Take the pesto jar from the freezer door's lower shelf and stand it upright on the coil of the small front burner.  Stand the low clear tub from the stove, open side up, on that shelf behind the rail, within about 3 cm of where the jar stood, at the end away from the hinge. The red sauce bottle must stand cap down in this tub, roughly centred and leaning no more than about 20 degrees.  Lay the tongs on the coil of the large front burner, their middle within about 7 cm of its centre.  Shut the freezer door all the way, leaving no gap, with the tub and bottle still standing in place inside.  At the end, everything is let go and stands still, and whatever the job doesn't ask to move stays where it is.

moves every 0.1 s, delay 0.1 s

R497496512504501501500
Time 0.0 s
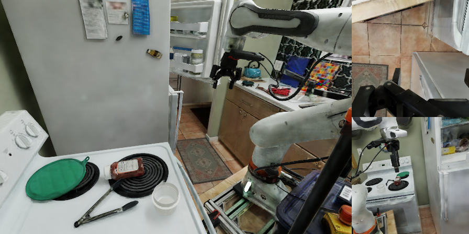C526 R559559446493600495406492467088e631516354

R494492523507501501500
R491488536511502502500
R490485545513503502500
R488483550514503501500
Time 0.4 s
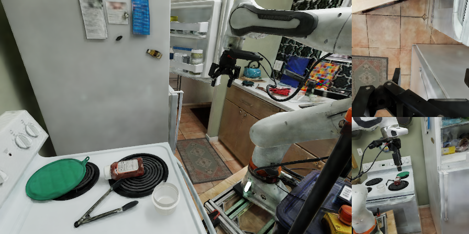C526 R557558451490600502406492468088e631516355

R488481551515503501500
R487480552515503501500
R486479552515503501500
R490484539511502500500
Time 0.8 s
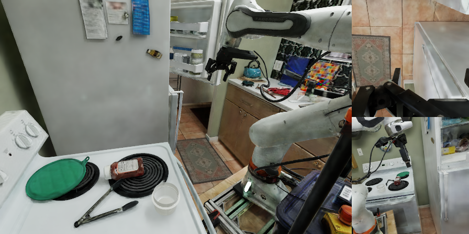C526 R554554465487598517405493470088e628514356

R490483539511502500500
R489482542512502500500
R488480548514503500500
R491484537510503500500
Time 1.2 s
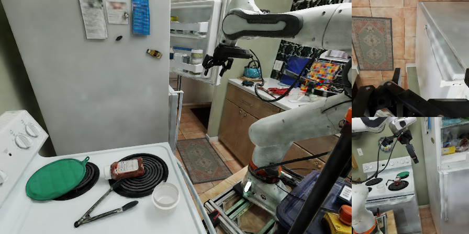C526 R551550476486595529405495471088e625512358

R490484539510503500500
R489482542511503501500
R487479548514504501500
R489483538510504500500
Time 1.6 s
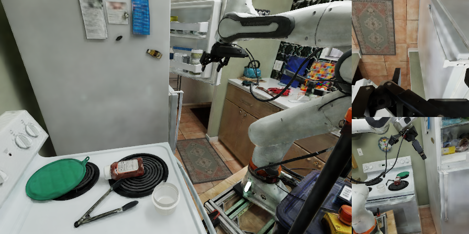C526 R549546487485590540404496472088e622510360

R489484539511504500500
R487482542512504501500
R486480548514504502500
R489484538510504501500
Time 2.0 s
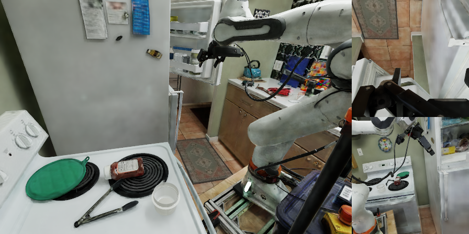C526 R546542498484585551404498473088e618507363

R489484540510504501500
R488482543512504502500
R486479549514504502500
R489484538510504501500
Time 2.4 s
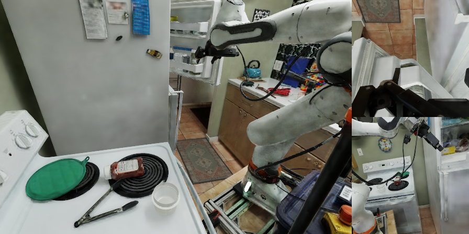C526 R543539509484578561403499475088e614505366

R488484540510504502500
R486482543512504502500
R485479549514504503500
R488484539510503502500
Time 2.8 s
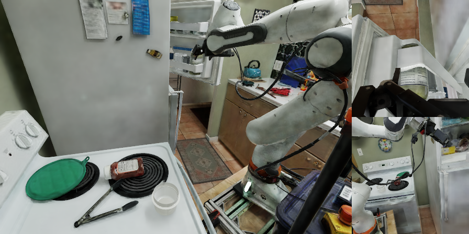C526 R541535519484570570402500478088e609503371

R487484541510503502500
R486481544512503502500
R486480544512504503500
R489483542511504503500
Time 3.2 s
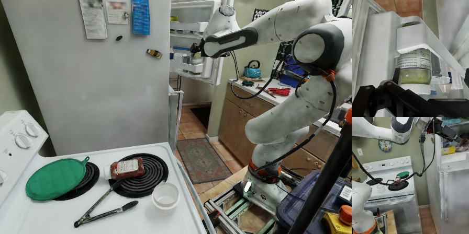C526 R539531530485561578402501480088e604501377

R493486539510504503500
R499488534509505502500
R503490530508505502500
R506491525506505502500
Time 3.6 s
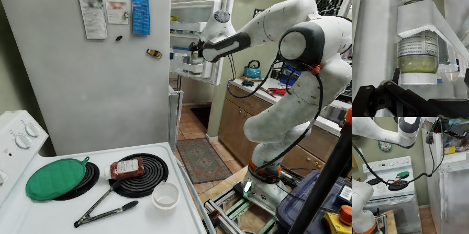C526 R538529539487553584401501484088e599500382

R508491523506505502500
R512491524505505501500
R515492526505504501500
R520492530505504501500
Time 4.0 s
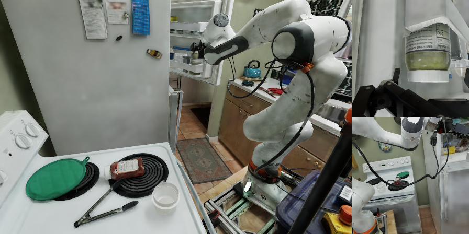C526 R542529544491549587401501489088e596500385

R525492534505503501500
R527492536504503501500
R527492537504503501500
R529492540503504501500
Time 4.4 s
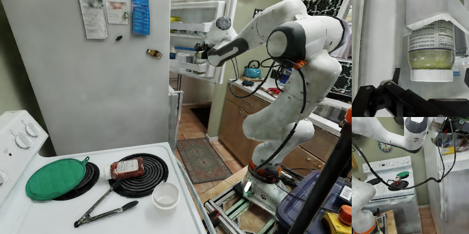C526 R549529551494546589400501492088e595499388

R530492543503504501500
R521492535503503501500
R521492536503503501500
R522492538503503501500
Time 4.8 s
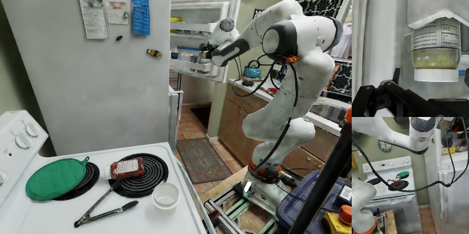C526 R559528560497544590400501496088e595499395

R523492540503503501500
R524492543503503501500
R524492544503503501500
R524492545503502502500
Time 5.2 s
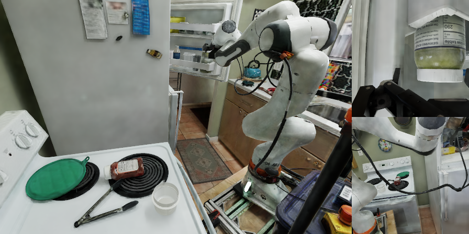C526 R566528568500543590400502500088e596499402

R511491531502508502500
R499490518502514501500
R488490503502518501500
R482487494502519501500
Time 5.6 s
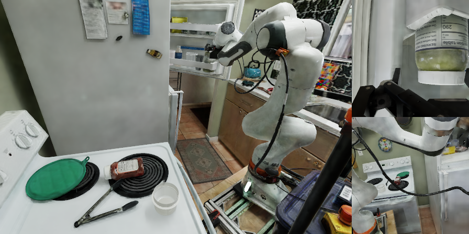C526 R571529576507542590400501508088e597499409

R484485490502517501500
R491486491502514500500
R496487492502512500500
R499489493502510500500
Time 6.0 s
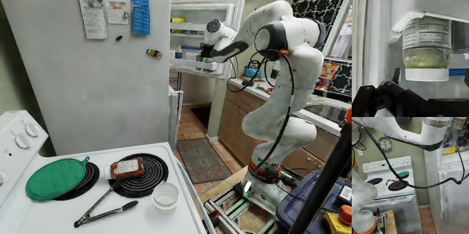C526 R564528573520542588402501522088e594499408

R498490494502509500500
R497490494502509500500
R496490493502509499500
R495490493502509499500
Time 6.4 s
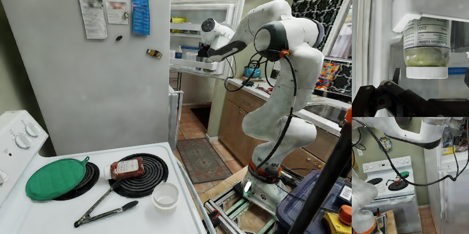C526 R563527571526542587404500529088e593499407

R496491495502507500500
R498491498501504500500
R500492500501503500500
R502492501
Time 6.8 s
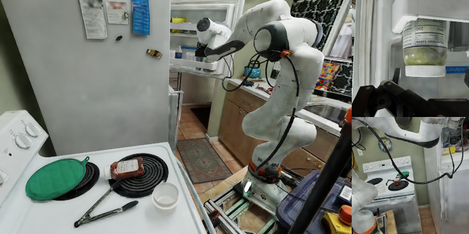C526 R562527569530542586406500533088e593499407

R502493501
R501493501
R500495501
R499497501
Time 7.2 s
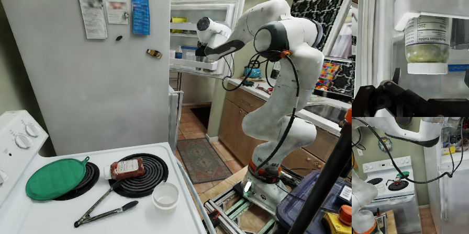C526 R563525569532541585406500535088e593499407

R498499501
R498501502
R499502502
R499502502
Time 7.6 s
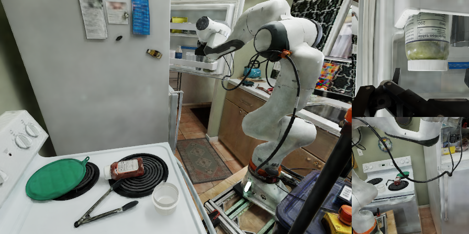C526 R562525569532541585406500535088e593499407

hold
hold
hold
hold
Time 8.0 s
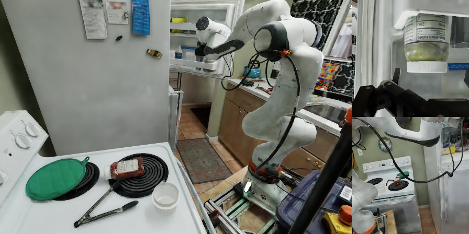C526 R562525570532541585406500535088e593500408

hold
R503500508
R506501517
R509503526
R511504532500499500500
R509504527
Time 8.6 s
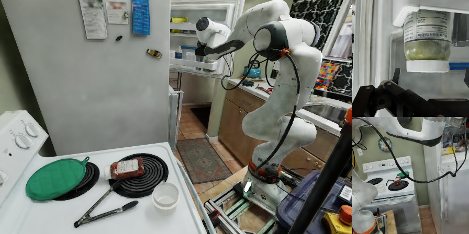C526 R563525573533540585406501535088e594500411

R508503524
R507502521
R505500514
R505500513
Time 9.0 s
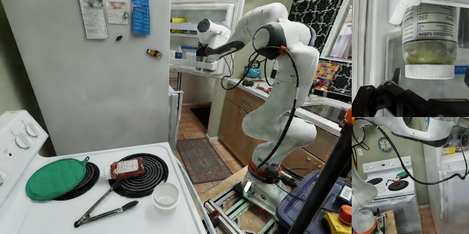C526 R565527580532541585406501535088e596501418

R506500512
R506501512
R505501509
R505501509
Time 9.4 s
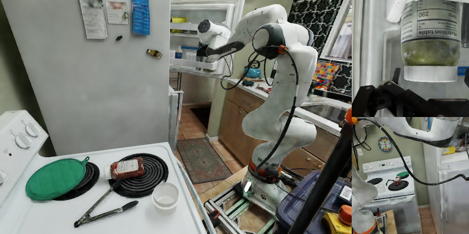C526 R566527583532541586406501534088e597502421

R505501509
R505500509
R505501510
R505500507
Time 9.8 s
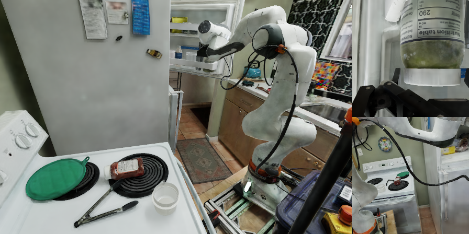C526 R567528585532541586406501534088e598502423

R504500505
R503499503
R502498501
R502498500
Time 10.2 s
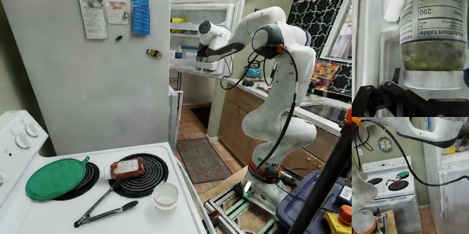C526 R568528587532541586406500534088e599503425

R502498500
R502499500
R502499500
hold
hold
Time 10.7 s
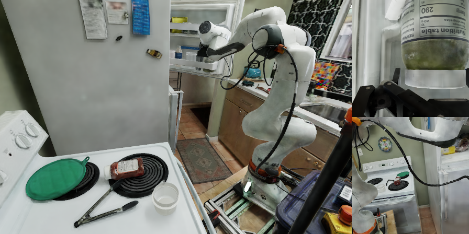C526 R568528587532541585406500535088e599503425

hold
hold
hold
hold
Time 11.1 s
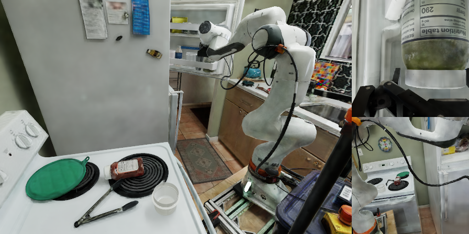C526 R568528587532541586406500535088e599503425

hold
hold
R500499499500499500460
R500499499500499500460
R500499499500499500460
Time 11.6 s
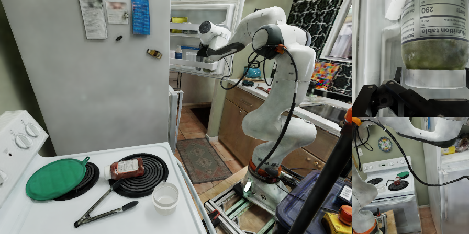C526 R568528587532541586406500535080e599503425

R500500499500499500460
R500500499500499500460
R500500499500500500460
hold
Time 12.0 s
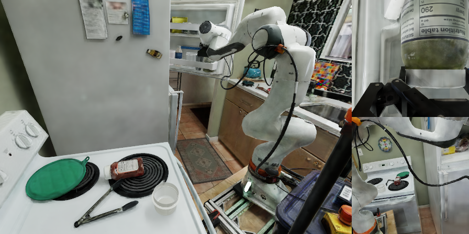C526 R568528587531541586406500534075e599503425

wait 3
R500495499
R500490499
R500486499
R500481499
R500481499
R501481499
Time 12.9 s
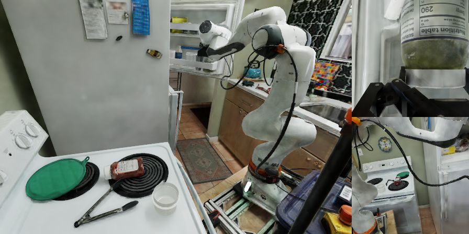C526 R568528587531541586406500534075e599503425

R501481500
R502481500
R502482501
R502482501
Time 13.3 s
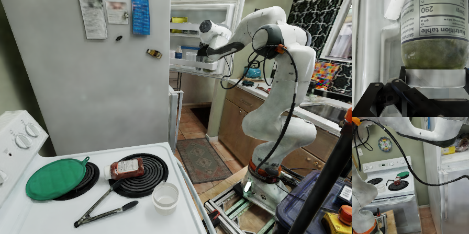C526 R568528587531542585406500534075e599503425

R502483501
R502488500
R502494500
hold
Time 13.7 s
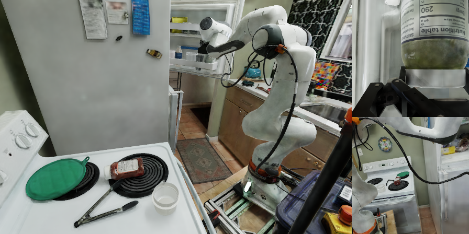C526 R568523587531540586406500534075e598503424

R500503500
R500503501
R500503501
R501503501
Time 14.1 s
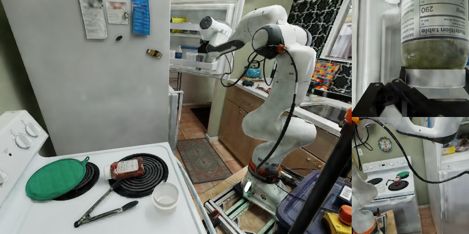C526 R568523586531540586406500534075e598503424

R501503501
R501502501
R497498498506500497490
R493494495512500494490
R490491489519500491490
R488490482523500490490
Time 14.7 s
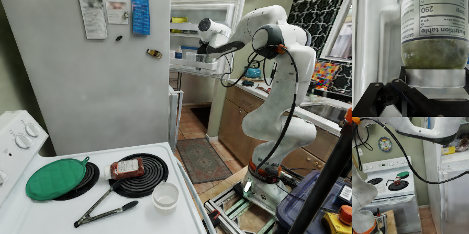C526 R567521587533534588406503534074e598502424

R487490474525500490490
R487490467525500490490
R487489463525499491490
R488488460525499491490
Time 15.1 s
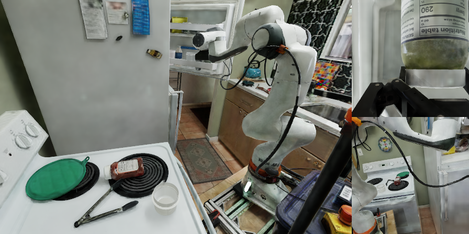C526 R563519584536510593407506536074e596502421

R488486461521498492490
R488484462518498493490
R488480466513498495490
R489477468510498496490
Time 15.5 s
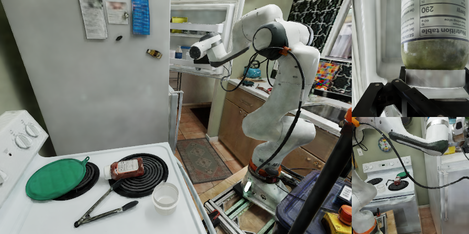C526 R560515576536491593407508537075e594500415

R489474470506496498490
R490474470502495499490
R490479468496493500490
R492486467491492501490
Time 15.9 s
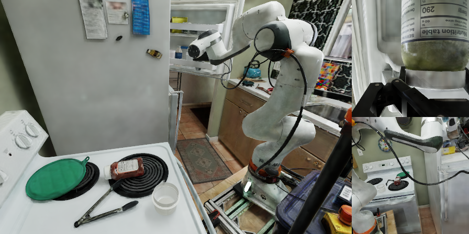C526 R556507570534486593407507536075e592500408

R494490468489493501490
R496494472490494500490
R497498476491494500490
R497502480492494500490
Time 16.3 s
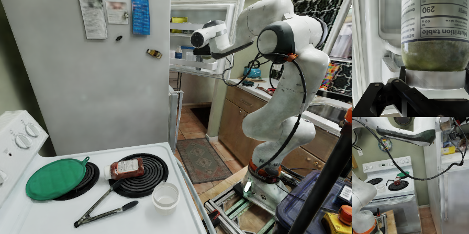C526 R554502563530496595405508530075e591499399

R497504483493495500490
R497504485493495500490
R496504485493495500490
R496503485494495500490
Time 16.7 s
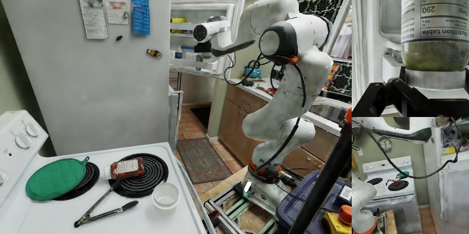C526 R553500560527502596404508527074e592499395

R497503487495496500490
R498504489497496500490
R498505491498497500490
R498507493499497499490
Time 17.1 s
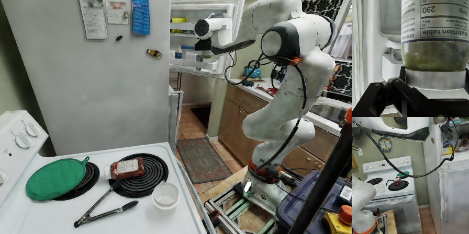C526 R553499558525506597403508525074e592499393

R498507494499497499490
R498507495499497499490
R499505495
R500502496
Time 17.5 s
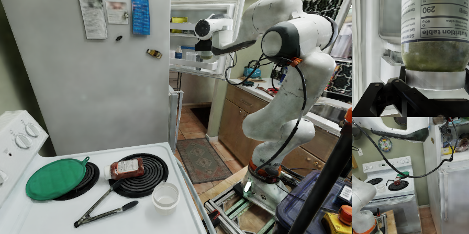C526 R552501557524507597403509523075e592499392

R501500497
hold
hold
hold
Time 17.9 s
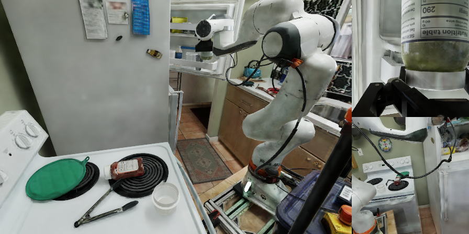C526 R552501556523507597403510522075e592499391

R500500502
R500500502
R489495497495498502490
R479491492490495504490
R467484485486492505490
R459477480485490504490
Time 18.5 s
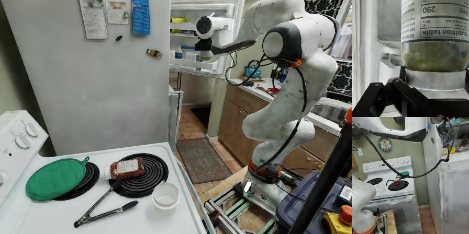C526 R550501554521514597402508520075e592499390

R461477481487490504490
R463479479487489503490
R466483477486489503490
R469486477486489502490
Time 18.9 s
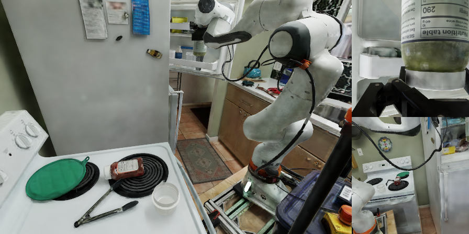C526 R539494547508527596400505507075e595499388

R469485473487488501490
R469485470487487501490
R469485467488486501490
R477491476490490500490
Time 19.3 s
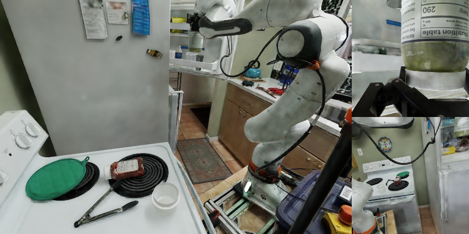C526 R531489538495538592400503494075e599499386

R479492474492489500490
R479493471493488499490
R477491465492485500490
R481494471493488499490
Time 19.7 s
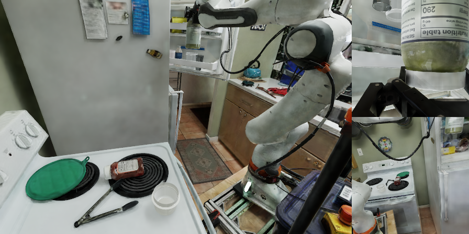C526 R525484529484543589402501482075e603499383

R483493467495487499490
R484493464496486499490
R482493459496484499490
R486499467496487499490
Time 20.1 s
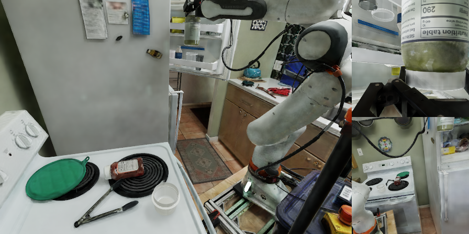C526 R521479519473545585405501469075e607500380

R486500464496487499490
R485501461496485499490
R483499457496483499490
R485502465496486499490
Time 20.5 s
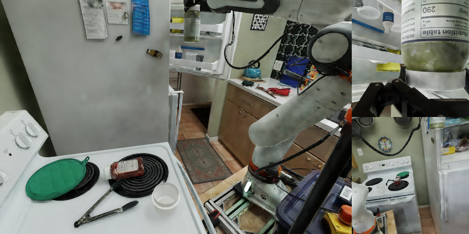C526 R519475509462545581410501457075e613501377

R485501463496486498490
R483501461496485498490
R480500456496483498490
R482501465496486499490
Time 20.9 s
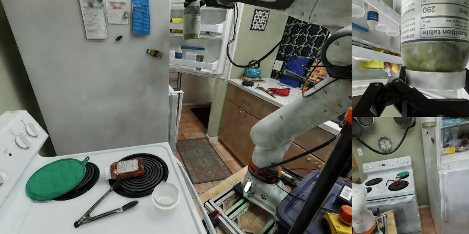C526 R517472498453546575416502446074e619503375

R482502462497485499490
R481503460497483499490
R479503455497481498490
R482505464496485499490
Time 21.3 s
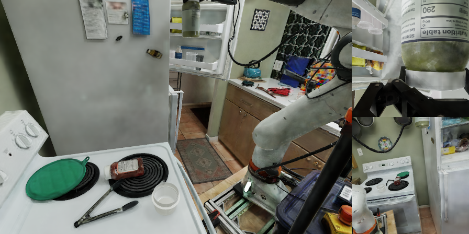C526 R514469487443546568424502435074e625504374

R481505461496485499490
R480506459497483498490
R477506453497481498490
R480507463497485498490
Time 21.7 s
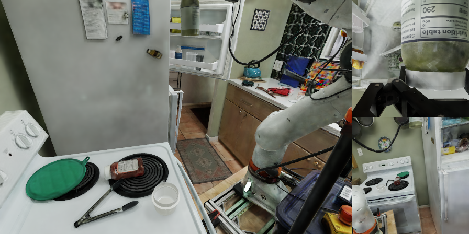C526 R511468475434547559434502425074e630506374

R480508461497484499490
R479509459497483499490
R477510453497481498490
R480510463496485498490
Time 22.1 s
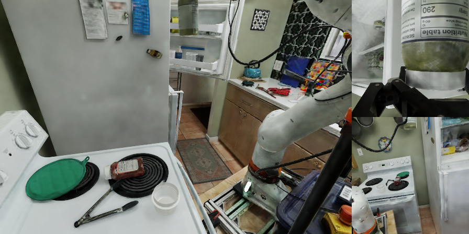C526 R508467464426547549446502416074e635507376

R480511461497484498490
R479512458497483499490
R477513452497481499490
R480512461497485498490
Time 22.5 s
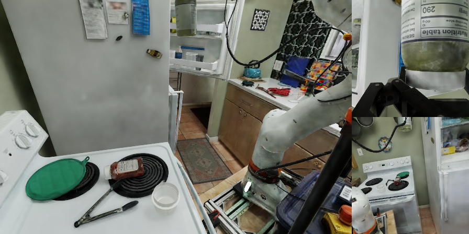C526 R504468454421547538458502409074e639508378

R480514460497484498490
R479515457497483498490
R477517451497481498490
R480515461497485498490
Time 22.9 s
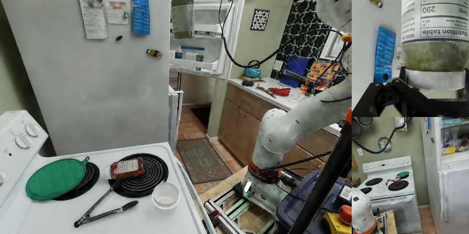C526 R501470443416548526471502404074e642509381

R481517459497484498490
R480518457497483499490
R479521451497481499490
R481517459497484499490
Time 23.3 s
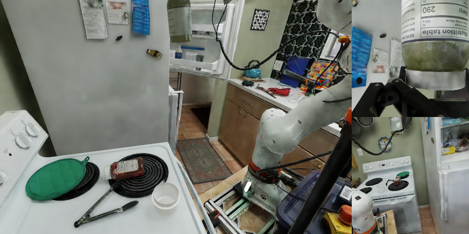C526 R497474433414549514485502401074e645510384

R481518458498484499490
R480519457498484500490
R478521452498482500490
R480518460497485500490
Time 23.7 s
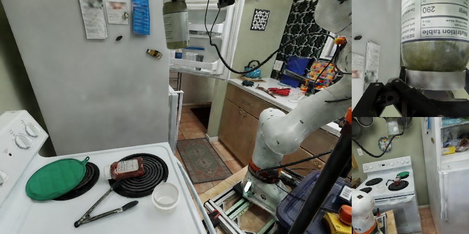C526 R494478422413550501500502400074e647510388

R479518459497485500490
R479519458497484501490
R477520452498482501490
R479517460498486500490
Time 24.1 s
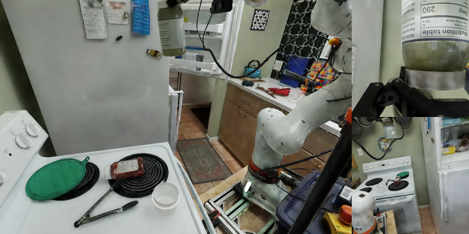C526 R491483412414550489514502401074e648510393

R479518458497485500490
R478518456497484500490
R476520451497482500490
R477516459497486500490
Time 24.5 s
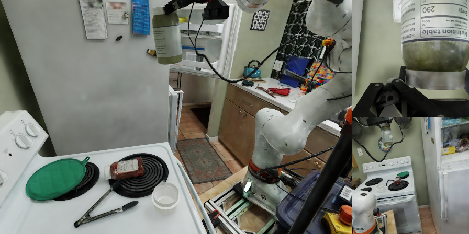C526 R488489402417550477528502404074e648510397

R477517458498486500490
R477518455498485500490
R476520450498483500490
R479516457497486500490
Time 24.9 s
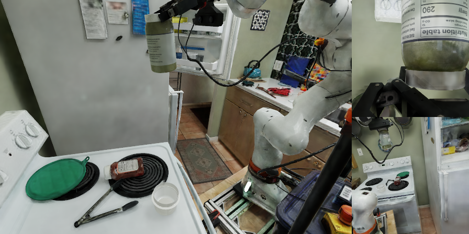C526 R484494392420550466541503409074e645509402

R479517456497486499490
R480518454497485499490
R481521449497483499490
R483517457497486500490
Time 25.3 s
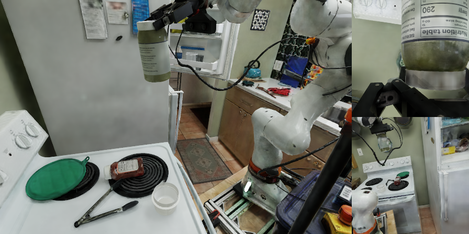C526 R480499382426550455553502415074e641507407

R484519455497486500490
R485520453497486500490
R487523448497484499490
R488519455497487499490
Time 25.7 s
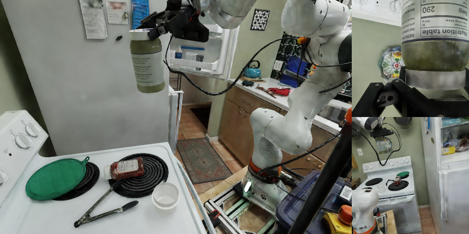C526 R478505372432549445564502423074e636505411

R490521454497487499490
R491522453497486499490
R493525448497485499490
R494520456497488499490
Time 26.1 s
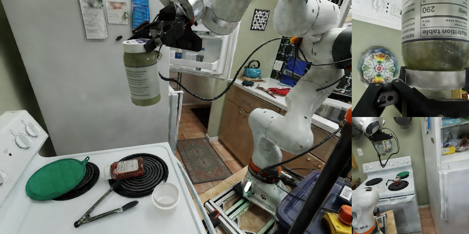C526 R476511362440549437573502432074e631504413

R495523455497488499490
R497524454496487499490
R499527450496486499490
R499522457497489499490
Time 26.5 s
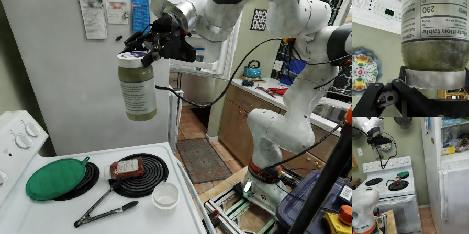C526 R475518353448548430581502441074e626503415

R501524456497489499490
R504525455496488499490
R506529451496487499490
R505524459496490498490
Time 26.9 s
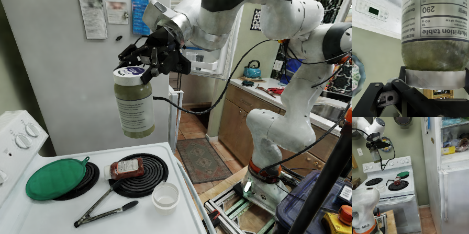C526 R476525344455547424587502450074e622502415

R507526458497490498490
R509526457496489498490
R512529454496488499490
R511524460496490498490
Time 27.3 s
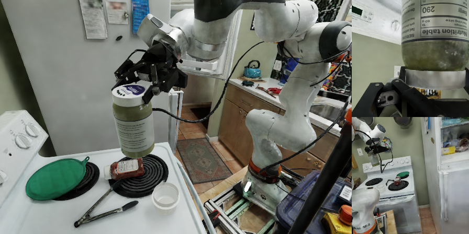C526 R478533335462546420591502458074e618501415

R513526460496490498490
R515527460496490498490
R518530457495489498490
R516524463496491498490
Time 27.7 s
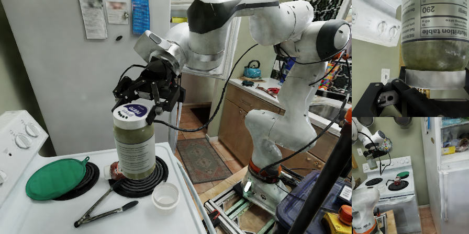C526 R480541327469544416594502466074e614500414

R518526463496491498490
R520526462496491498490
R523529460495490498490
R520524465496492497490
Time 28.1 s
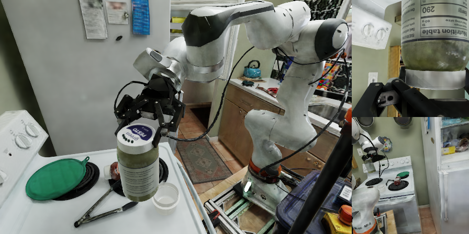C526 R484550319475543413596502473074e611500413

R521525465496492497490
R523526464495491497490
R525529461494490498490
R522523466495491497490
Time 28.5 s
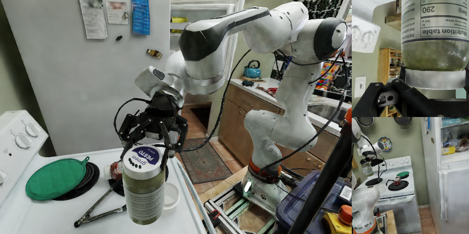C526 R488558312480541411598502479074e607499411

R523525465495491497490
R524525464495490497490
R527528460494489497490
R523522466495491497490
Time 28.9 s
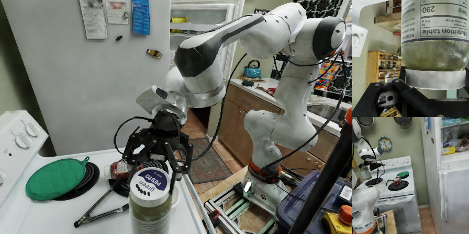C526 R493566305485540409599503485074e604499408

R524524465495491497490
R525525464495491497490
R528527461494490497490
R524522466495491497490
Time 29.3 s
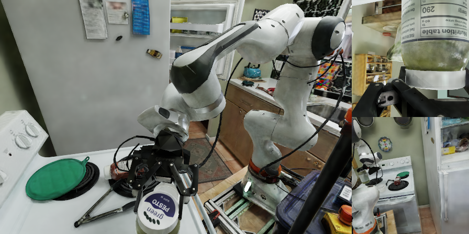C526 R497575298491538408600503492074e599498404

R523526467495491497490
R522527468495492497490
R520522471495493497490
R517523476495495496490
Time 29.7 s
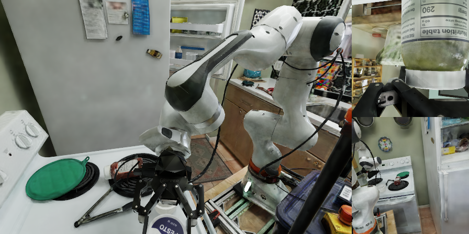C526 R501584293497537407600503498074e595499399

R514521480496496496490
R511519483496497496490
R511514485496497496490
R511510486495497496490
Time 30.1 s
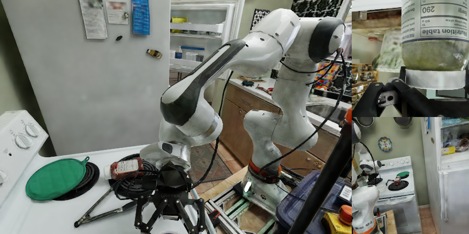C526 R503591291498537407600503500074e591499394

R511507486495497496490
R510506487495497496490
R510503488495497496490
R509503488495498496490
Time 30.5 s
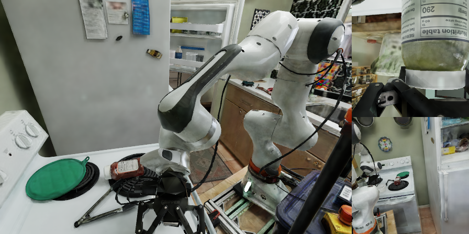C526 R503595290499537407600503500074e589500392

R509503488495498496490
R509506489496498496490
R510507489496497496490
R510507489497497496490
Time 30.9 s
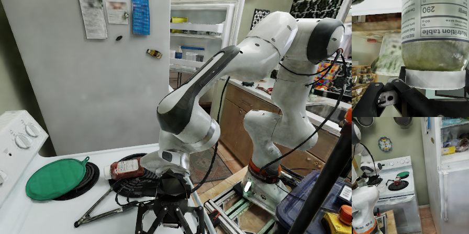C526 R503596290499536407600503500074e588500392

R510507489497498496490
R509507489497498496490
R510507489497498496490
R510507489497497496490
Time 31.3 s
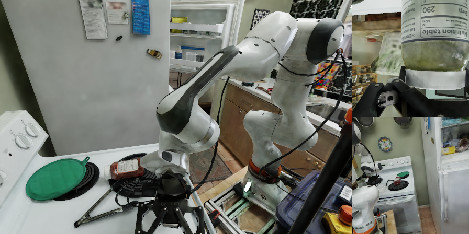C526 R503596290499535406600503500074e588500391

R509507491498498497490
R507507493499498497490
R504507496
R503507499
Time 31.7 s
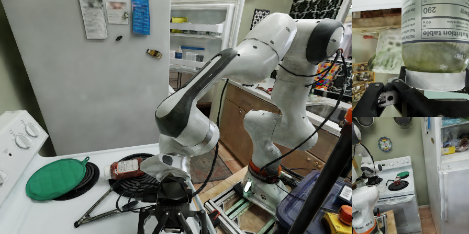C526 R505596287501532405600501502074e587500390

R503506500
R503506501
R503506501
R503506501
R503506501502500499514
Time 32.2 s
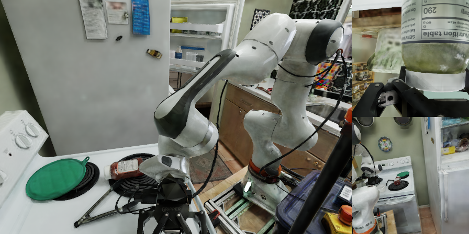C526 R504596287502532405600501502074e586501390

R503506501502500499514
R503506501502500499514
R502505502502500500507
R499500503
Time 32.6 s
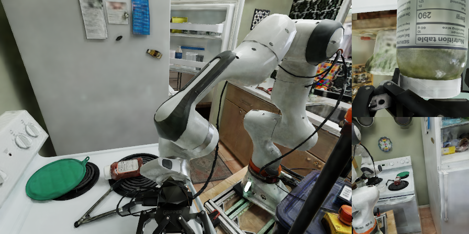C526 R505598286503532405600500503088e586501389

R499499504
R499499504
R499499504
R499499504
R499498503
R500498503
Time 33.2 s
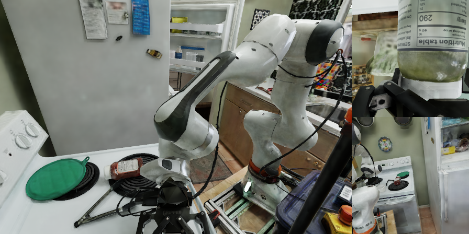C526 R505598286502533406600500503088e586501389

R500493512
R499489522
R498484534
R498480541
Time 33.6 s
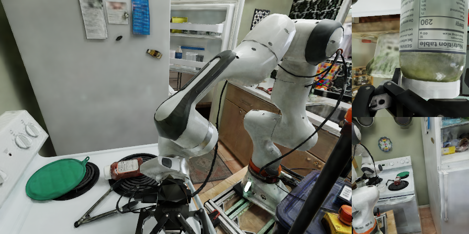C526 R504599290502535406600501503088e587501390

R501479546499501498460
R505480548500500498460
R507483539499500498460
R509486539500500498461
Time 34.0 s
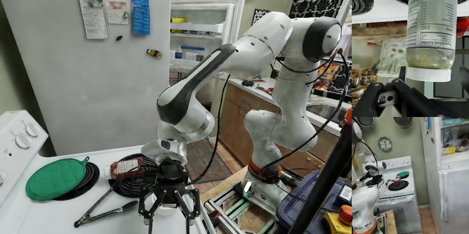C526 R503596303501538408600502502070e591499397

R511490541502499498470
R511492543503499498479
R510492546503500498489
R510493547503500498500
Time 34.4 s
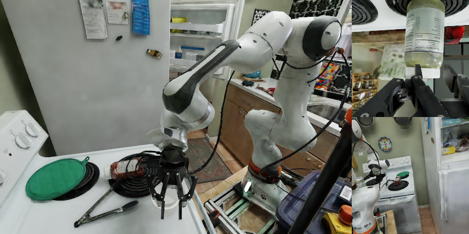C526 R504596316500544410600502502036e597499403

R510494546502500498500
R510497546502500498500
R510500545503500498500
R510500539502500498500
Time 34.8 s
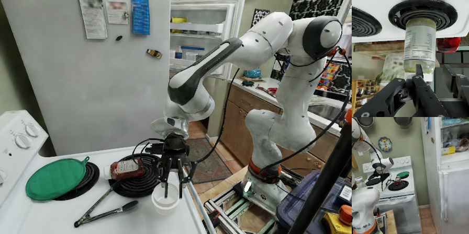C526 R505597331500549413600502501035e602499408

R510503538503501498500
R510505538503501497500
R509505533502501497500
R508505530501501498500
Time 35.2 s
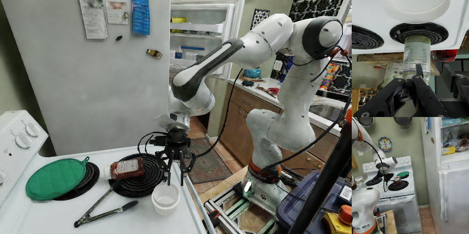C526 R506601343499555416600502500035e606499410

R508505526501501498500
R508505523
R507503520500500498500
R506501515
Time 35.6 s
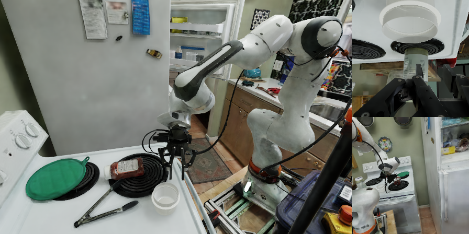C526 R507605352498558419600501498035e608499411

R505499512499499499500
R505498509
R505498508499499500500
R505498508
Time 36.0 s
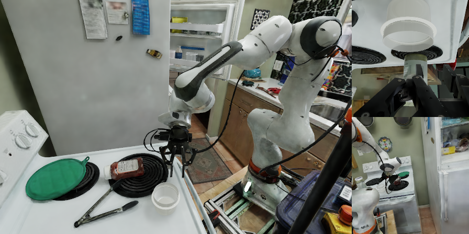C526 R508607356498560420600501497035e608499411

R505498508
R504498509498500500500
R504497507
R504496504
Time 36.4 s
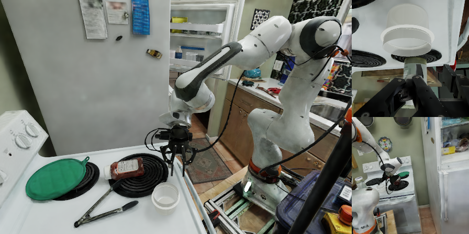C526 R508608359497561421600500497035e608499411

R504495501
R503494500497498500500
R503494500497498501500
R503494500
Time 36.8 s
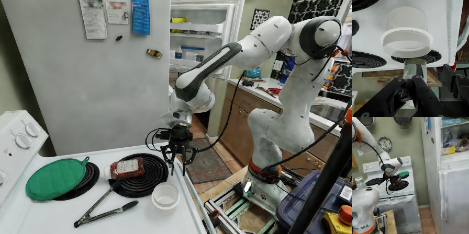C526 R509608359498561421600500497035e609499411

R501495500
R501497500
hold
hold
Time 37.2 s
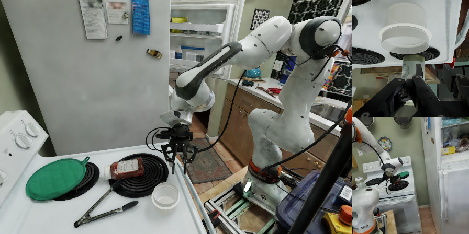C526 R509607359498559419600501498035e609499412

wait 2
R499508491
R499515482
R499521475
R497526473
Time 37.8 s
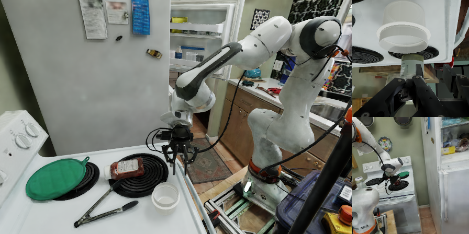C526 R510607358499558419600501499035e609499411

R495528476503501499500
R494527481503502499500
R493525486503502500500
R492522489502502501500
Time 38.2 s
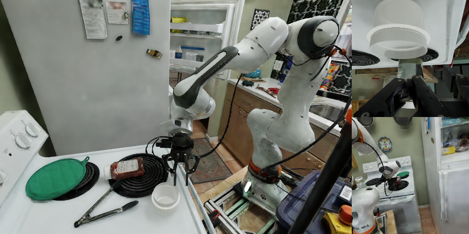C526 R511612352500558419600500500035e604499409

R492518492502502501500
R493517493502502501500
R493516493503502500500
R493517493503502500500
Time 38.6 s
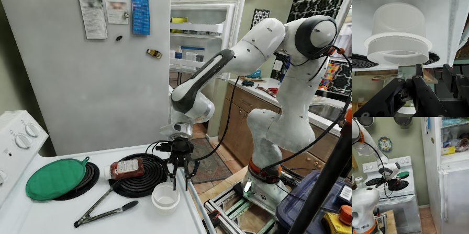C526 R511616350500558418600500500035e601499408

R493518493503502500500
R493517493502502501500
R493514494502502501500
R493512495502502501500
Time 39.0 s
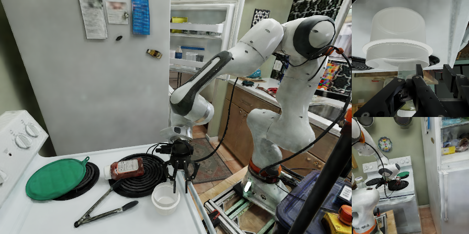C526 R511618350500558418600500500035e599499407

R493510495503502501500
R492509495503502500500
R493508495503502500465
R494507496502502500465
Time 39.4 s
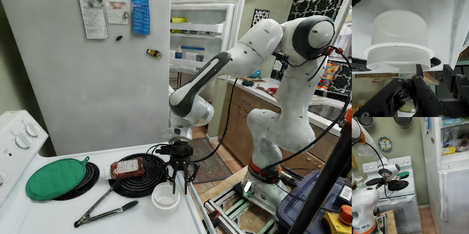C526 R511619349499558419600500499033e598499406

R495506497501501500469
R496503499501501500479
R497501500500500500488
R497499501500500500494
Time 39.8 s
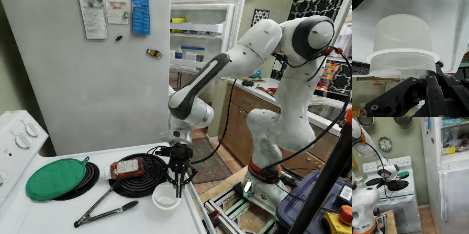C526 R510621348498560420600500498006e597499405

R499499501500500500494
R500499501500500500494
R500499501
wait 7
R500487501
R500474501
R498455507501502500494
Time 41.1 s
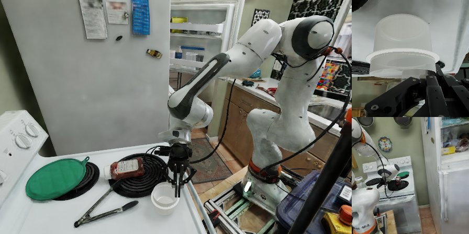C526 R509620348498560420600501498006e597499405

R497439512501504499494
R492429524502508499494
R489426534502511499494
R487430544503513498494
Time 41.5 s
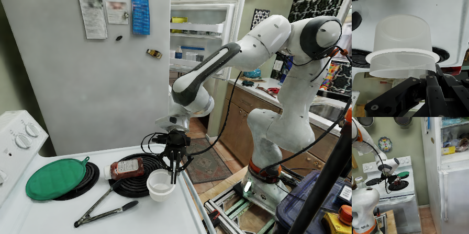C526 R504607353494562422600502494006e607499409

R486435549503515497494
R489442553504517497494
R491447556504518496495
R498457551503518496495
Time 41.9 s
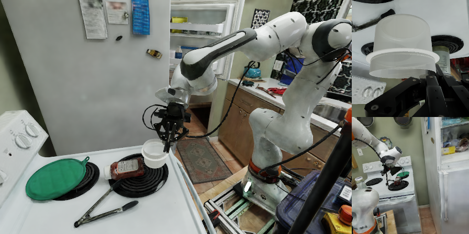C526 R497588369481565427597503477006e620501412

R504464546502517496495
R508471542501515496495
R510479529501511496495
R511481529500511497495
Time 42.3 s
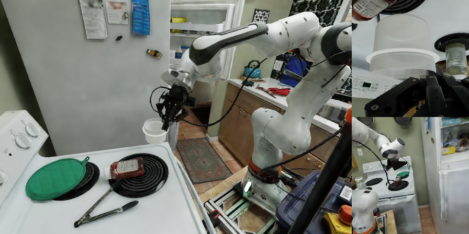C526 R495578385469567432592503461006e630503410

R512482531500513497495
R514481537500515497495
R514485530500512497495
R515484530500512497495
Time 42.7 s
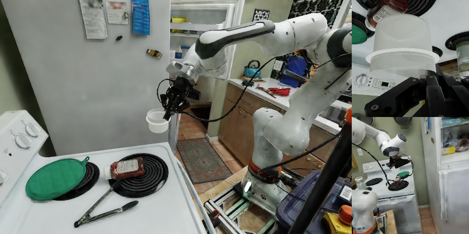C526 R496572396461567437586502449006e635505408

R516485531499513497495
R517484536499515497495
R516487529499512497495
R516486530499513497495
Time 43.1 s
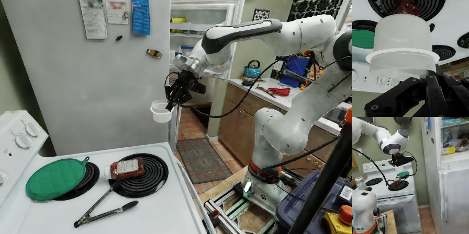C526 R497568407453567443578502438006e640506405

R516486532499513497495
R516484537499515497495
R514487529499512497495
R513485531499513497495
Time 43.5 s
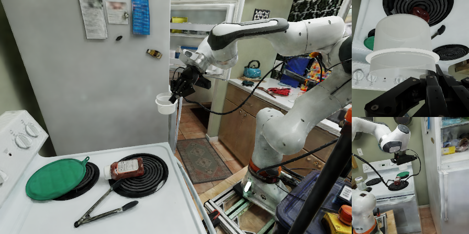C526 R500564417446568450569502428006e644508401

R512484534499514497495
R512482539499516497495
R510485532500513498495
R510485533500513498495
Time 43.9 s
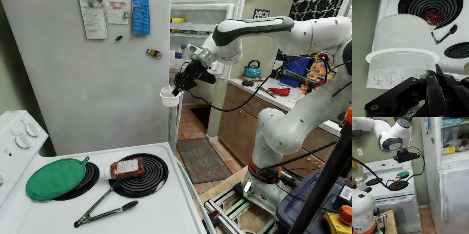C526 R502559428440568457559501419006e646509397

R510485536499514498495
R510483541499516498495
R508486534499514498495
R508485536500514498495
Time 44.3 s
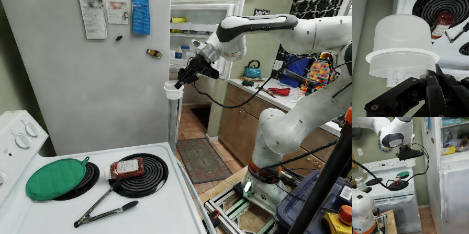C526 R505555439436568465548501412006e647510394

R508485538500515498495
R508483543500517498495
R507487535499514498495
R508487537499514498495
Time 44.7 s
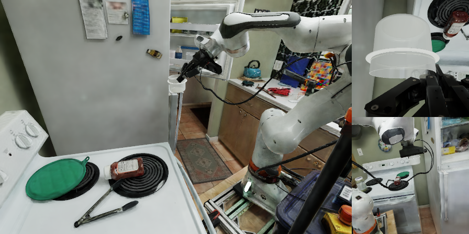C526 R507550450431568475535501406006e646509391

R508488540499515498495
R508486546499517498495
R507490538499514498495
R508489539499515498495
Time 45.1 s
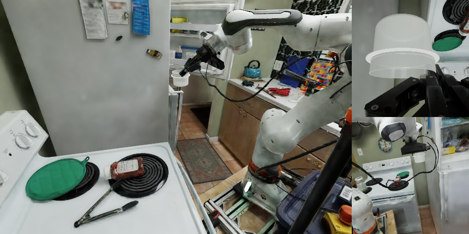C526 R510545460428568484522501402006e645509389

R509489542499516498495
R510487547499518498495
R509490538500514498495
R510489539500515498495
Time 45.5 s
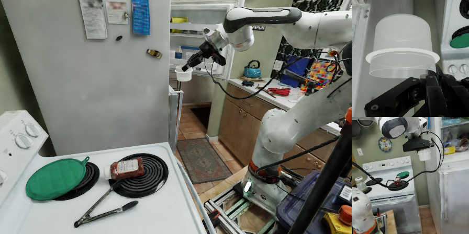C526 R513541472427568495508501400006e642508387

R511489541499516499495
R513487545499518499495
R511490537499515499495
R512490538499515499495
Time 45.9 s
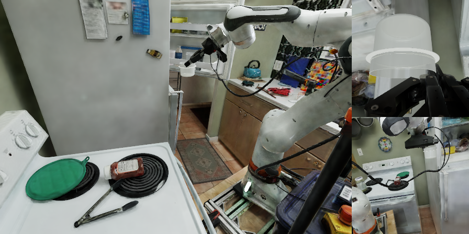C526 R516538483426567505494501400006e640507386

R513490540499516499495
R516488545500518499495
R513491537500515499495
R514491538499516499495
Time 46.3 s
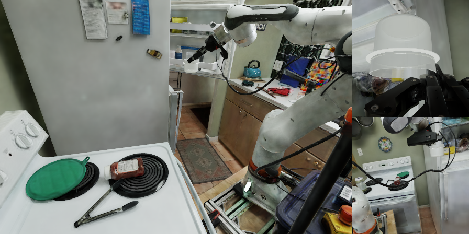C526 R521534494427567516479501402006e637506386

R515490539499517499495
R516490540499517499495
R518489543500518499495
R519489544500518500495
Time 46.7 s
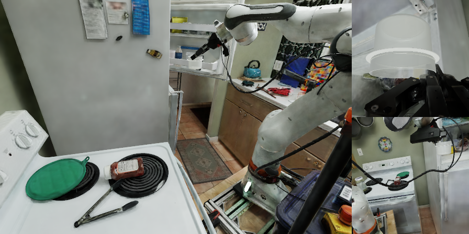C526 R526531504430566526465501406006e634504386

R518490542500518500495
R519490542500518500495
R520490543500519500495
R520490540500517500495
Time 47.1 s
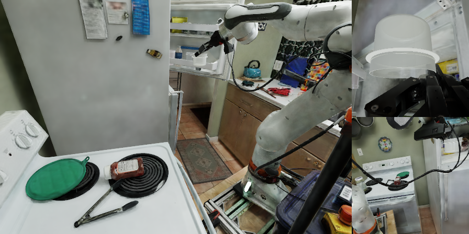C526 R532528516434565538451501413006e630503386

R521491541500518501495
R523491542500518501495
R522491540500518501495
R524491541500518501495
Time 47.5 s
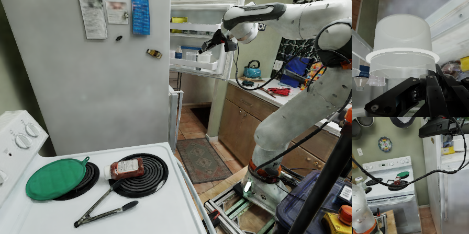C526 R539526527440563549437501422006e625501387

R525491542500518501495
R524491539500517501495
R524492538500517502495
R522493535500516502495
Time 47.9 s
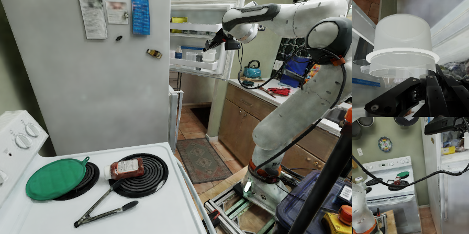C526 R547524538447562558426500433006e621500389

R519493532500514502495
R516494527500513501495
R512495521500510501495
R510495517500509500495
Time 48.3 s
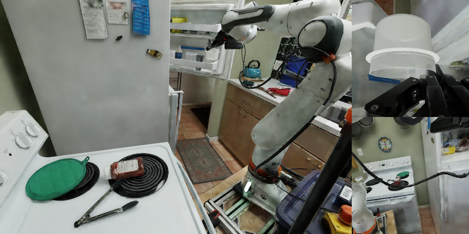C526 R553522546454561564418499442006e618499392

R509495515500507501495
R508495514500507501495
R508496513500506501495
R508496512500506500495
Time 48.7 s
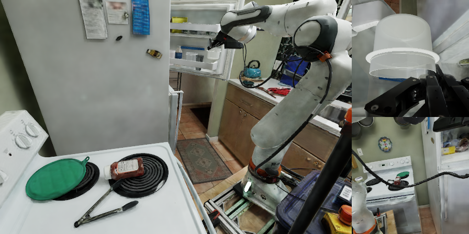C526 R556522549456560567416498446006e616499393

R508496512500506500495
R507496512500506500495
R505497509500505501495
R503497507500504500495
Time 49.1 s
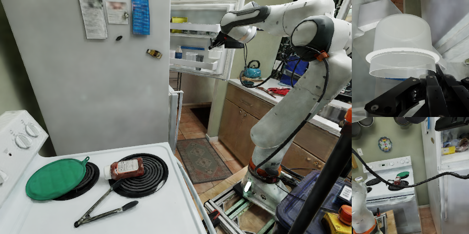C526 R558521551459560568414498449006e615499394

R502497505500504500495
R501497504500503500495
R501497504500503500495
R501497504
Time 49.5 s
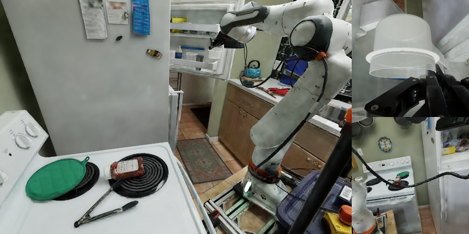C526 R558521552459560569413498450006e614499395

R501498503
R501499502
hold
hold
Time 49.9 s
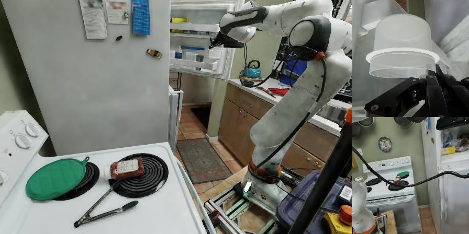C526 R558521553461560570412498452006e614499395

hold
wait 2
R496500511504500501495
R493500522508501502495
R490503533511500502495
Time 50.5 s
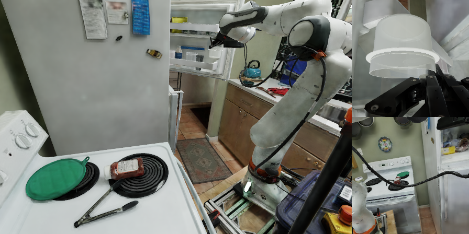C526 R559520554462559571412499453006e613498396

R487506539512499502495
R492510540510498501495
R497509539508498500495
R502507538507497500495
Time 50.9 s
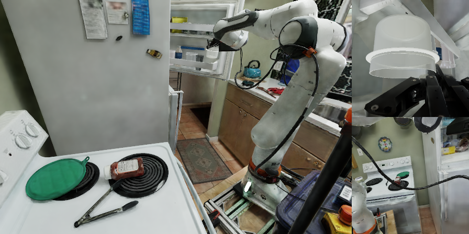C526 R556522564461550577411501455006e609498403

R504505537507497500495
R504505537507497500495
R504505537507497499495
R503509532508497499495
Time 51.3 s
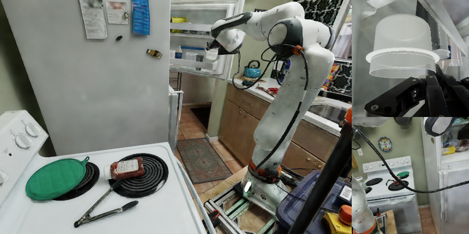C526 R558525574460546579411502454006e605499411

R503512526509497500495
R503516517510498500495
R504519511509498500495
R505520506509498500495
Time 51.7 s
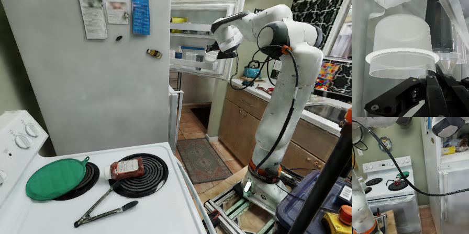C526 R559529581457539581412504452006e600500417

R505518504509498499495
R503515503505498496495
R501513504502498492495
R500512504497498489495
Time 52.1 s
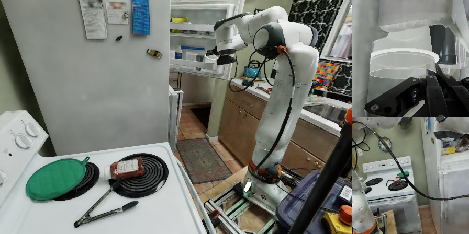C526 R560535582456535583413507451006e598501419

R499512505494498487495
R497513504492499487495
R496514503490499488495
R495514503488498491495
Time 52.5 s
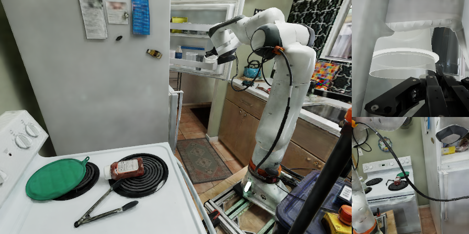C526 R559538584461545580416517449006e596502420

R496514503487498495495
R498510503486498501495
R498507504487498506495
R499506504487498509495
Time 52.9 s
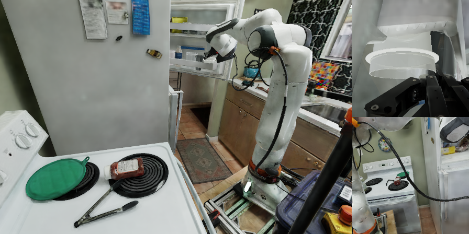C526 R557542584462556574417515446006e595502422

R499506504488498511495
R499508503491498510495
R499509502494498507495
R498509501496498505495
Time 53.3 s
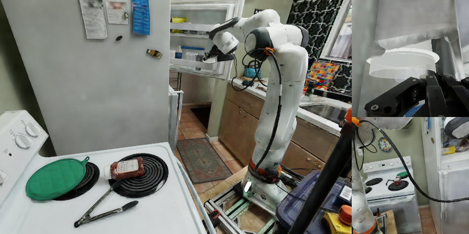C526 R557544585457560567417502444006e594503425

R498508500498498504495
R498507500500497503495
R499507499501497502495
R500505498501497501495
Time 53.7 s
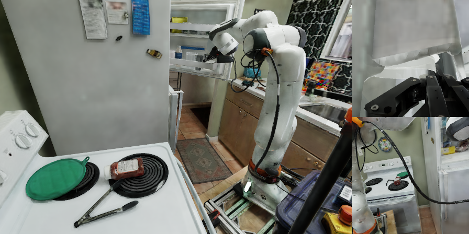C526 R557547586455560566416498445006e593504426

R500503497501497501495
R500501497501497501495
R500500497501497501495
R500500497501497501495
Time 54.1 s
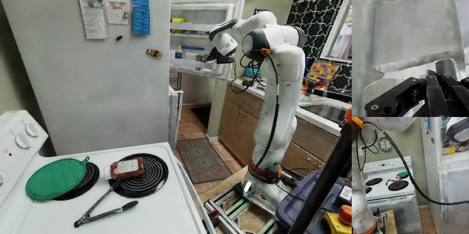C526 R557548586455561566416498445006e592504427

R500500497501497501495
R500500497501497501495
R501501496
R501501496
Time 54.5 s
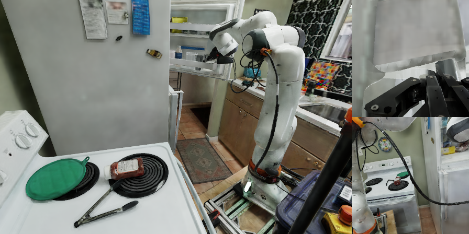C526 R557548586454559566417498444006e592504427

R501501497
R500500497
R500500497
R500499497
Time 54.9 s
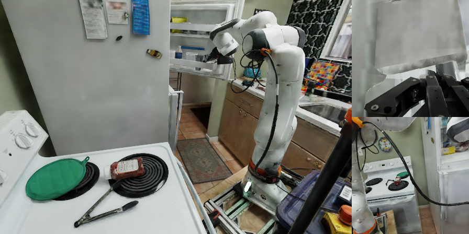C526 R557548586453559565418498443006e592504427

R500499497
R500499497
R500499498
R499499498
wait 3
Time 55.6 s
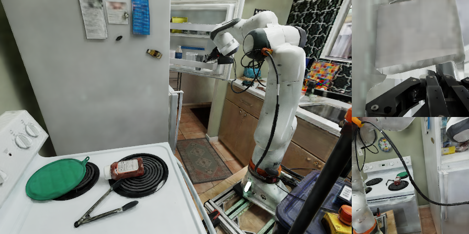C526 R557548585453559565418498443006e593504426

hold
hold
hold
hold
R501500501500500500514
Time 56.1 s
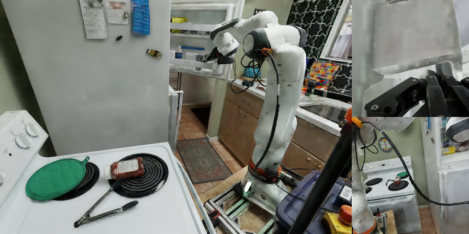C526 R557548585452559565418498442006e593504426

R501500501500500500511
R501500501500500500509
hold
hold
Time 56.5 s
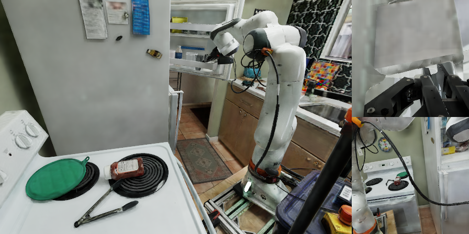C526 R557548585453559565418498443017e593504426

hold
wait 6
R498489497505503497500
R497478492510505494500
R499473479510506494500
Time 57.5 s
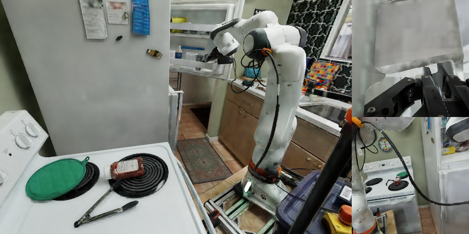C526 R557547585454559567418500443016e594504425

R499473463507507497500
R501480462504505500500
R502484454501504501500
R503487450499504502500
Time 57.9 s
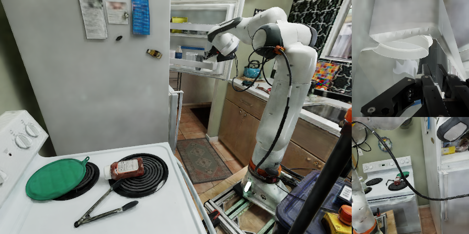C526 R557540580461556573416509447016e599501418

R501489454499504502500
R497491451497503501500
R494494449495503500500
R492496446494503499500
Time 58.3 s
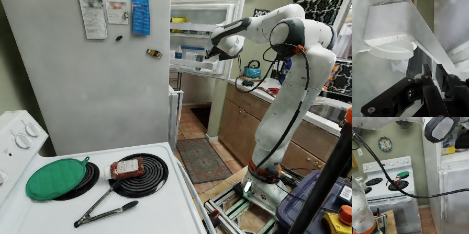C526 R558538568462559572415508449016e608499409

R493498458495502499500
R493499457494502499500
R492501455492502498500
R490502450491503497500
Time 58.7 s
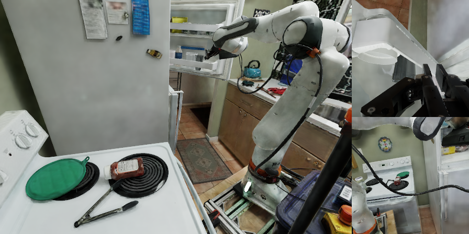C526 R555538556463564568415506448016e613498400

R492500459493503497500
R492500458493503497500
R493502456492504496500
R492503452491504496500
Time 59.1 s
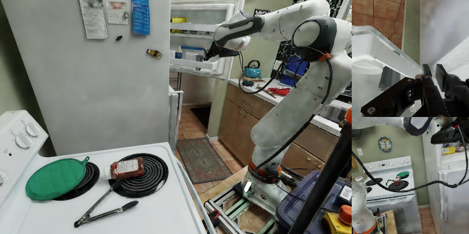C526 R551538543465571562415504448016e615499393

R494501461493504497500
R493502461494505497500
R493504460493506497500
R491506455492507496500
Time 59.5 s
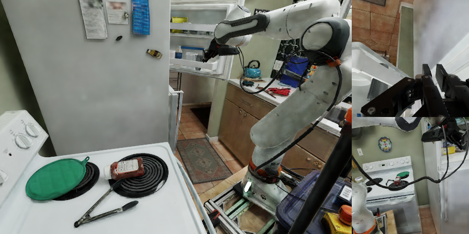C526 R548539531467577555415501448016e617500387

R493504464494507497500
R493505464494508497540
R493507463494510497540
R491509459493511497540
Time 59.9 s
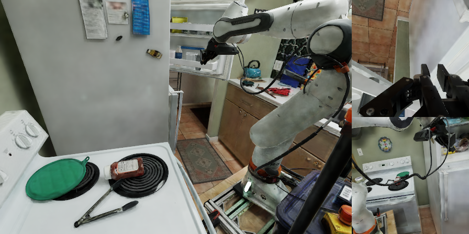C526 R544541520471582549413498450023e618501382

R493507467495510497540
R492509467495511498540
R492511466495513498540
R489514462494514498533
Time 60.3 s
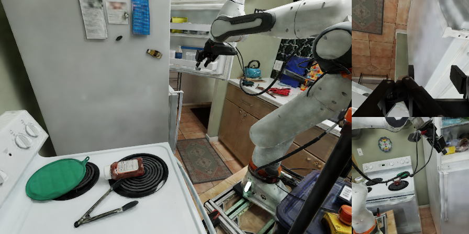C526 R540544508474587543410496456059e618502377

R492510470496513498524
R491512470496514498515
R490514469495516499506
R487517466494518499500
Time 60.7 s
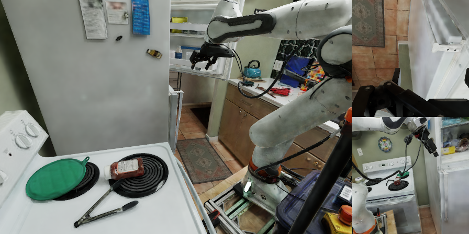C526 R535548498479590539407493465088e617503374

R490514473496515499500
R488515473496516500500
R487517471495518501500
R484520467494520502500
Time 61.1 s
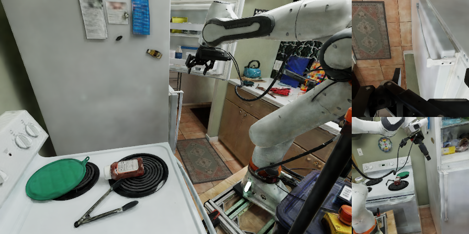C526 R531553488484592535403492477088e616503371

R481522464494521502500
R481522464494521501500
R482522464494521501500
R482522465494522501500
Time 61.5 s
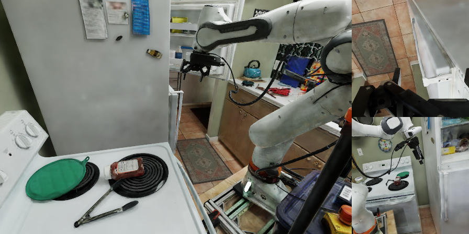C526 R525560477488595529401490493088e615504369

R482522465494522502500
R481522466494522502500
R481523466493522501500
R481523466493522501500
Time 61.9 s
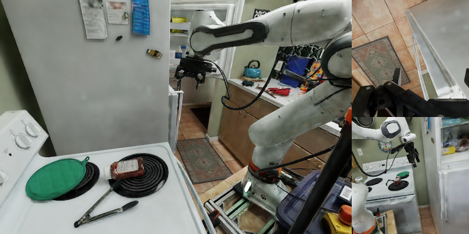C526 R519567466491597523401488511088e613504368

R480523467493522501500
R478524468493522501500
R478525467493522501500
R477525468493522501500
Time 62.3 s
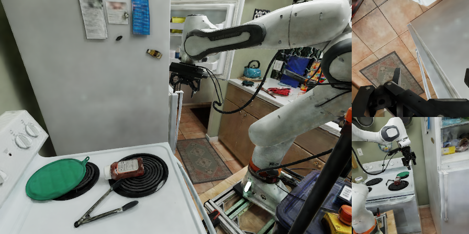C526 R513573454493598517405489529088e611505367

R477526467493522500500
R477526467493522500500
R477525467493521500500
R477525467493521501500
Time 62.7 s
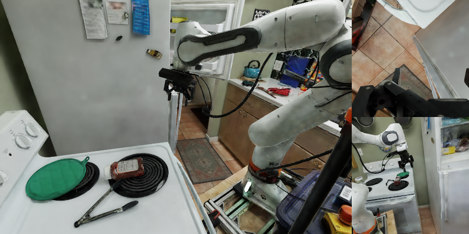C526 R506580443495599510412491546088e608504367

R476524467493521502500
R475525466493522502500
R480518478495517502500
R479519478496517502500
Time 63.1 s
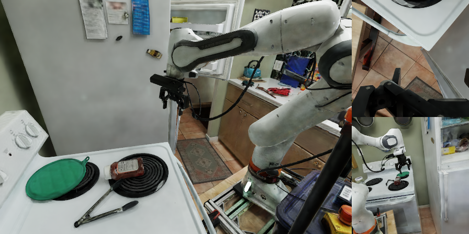C526 R501586431495600502421495561088e606504367

R477520477496518503500
R473523471495520504500
R477519477497516504500
R477519476497516504500
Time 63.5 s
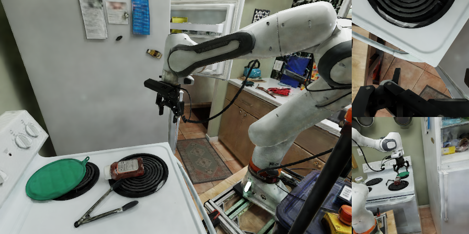C526 R496591422493600497429497571088e605504367

R476519473496518505500
R473522468495519505500
R472523465495520505500
R472523463496520506500
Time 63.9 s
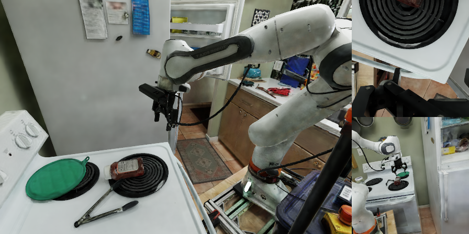C526 R490596413488599493440498580088e604504367

R473522463496519506500
R474521463496518506500
R476518466496517506500
R478516471497516506500
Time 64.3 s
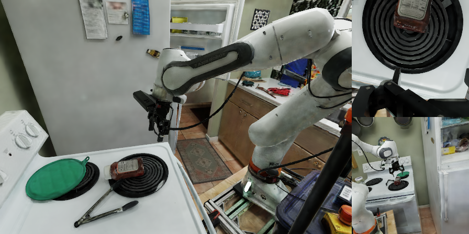C526 R483601402482598491452499588088e603505366

R481514476497514505500
R484511482498512504500
R486510485498511504500
R487508488498510503500
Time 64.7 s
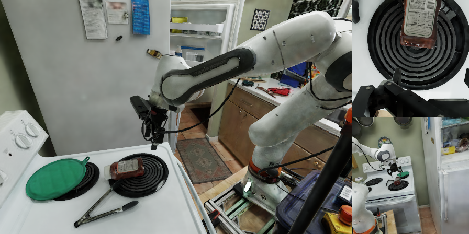C526 R479604395477597491460500592088e603505365

R488508489498509503500
R489507490498508503500
R489507490499508503500
R489507491499507503500
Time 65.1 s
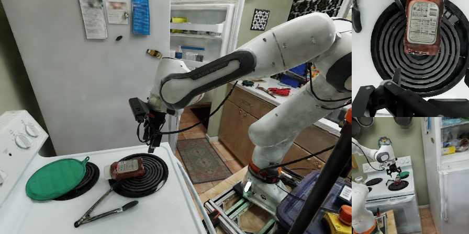C526 R478606392475596490464500593088e602505365

R489507490499507503500
R491506493499507502500
R492504496499506502500
R493503498499506502500
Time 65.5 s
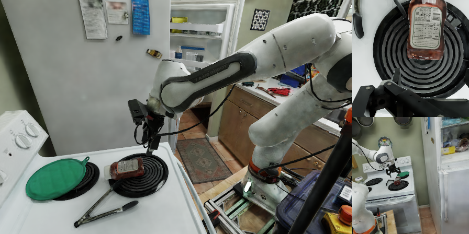C526 R477607389474596490466500594088e602505364

R493503499499505502500
R493503499499505502500
R494503499499505502500
R495503499499504501500
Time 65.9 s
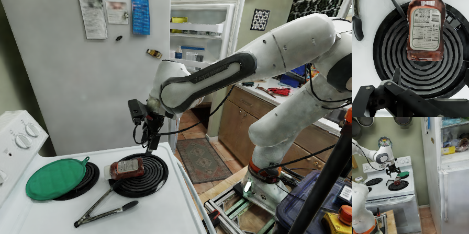C526 R476607389473596491468500595088e602505365

R497503499
R498502499
hold
hold
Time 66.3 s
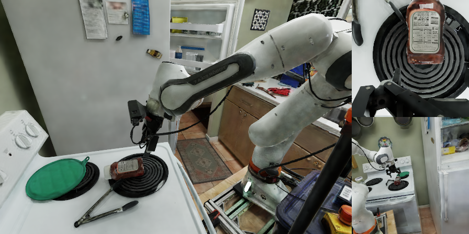C526 R475608389472595490471501596088e601505366

hold
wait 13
R496510499
R493522498
R489534496501500499500
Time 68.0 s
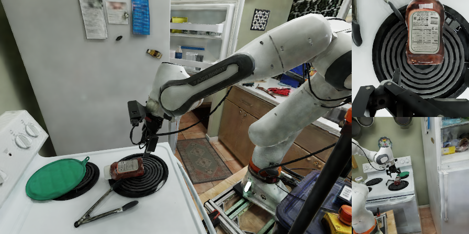C526 R474609389471595491471500596088e600505366

R488541494
R491534495
R491528494496501499500
R491524494496502500500
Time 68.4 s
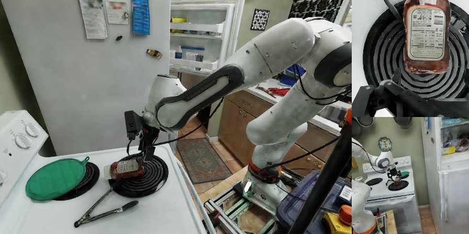C526 R472619389473596495470497595088e593505369

R493517494496502500500
R493516493496501500500
R493514493496501500500
R493514493496501500500
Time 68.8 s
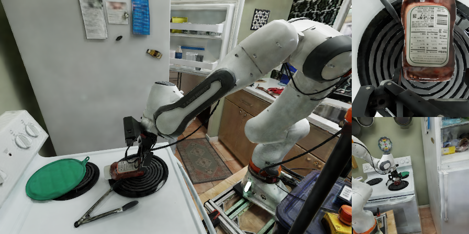C526 R470625389473596494471497596088e588504373

R494509493496501501500
R494507493496501501500
R494505493497500501500
R495506493
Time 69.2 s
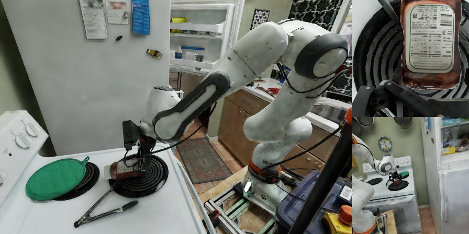C526 R469629388473596494471498596088e584504376

R495506494
R495506495
R496504495497501501500
R496501496497501501500
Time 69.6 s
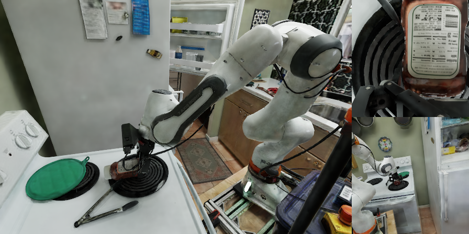C526 R469632388473596494471498596088e581505376

R497498495497500501500
R497497495497500501500
R497497495497500501500
R498497495497500501460
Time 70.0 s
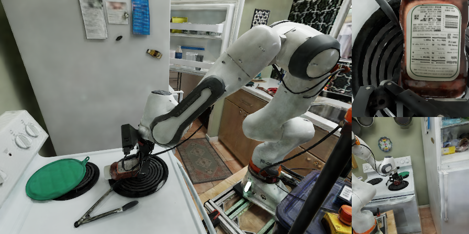C526 R468632388473596494472498596088e581505376

R499498496498500501460
R500498497498499501460
R500499497499499501460
R501499498499499500460
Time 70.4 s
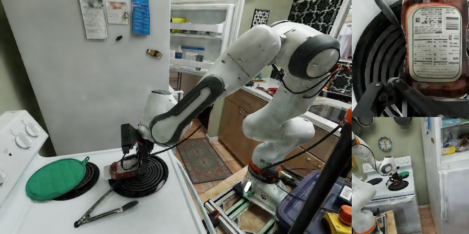C526 R468632387473596493472499596074e581505377

R501499499499499500460
R501500499500500500460
hold
hold
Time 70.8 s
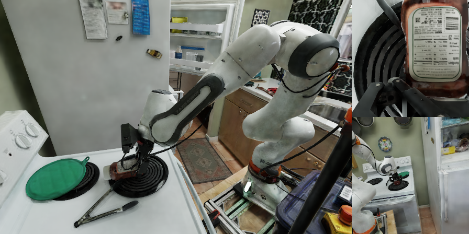C526 R468631387473596492472500596073e581505377

hold
hold
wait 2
R501500502
R500500502
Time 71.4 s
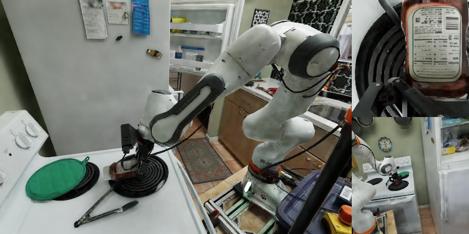C526 R468631386473596491471500596073e581505377

hold
hold
hold
R500488501
R501476501
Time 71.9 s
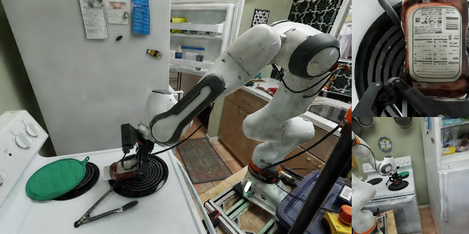C526 R468631386472596492471500596073e582504377

R505462503501499498490
R507468500500499497490
R511461502501499495490
R521453510504499492490
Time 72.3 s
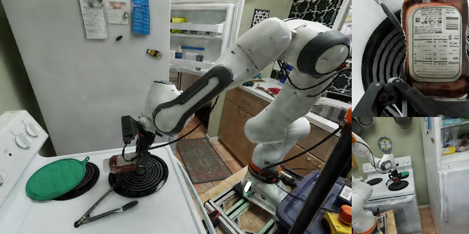C526 R468622387472595490471501596073e588503377

R530440517506497490490
R538433522509496488490
R545431526511494487490
R550434528512494486490
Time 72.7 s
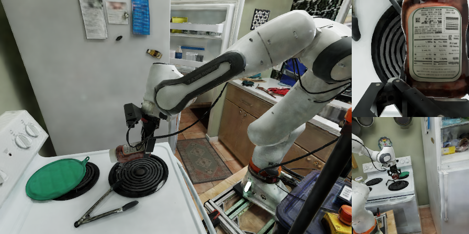C526 R476608391482598490469504595073e597504370

R552437529512493485490
R553439530511493484490
R553440530510494484490
R552440532510494483490
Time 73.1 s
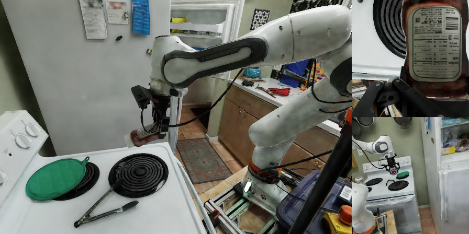C526 R491590398496600498464500593073e606507362

R552440534510494483490
R550441537510493482490
R549442539510493482490
R546443544511493481490
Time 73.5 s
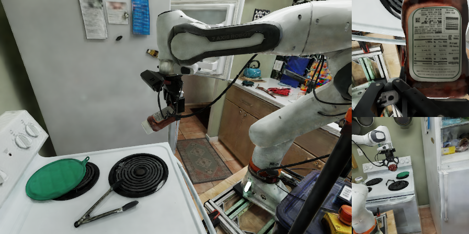C526 R505574406511599507458498591073e610508359

R544444549512493481490
R542445554512493481490
R540446556513493480490
R534453553511493482490
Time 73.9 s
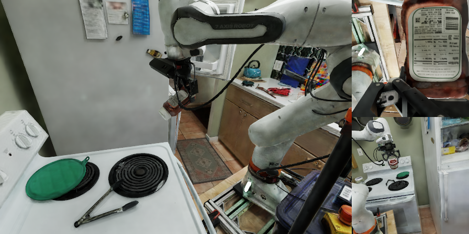C526 R518559420525595519450496587073e609508360

R528459549510494483490
R524463545509495485490
R517472533507496488490
R516473534507496488490
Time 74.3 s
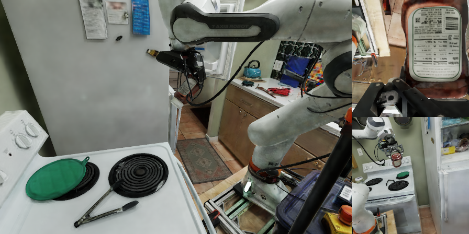C526 R526550433536588531444494583073e607507361

R517472537508496488490
R519469543509495486490
R515474534507497489490
R513474537507497489490
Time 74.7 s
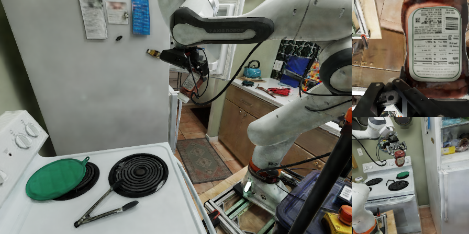C526 R530545443542582539439494579073e605506362

R512474541508496489490
R513472547510494488490
R509476539508495490490
R509478540509495490490
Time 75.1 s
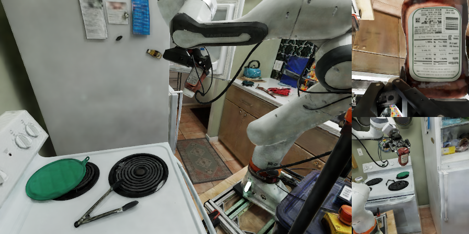C526 R534540453547575546435494576073e604506364

R509478544510494490490
R511476550511493488490
R511481540509495490490
R511482541509495489490
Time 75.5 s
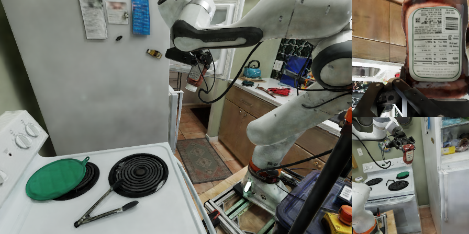C526 R536535464549568554430494572073e603505365

R511480543510495489490
R512478549512494488490
R511481539510495490490
R512481540510495489490
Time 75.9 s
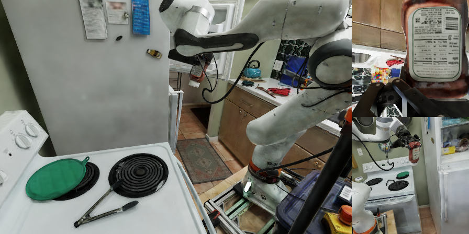C526 R538532475551560562426493567073e602505366

R512479542512494488490
R513476548514493487490
R511480538511495489490
R512480539511495489490
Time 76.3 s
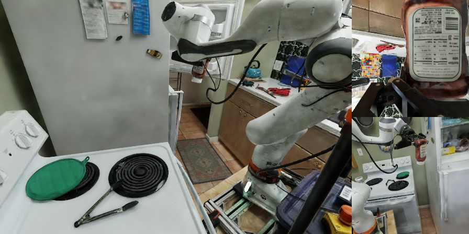C526 R540529486552549570422493562073e601504367

R511478541512495488490
R512476547514494487490
R511480537511495489490
R511481538512495489490
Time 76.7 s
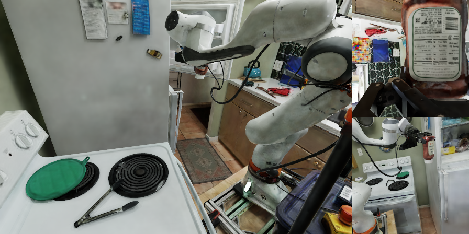C526 R543525498551538577418494557073e600504368

R510479540514495489490
R509477541515494489490
R510478545516494489490
R510478547517494489490
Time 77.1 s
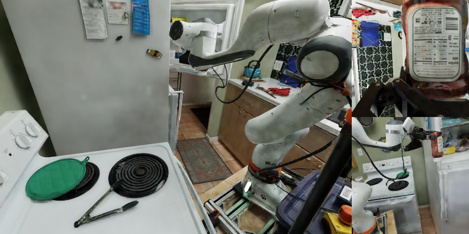C526 R546522509549525583414496552073e598504369

R509480543516495490490
R508481544517495491490
R507480545517494490490
R506480542516494491490
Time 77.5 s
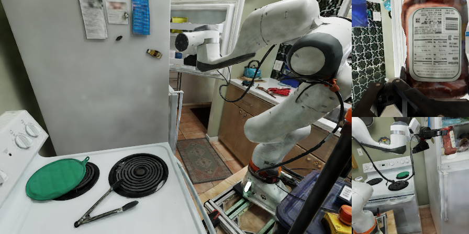C526 R549518521546509589411497546073e596503372

R506480544517494491490
R506479545518493491490
R504480542517493491490
R504482541516493492490
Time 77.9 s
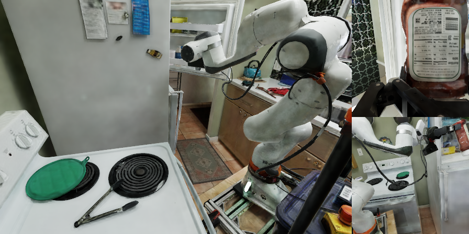C526 R551514534540491591408498540073e593502378

R502482538515494492490
R499481535514494493490
R498480531513495494490
R496479524511496496490
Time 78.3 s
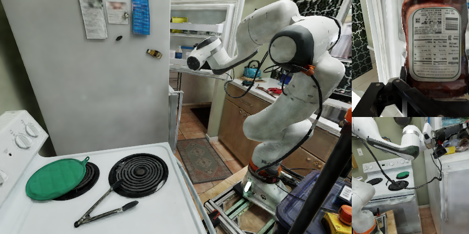C526 R554513544534478592406501535073e592500384

R496479520510497496490
R496478517510497497490
R496479515510498497490
R497480514510498497490
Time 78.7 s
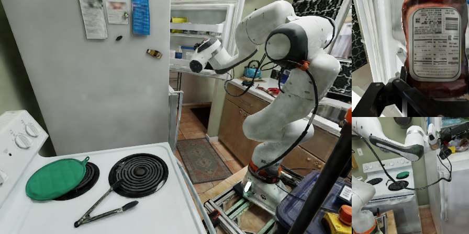C526 R554512549530473591405502532073e591500389

R497480514509498497490
R497481514509498497490
R497480514509498497490
R497481511508499498490
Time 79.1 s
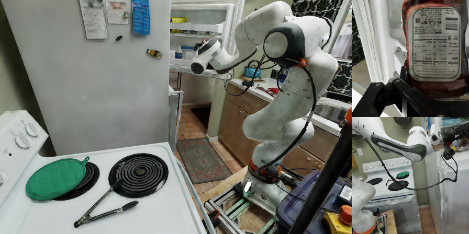C526 R555512552528469591405502530073e591499392

R497482508507499498490
R496482505506499498490
R496482504506499498490
R496482503506499498490
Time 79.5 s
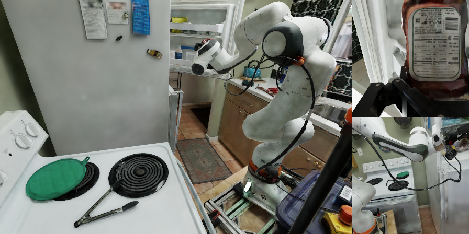C526 R555511553527467590405502530073e591499394

R496482503506499499490
R497486503505500499490
R497491503503500499490
R497497502
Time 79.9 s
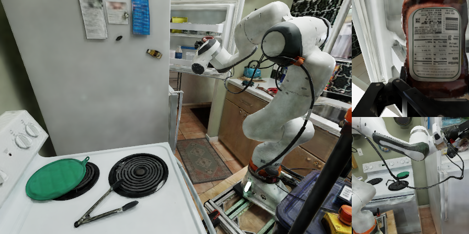C526 R555507553526463589404502529073e591499394

hold
hold
hold
hold
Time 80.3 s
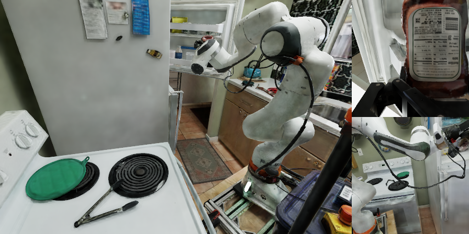C526 R554507554526462589404502529073e591499396

hold
R502501509501501500490
R504503520
R505506532502503500490
R506509541502503501490
R506512543501503501490
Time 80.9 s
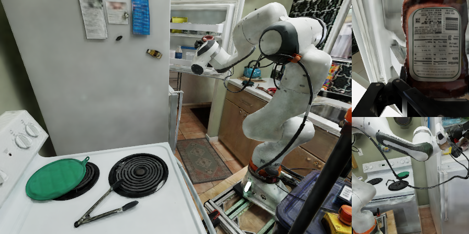C526 R556507558527460587405502531073e591499400

R506514543501502502490
R508514537501502503490
R509513531501501503490
R511514526499500505490
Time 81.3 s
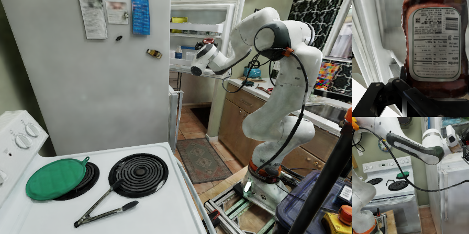C526 R559511569530459586406500533073e593500412

R512514522497499507490
R513515519493499510490
R512516518488498513490
R511516518484499514490
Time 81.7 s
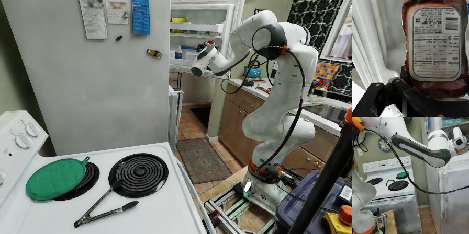C526 R563515575533463587406494533073e594501418

R510513518481499514490
R508512519479500512490
R506512520478500510490
R502512521477500507490
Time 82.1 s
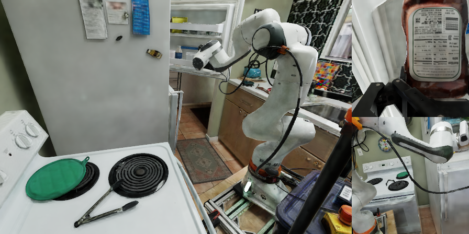C526 R567519581537482591408485535073e595501419

R498514523476500504490
R495517524476499502490
R493518525476499502490
R492514519482498501490
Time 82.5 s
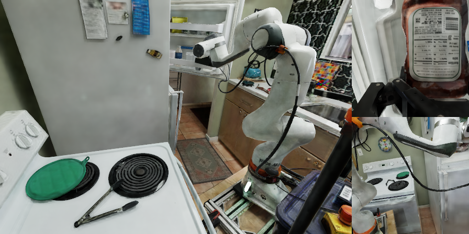C526 R569523586541504591410487541073e596502423

R492513516485498501490
R492513513487498501490
R492514511488498501490
R491512509489497501490
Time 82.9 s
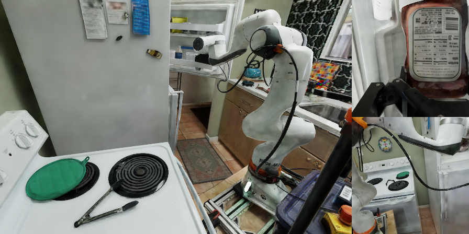C526 R571527590542516589411490544073e598504428

R490510508490497500490
R490509506491497500490
R490509506491498500490
R490509505491498501490
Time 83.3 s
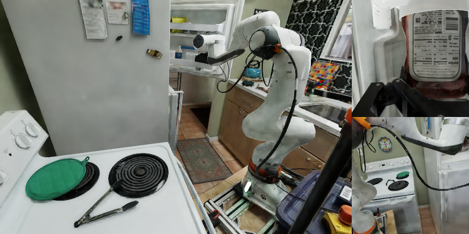C526 R571530592542523588411492545073e598505430

R490507504493498500490
R490504502495498500490
R490502501496498499490
R490502500496498499490
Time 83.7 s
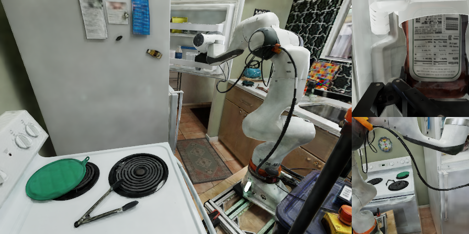C526 R571532593542527587411493545073e598506432

R490502499496498499490
R490502499496498499490
R491501499497498500490
R494501499
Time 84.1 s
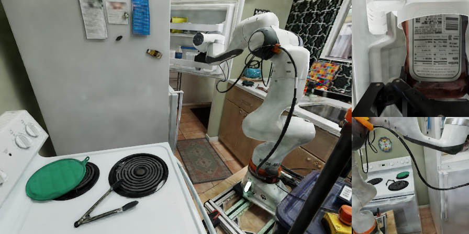C526 R570532593541528586411494545073e598506432

R498501500
hold
hold
hold
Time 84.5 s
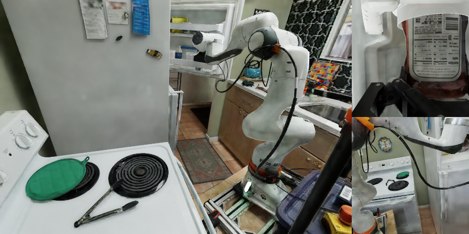C526 R568532593541530586410495544073e598506433

R501501501500500500515
R500501500500500500515
R500501500500500500515
R500500500500500500508
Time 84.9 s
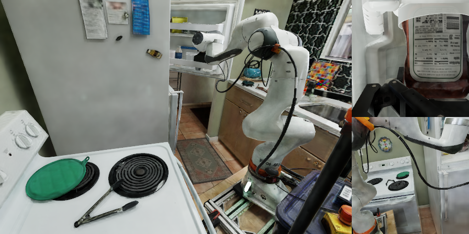C526 R569532593541530586410495544084e598506433

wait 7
R495499489
R489498477
R484496464
R483495452
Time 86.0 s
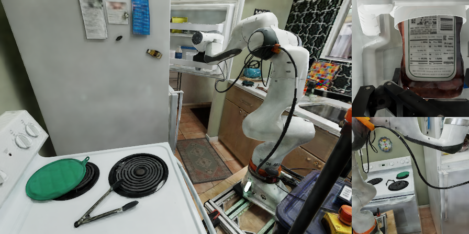C526 R566532592540530587410494543088e597506432

R490496456
R498496450499501499500
R506496446498502499500
R509498455498502499500
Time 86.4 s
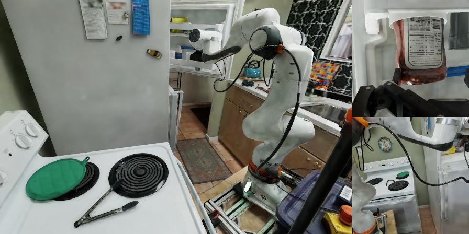C526 R560530583538531587409494542088e596503424

R521496457495500499500
R533495459492498499500
R544494460490496500500
R538495467494498499500
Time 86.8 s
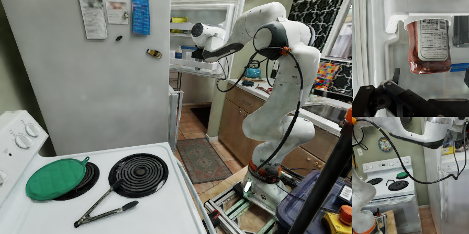C526 R563527574536537585409495541088e595500414

R539495466494498500500
R538499464492497500500
R541499462489496501500
R535499468492497500500
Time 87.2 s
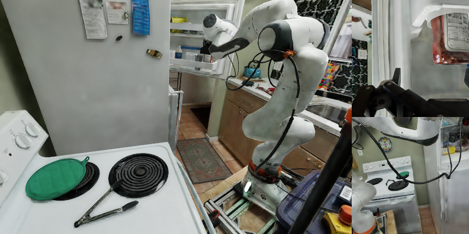C526 R573523567532545583407496538088e595499403

R534499466492497500500
R534501465490496501500
R537501464489496501500
R531502469491497501500
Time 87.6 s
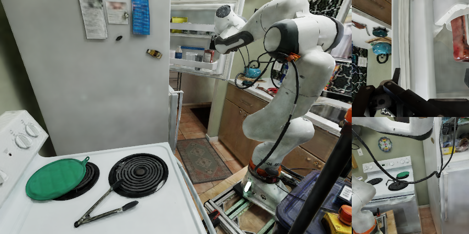C526 R583520560528553580406498534088e597498395

R534502471491496500500
R537505471489495500500
R542505470488494501500
R534506474490496501500
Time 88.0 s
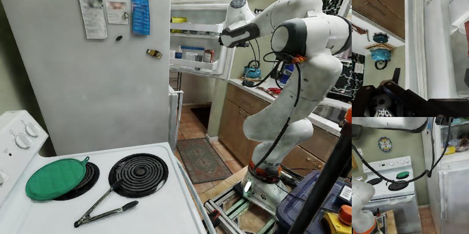C526 R593517555522559578404498529088e601499390

R535507479491495500500
R536510483490493500500
R542511486489491501500
R534510488491493501500
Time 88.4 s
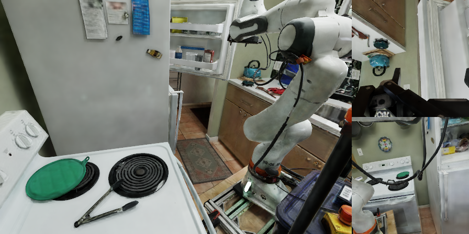C526 R605516552516565575402499522088e605499387

R533508496493492500500
R532508502494491500500
R536509508494489500500
R529508508494492500500
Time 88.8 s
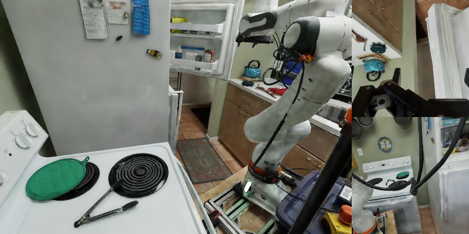C526 R616517551509568573401500513088e609499388

R528510515495491500500
R526512522496490500500
R529513527497488500500
R524511523497491500500
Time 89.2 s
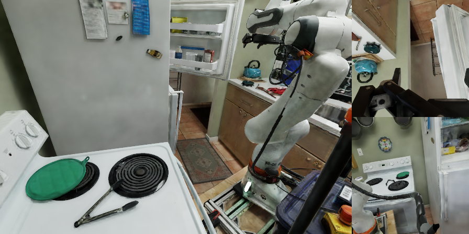C526 R626518555501569572400499502088e612499392

R524511526498491500500
R523511530499490500500
R526513534499489500500
R523511527498492499500
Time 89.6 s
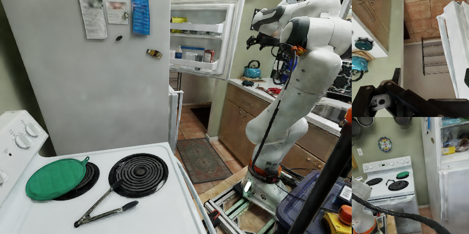C526 R634521563493568573400499491088e613499401

R521512531499492499500
R518511535500490500500
R520513540501488500500
R518511533500492499500
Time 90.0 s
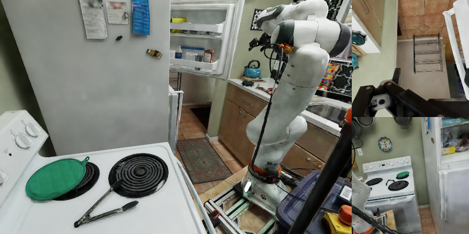C526 R640523571485566573402499480088e611500412

R515512538500492499500
R510513542501491500500
R511514547503490501500
R514514536501494501500
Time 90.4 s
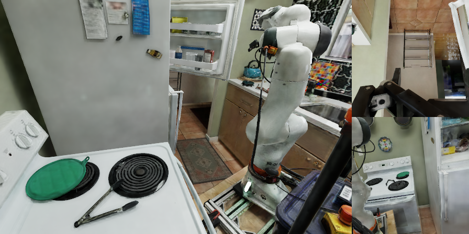C526 R642525582476563574405500470088e609503426

R509515538502495501500
R501513540503494502500
R495511542504493504500
R490511543505494504500
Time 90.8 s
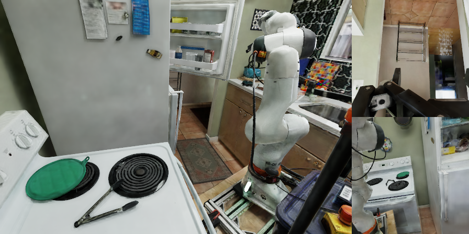C526 R641528593471558576407501463088e608509438

R488512543505495505500
R486511541505495505500
R484509537505496505500
R486507533505498505500
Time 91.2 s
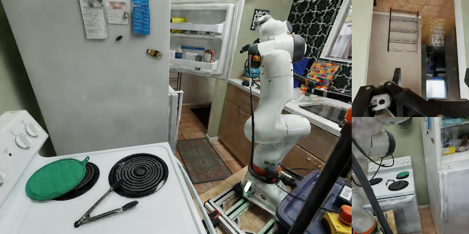C526 R634530606463552577410502456088e608515448

R490505528504499505500
R494503524504500504500
R500502519503501504500
R503502516503502504500
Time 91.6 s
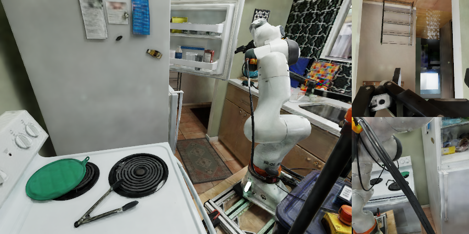C526 R626531614459547578412502453088e608520453

R505502513502502504500
R506502511501502503500
R507502510501502503500
R507502510501502503500
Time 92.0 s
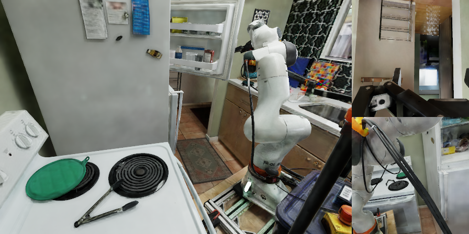C526 R623531617458544579412502452088e608522456

R507503510501502504500
R508504510501502503500
R511504508501502503500
R513503505500502503500
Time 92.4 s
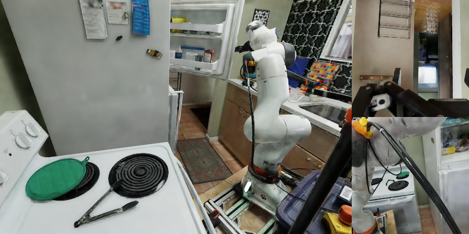C526 R621531619457542580413502451088e607523457

R514503504500502503500
R514502503499503503500
R514502502499503503500
R512502502499502503500
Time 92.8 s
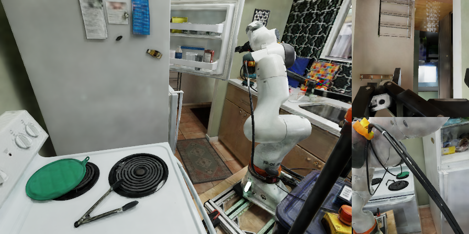C526 R622531620457542580412502452088e608524458

R508502501
R503501501
hold
R496500500
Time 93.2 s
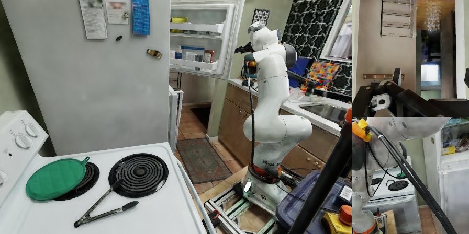C526 R625532620457541581412501453088e610524458

R497499500
hold
hold
hold
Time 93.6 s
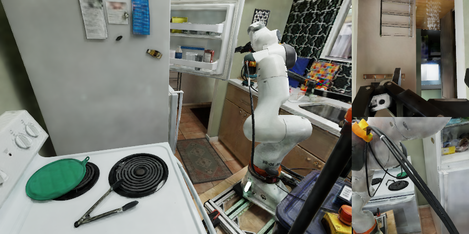C526 R624531620457541581412499453088e610525458

R500502499
R500502499
R500502499
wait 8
R496501491
R492501485
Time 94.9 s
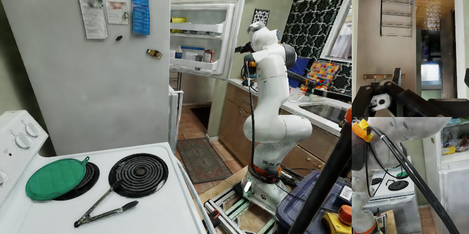C526 R624532620457541581412500453088e609524458

R489501478
R487499471
R487498467
R486499465
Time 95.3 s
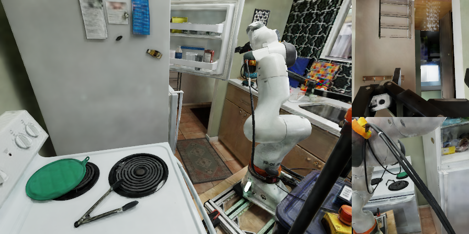C526 R622532618457542580412498453088e607521455

R483500459
R479502454501498498500
R473503448501497498500
R470503444501497498500
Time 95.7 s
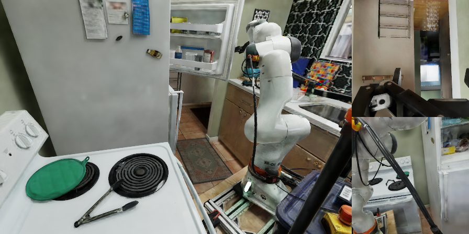C526 R618531610457542580411499454088e605514447

R472503450501497499500
R470503449501497499500
R469504448501496499500
R469505450502496498500
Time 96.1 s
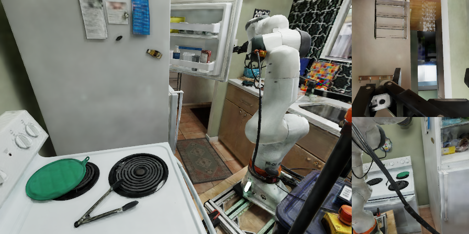C526 R611531600456542579412498452088e604507436

R467504448502496498500
R465504446502496498500
R466503448502497498500
R463503447502496497500
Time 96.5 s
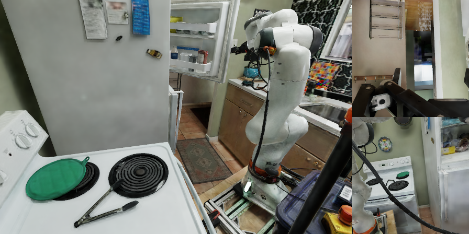C526 R604531590454541579413497451088e605503425

R461503447502496497500
R459503447502496497500
R468502457502497497500
R467502458502497497500
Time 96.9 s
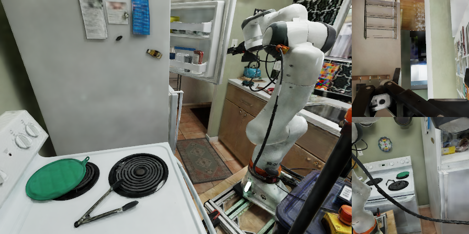C526 R595531579452541578414497449088e606500414

R465503457501497497500
R462503455501497497500
R470502462501498498500
R467502461501498498500
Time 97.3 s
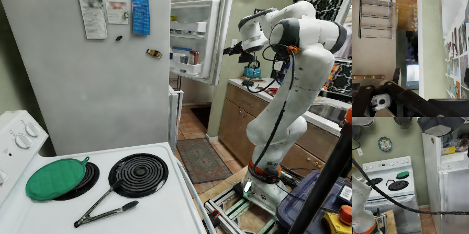C526 R587532571451541577415499447088e608498406

R464502460501498498500
R461502457
R468502463
R464502463500498499500
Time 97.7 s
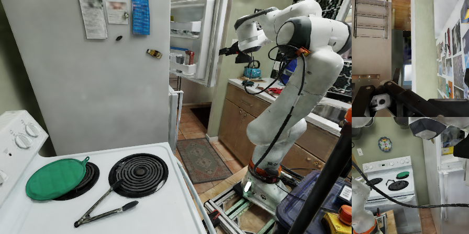C526 R578532563450541576416499445088e609498399

R462502463501498499500
R459502461501498498500
R467502467
R464502466
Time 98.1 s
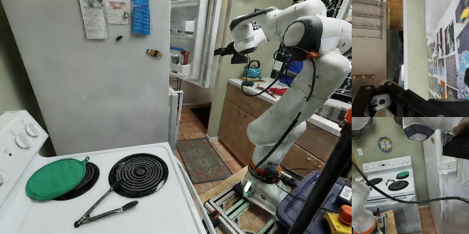C526 R569532556448541575418498444088e610498394

R463502466501498498500
R460502464501498498500
R457502463501498498500
R455502463501498498500
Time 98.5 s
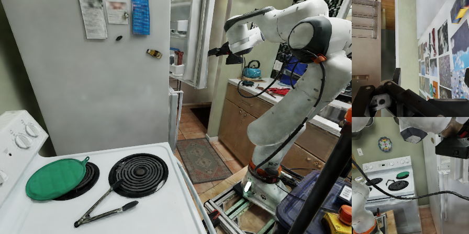C526 R558532549446541574419498442088e611499390

R463501469501499498500
R463501470502499498500
R462501471502499497500
R469502474502499497500
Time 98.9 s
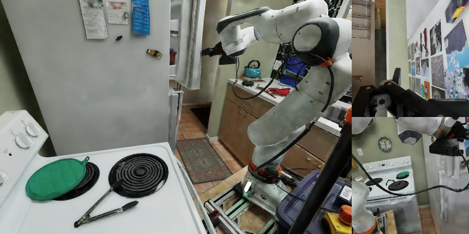C526 R546532542444541572420497440088e610499387

R467502473502499497500
R465502473
R468502474
R469502476502499498500
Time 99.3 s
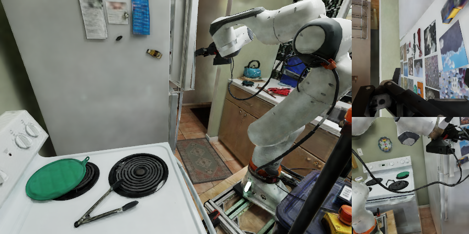C526 R536532537444541571421498439088e609499386

R472502479
R475502481
R483502486
R483502486
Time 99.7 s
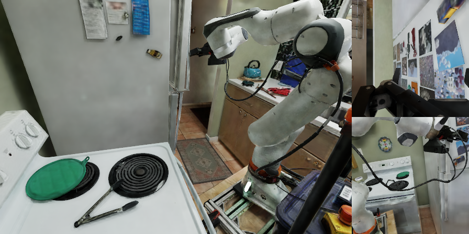C526 R529532533443541571422498438088e608499385

R480502486
R476503484501498498500
R475503483501497498500
R472503482501497498500
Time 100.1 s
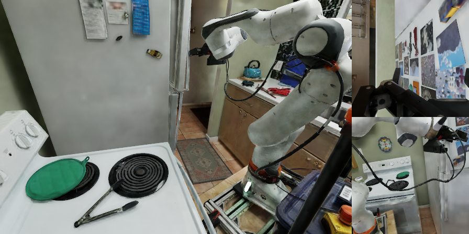C526 R529532533444541572420499440088e608499385

R470503481501496498500
R468504480501496498500
R466504479500496498500
R466504479500496498500
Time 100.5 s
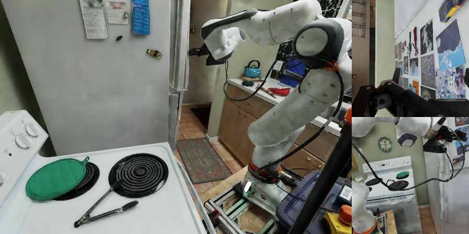C526 R527532532445541573420499440088e607499385

R469504481500496498500
R476503485501497498500
R487502491
R492501494
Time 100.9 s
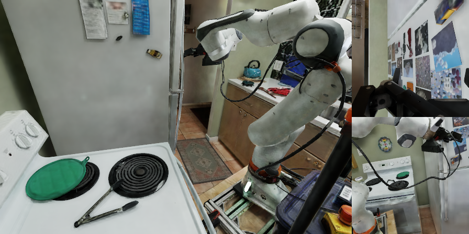C526 R521532529443541571422498438088e606499385

R492501494
R492501494
R492502494
R492502494
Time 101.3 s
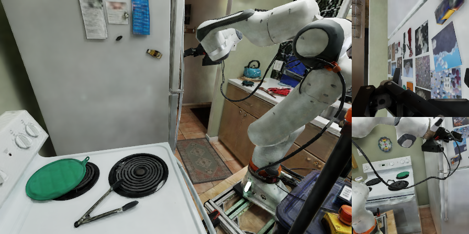C526 R521532529443541571422499438088e606499384

R492502494
R492502494
R501502486
R511502478
R516505464499497498500
R520507452498495496500
R519506453498495496500
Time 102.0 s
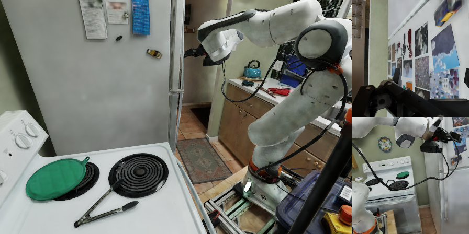C526 R522533526443542571422500437088e608500382

R507509451496493494500
R496514451494491491500
R489518452493490489500
R494515466495493492500
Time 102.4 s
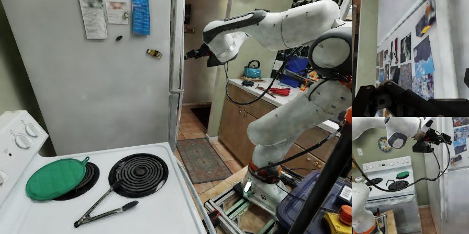C526 R521535513439548563428501430088e611503372

R493515468495493492500
R490517466494492491500
R485518461493491489500
R490513470495494492500
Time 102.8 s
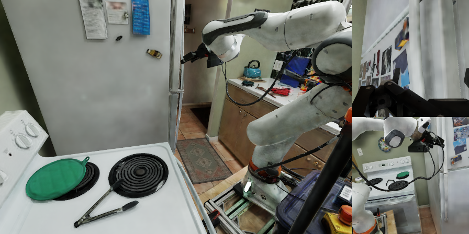C526 R515539504438557554435501424088e611504367

R489511470496493492500
R487511468495492491500
R483513464494490489500
R487507472496492492500
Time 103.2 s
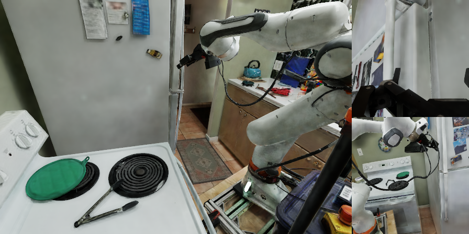C526 R510544494439565545442502419088e611505365

R485506471497492492500
R483508468497490491500
R479510463496489490500
R483506471497491493500
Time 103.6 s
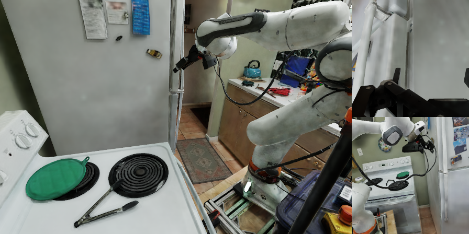C526 R504548485441572536450503413088e610506364

R482507470498491493500
R481509468498489492500
R477512463498487490500
R481508471498490493500
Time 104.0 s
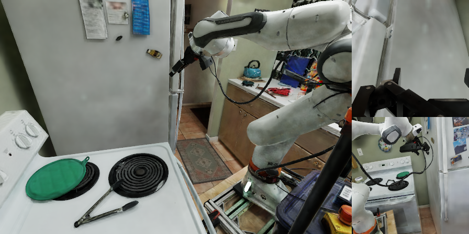C526 R499551476444578529459505409088e610506364

R479508471499489493500
R479510469499488492500
R476512464499486490500
R480509472499489492500
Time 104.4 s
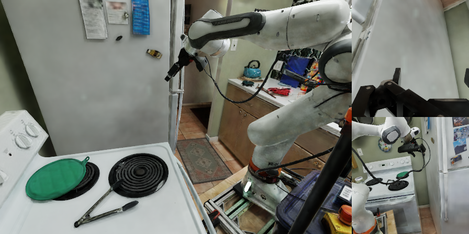C526 R493555466448582522469506405088e610505365

R479508471499488492500
R479509469499488492500
R476511464499486491500
R480508472499488493500
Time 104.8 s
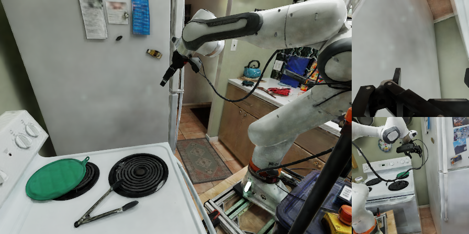C526 R488559457453586517480508402088e609504367

R479509471500488493500
R479510469500487492500
R476512463499485490500
R480508471499488492500
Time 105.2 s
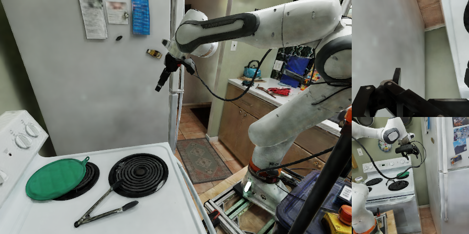C526 R482563448458590512492509401088e607503370

R479508470499488492500
R479510469499487492500
R477512463499486491500
R481509470499489493500
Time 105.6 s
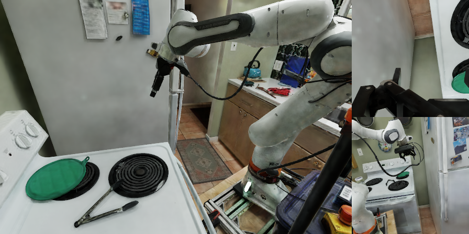C526 R476566439464593507505510401088e604502373

R481509469499489493500
R481510467499489493500
R479512461499488492500
R482509469498491493500
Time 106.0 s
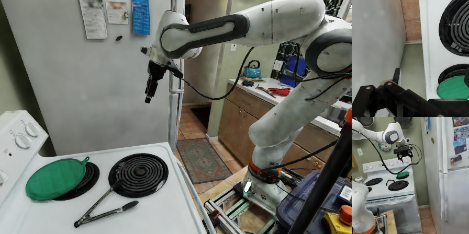C526 R471570429470595504516509402088e601501377

R482510467498490493500
R482511466498490493500
R480513461499489492500
R484510468498491494500
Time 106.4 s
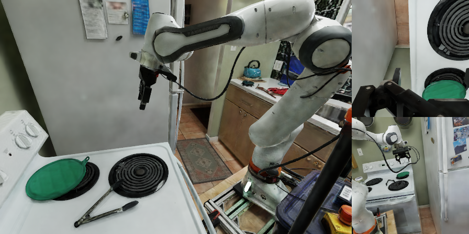C526 R466574420476597502526508404088e597500381

R484510466498491494500
R484511465498491494500
R483514460499490493500
R486510468498492494500
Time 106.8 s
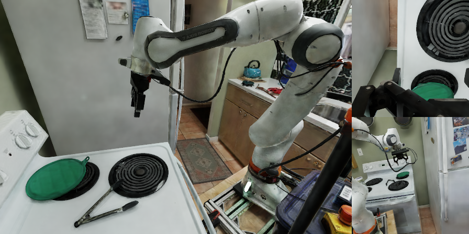C526 R462579410481598501535507407088e592500387

R486511466498492494500
R486512465498492494500
R485514461498492494500
R485516456498492494500
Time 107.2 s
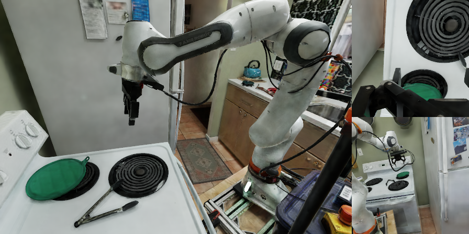C526 R458583401486599500542506410088e587500393

R485517454498491494500
R485517455498492494500
R486517455498492494500
R486518454498492494500
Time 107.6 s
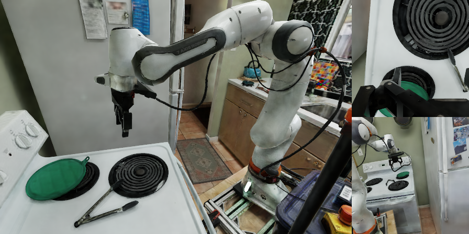C526 R454588389490599501549506413088e579502401

R487517456498493495500
R488518454498493495500
R489519454498494495500
R490518457499494495500
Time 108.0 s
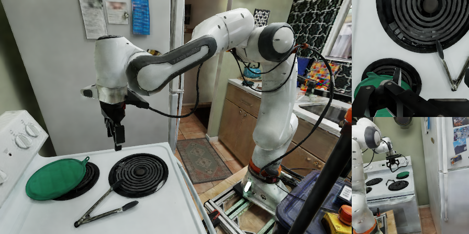C526 R451594376493600500556504417088e570507408

R490519457500494496500
R490520457500494496500
R491519459500495496500
R491518461501495496500
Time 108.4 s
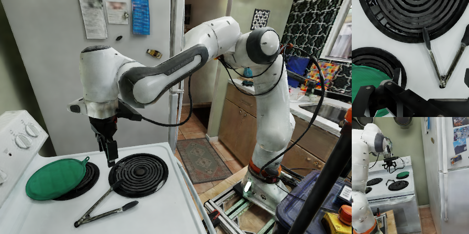C526 R448601363496600499560502420088e561512409

R491516465501496497500
R492513469501496497500
R493510474501497497500
R494507480501498498500
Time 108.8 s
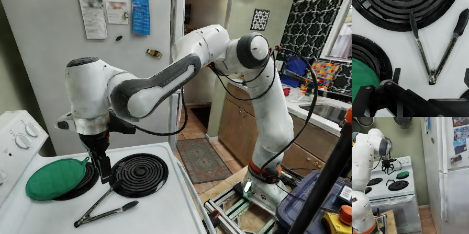C526 R446607353498600499564501423088e554517408

R495504484
R496503487501498498500
R497502489501498498500
R497501490
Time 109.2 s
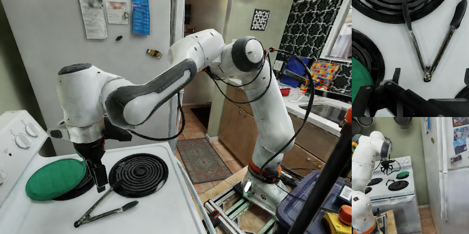C526 R445609348499600499565500424088e550520406

R497501490
R497501490502498499500
R498501491502498499500
R499500494
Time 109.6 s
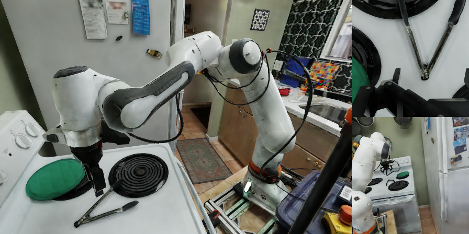C526 R445610346499600499566500424088e548522406

R499498496
R499497499
R499496499
R499496499
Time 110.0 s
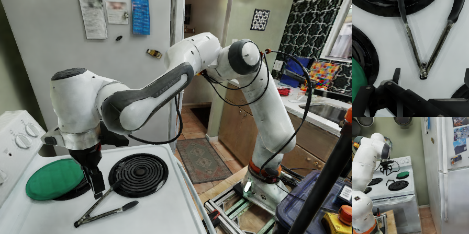C526 R444611345499600499566500425088e547522405

R500497498
R500498498
hold
hold
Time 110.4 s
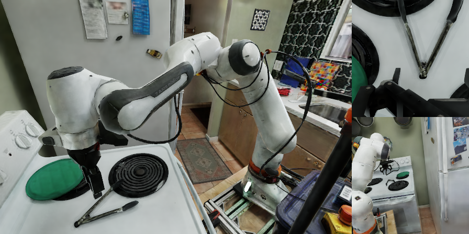C526 R444610344500600500566500425088e547523404

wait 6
R501511501
R502522501500500500500
R504536502500501500500
R505545501
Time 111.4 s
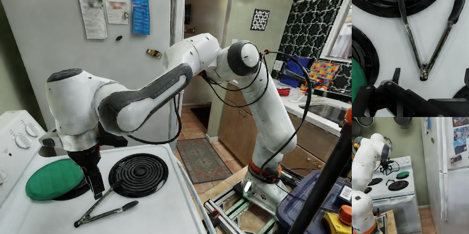C526 R444612345501600501566500425088e546523404

R504538499
R504534498499503502500
R503528497499503503500
R502521497500503503500
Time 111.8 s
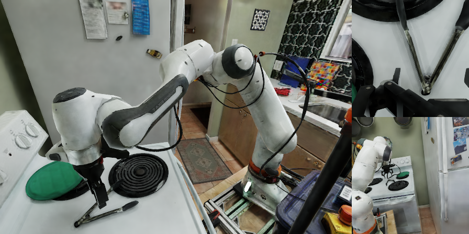C526 R445624345502600501567499425088e544526405

R502519498500503503500
R502517497500503502500
R502517498500503502500
R502513498499503502500
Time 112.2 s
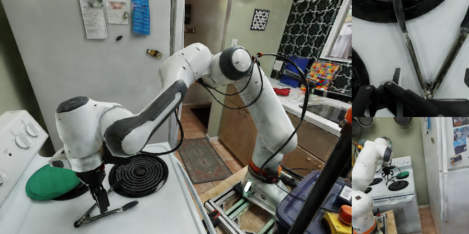C526 R446629345502600501566499425088e543527405

R501512497499502503500
R501511498499502503500
R501512498500502503500
R502512498500503502500
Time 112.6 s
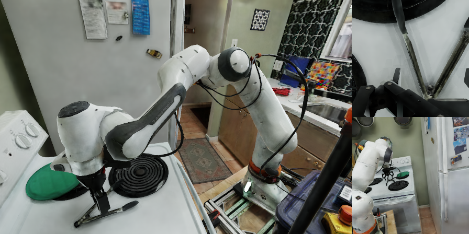C526 R446632345502600501566499425088e542529405

R502513497499503502500
R502510497499503502500
R501507497499502503500
R501504498499502503500
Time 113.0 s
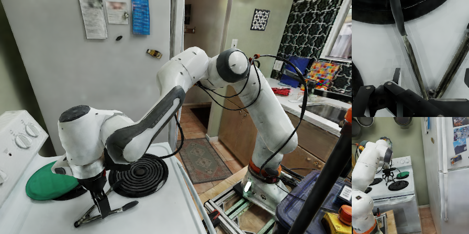C526 R446634345502600501566499425088e541529405

R501503498500502503500
R502502498500503502460
R502502498500503502460
R502502499500502502460
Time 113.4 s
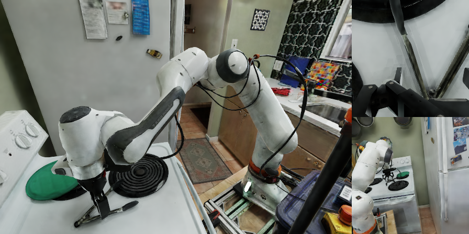C526 R445635345502600500566499425080e541530405

R502501500500501502460
R502499502500501501460
R503499503501500500460
R503499503501500500460
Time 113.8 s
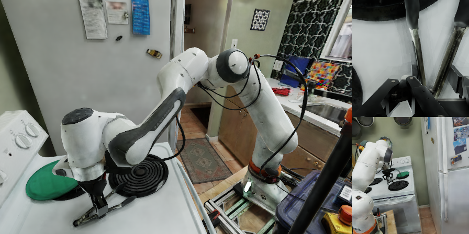C526 R445636344500600500565500424042e541529405

R503499503501500500463
R502500503500500500472
R501500502500500499478
R501500502500500499478
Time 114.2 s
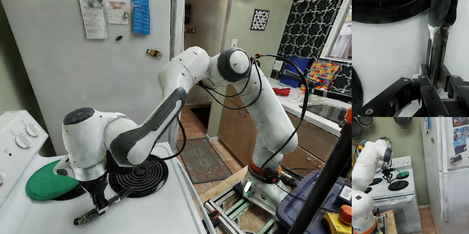C526 R446635344499600501564501424022e542528405

R501500501500500499478
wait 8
R501487501
R501475501
R502458506
R503443510
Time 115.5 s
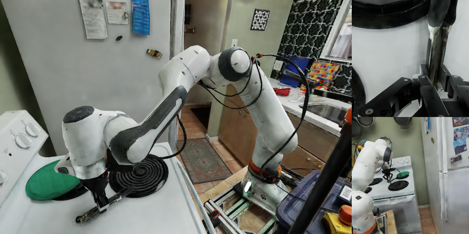C526 R447634346501600501563500423022e543527405

R508447520
R513457530499497502490
R519471537499497501490
R517485527499497501490
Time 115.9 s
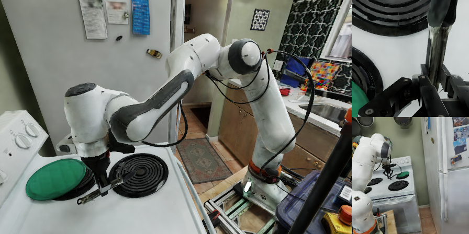C526 R448620353501600501563500422022e550520407

R518492527499497501490
R518495527499497502490
R518496531499497503490
R513495523499497504490
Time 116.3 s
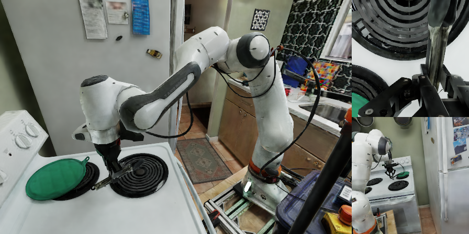C526 R454619364503600501562499422022e557515409

R514494526499497504490
R515493527499497504490
R516493532499497504490
R511493523499497504490
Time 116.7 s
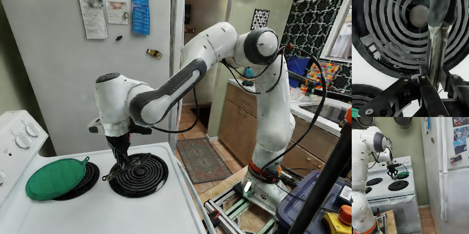C526 R459619375504600501562498422022e563511410

R509502519500496505490
R507510513500496505490
R505512507499496504490
R501515501499496504490
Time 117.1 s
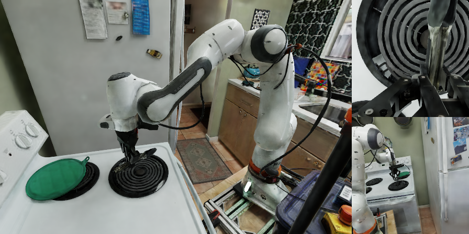C526 R464621383503600502562499422022e568508410

R497514497498497504490
R493513494499497504490
R491512493499496504490
R489511492499496504490
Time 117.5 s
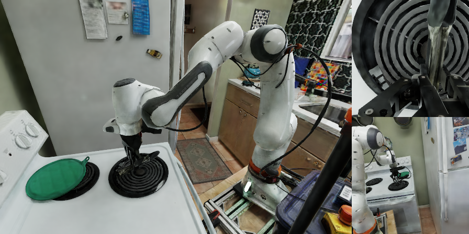C526 R466626385504600501562499422022e569508410

R488508491499496504490
R487508490499497504490
R487508490499497504490
R487509490499497504490
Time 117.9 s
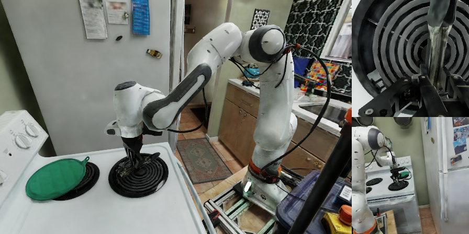C526 R467628386504600501563498422022e568508411

R487510490499497504490
R487508489499498504490
R487505489499498505490
R486502489499498505490
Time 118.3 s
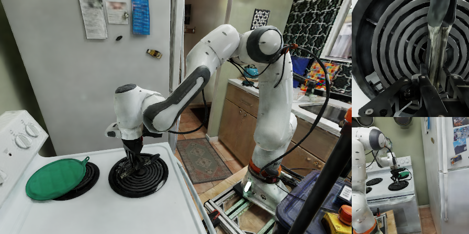C526 R467631386504600501563498423022e567509412

R487501489499498504490
R487500490500498504490
R487500490500498504490
R489500491499499503490
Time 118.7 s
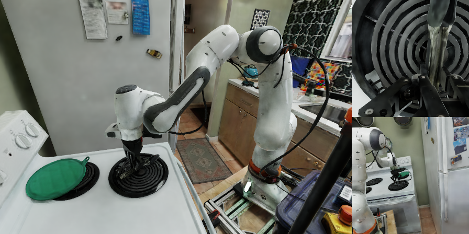C526 R466631385502600501564499423022e567509412

R492500493
R494500496
R495499499
R497498499
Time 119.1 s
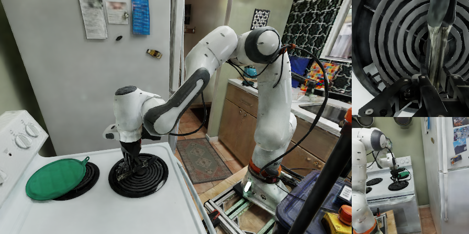C526 R464631383500600501565500424022e566510412

R498498499
R500499500
hold
R502500500
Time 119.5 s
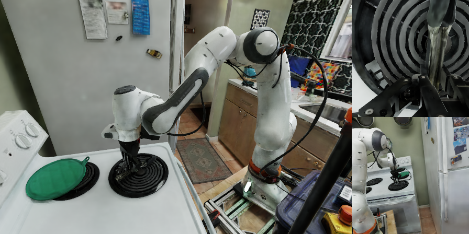C526 R463631383500600500565500424022e565510413

R502499500
R502499500
R502499500
R502500500
R502500501
R502500501
R502500501
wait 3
R500499501500500500540
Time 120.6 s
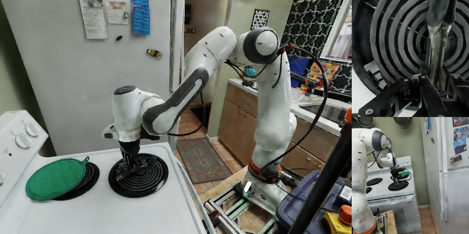C526 R463631383500600500565500424022e565510413

R500499501500500500540
R500499501500500500540
R500499501500500501540
R500499501500500501540
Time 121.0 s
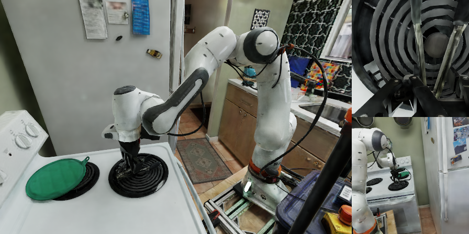C526 R463631383500600500565500424045e565510413

R500499501500500501538
R500499501500500501529
R500499501500500501520
R500499500500500500511
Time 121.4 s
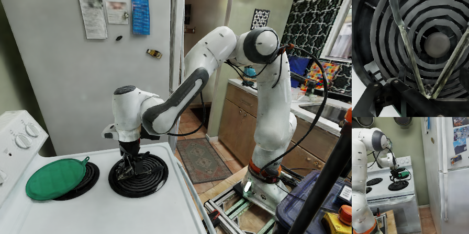C526 R463631383500600500565500424081e565510413

R501500500
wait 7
R501488500
R501475500
R501455500
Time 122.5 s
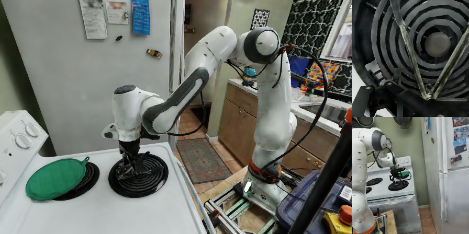C526 R463630383500600500564500423088e566509412

R502439501
R501429502
R501425502
R502435502
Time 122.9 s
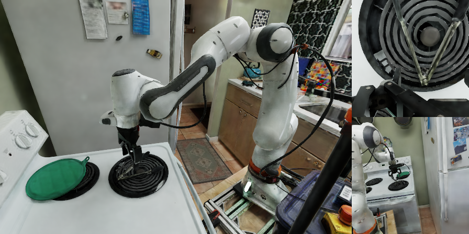C526 R463615383499600500563500422088e573505407

R502446502
R502467502
R501483502
R501494501498498499500
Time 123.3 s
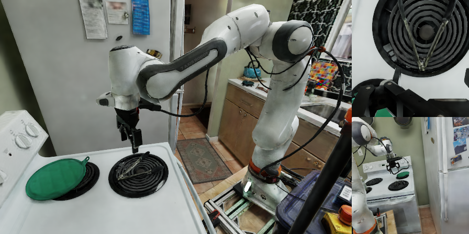C526 R463600383499600502563503422088e579502400

R500498501497498498500
R499498501498498499500
R498498499
R498498497
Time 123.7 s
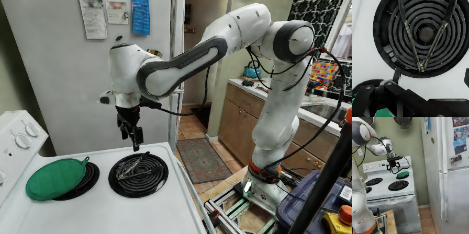C526 R464599384500600501564501423088e580502400

R498499496
R499500497
R499501499
hold
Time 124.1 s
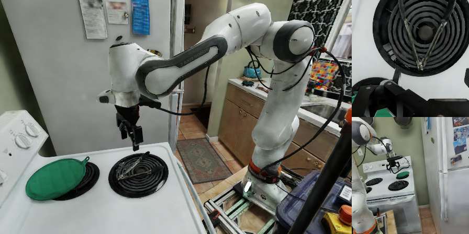C526 R464598383499600501565501424088e580502400

hold
hold
hold
hold
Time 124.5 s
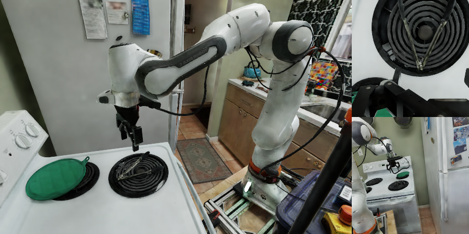C526 R464599383500600500565500424088e579502400

hold
hold
hold
hold
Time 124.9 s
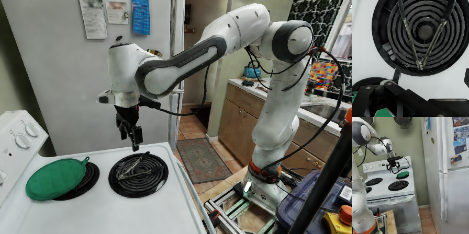C526 R463599383500600500565500424088e579502400

hold
hold
hold
hold
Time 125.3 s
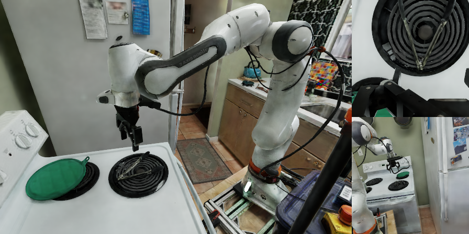C526 R463599383500600500565500424088e579502400

hold
hold
hold
hold
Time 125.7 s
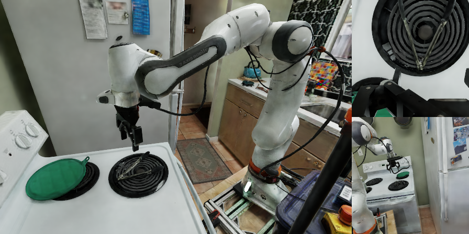C526 R463599383500600500565500424088e579502400

done
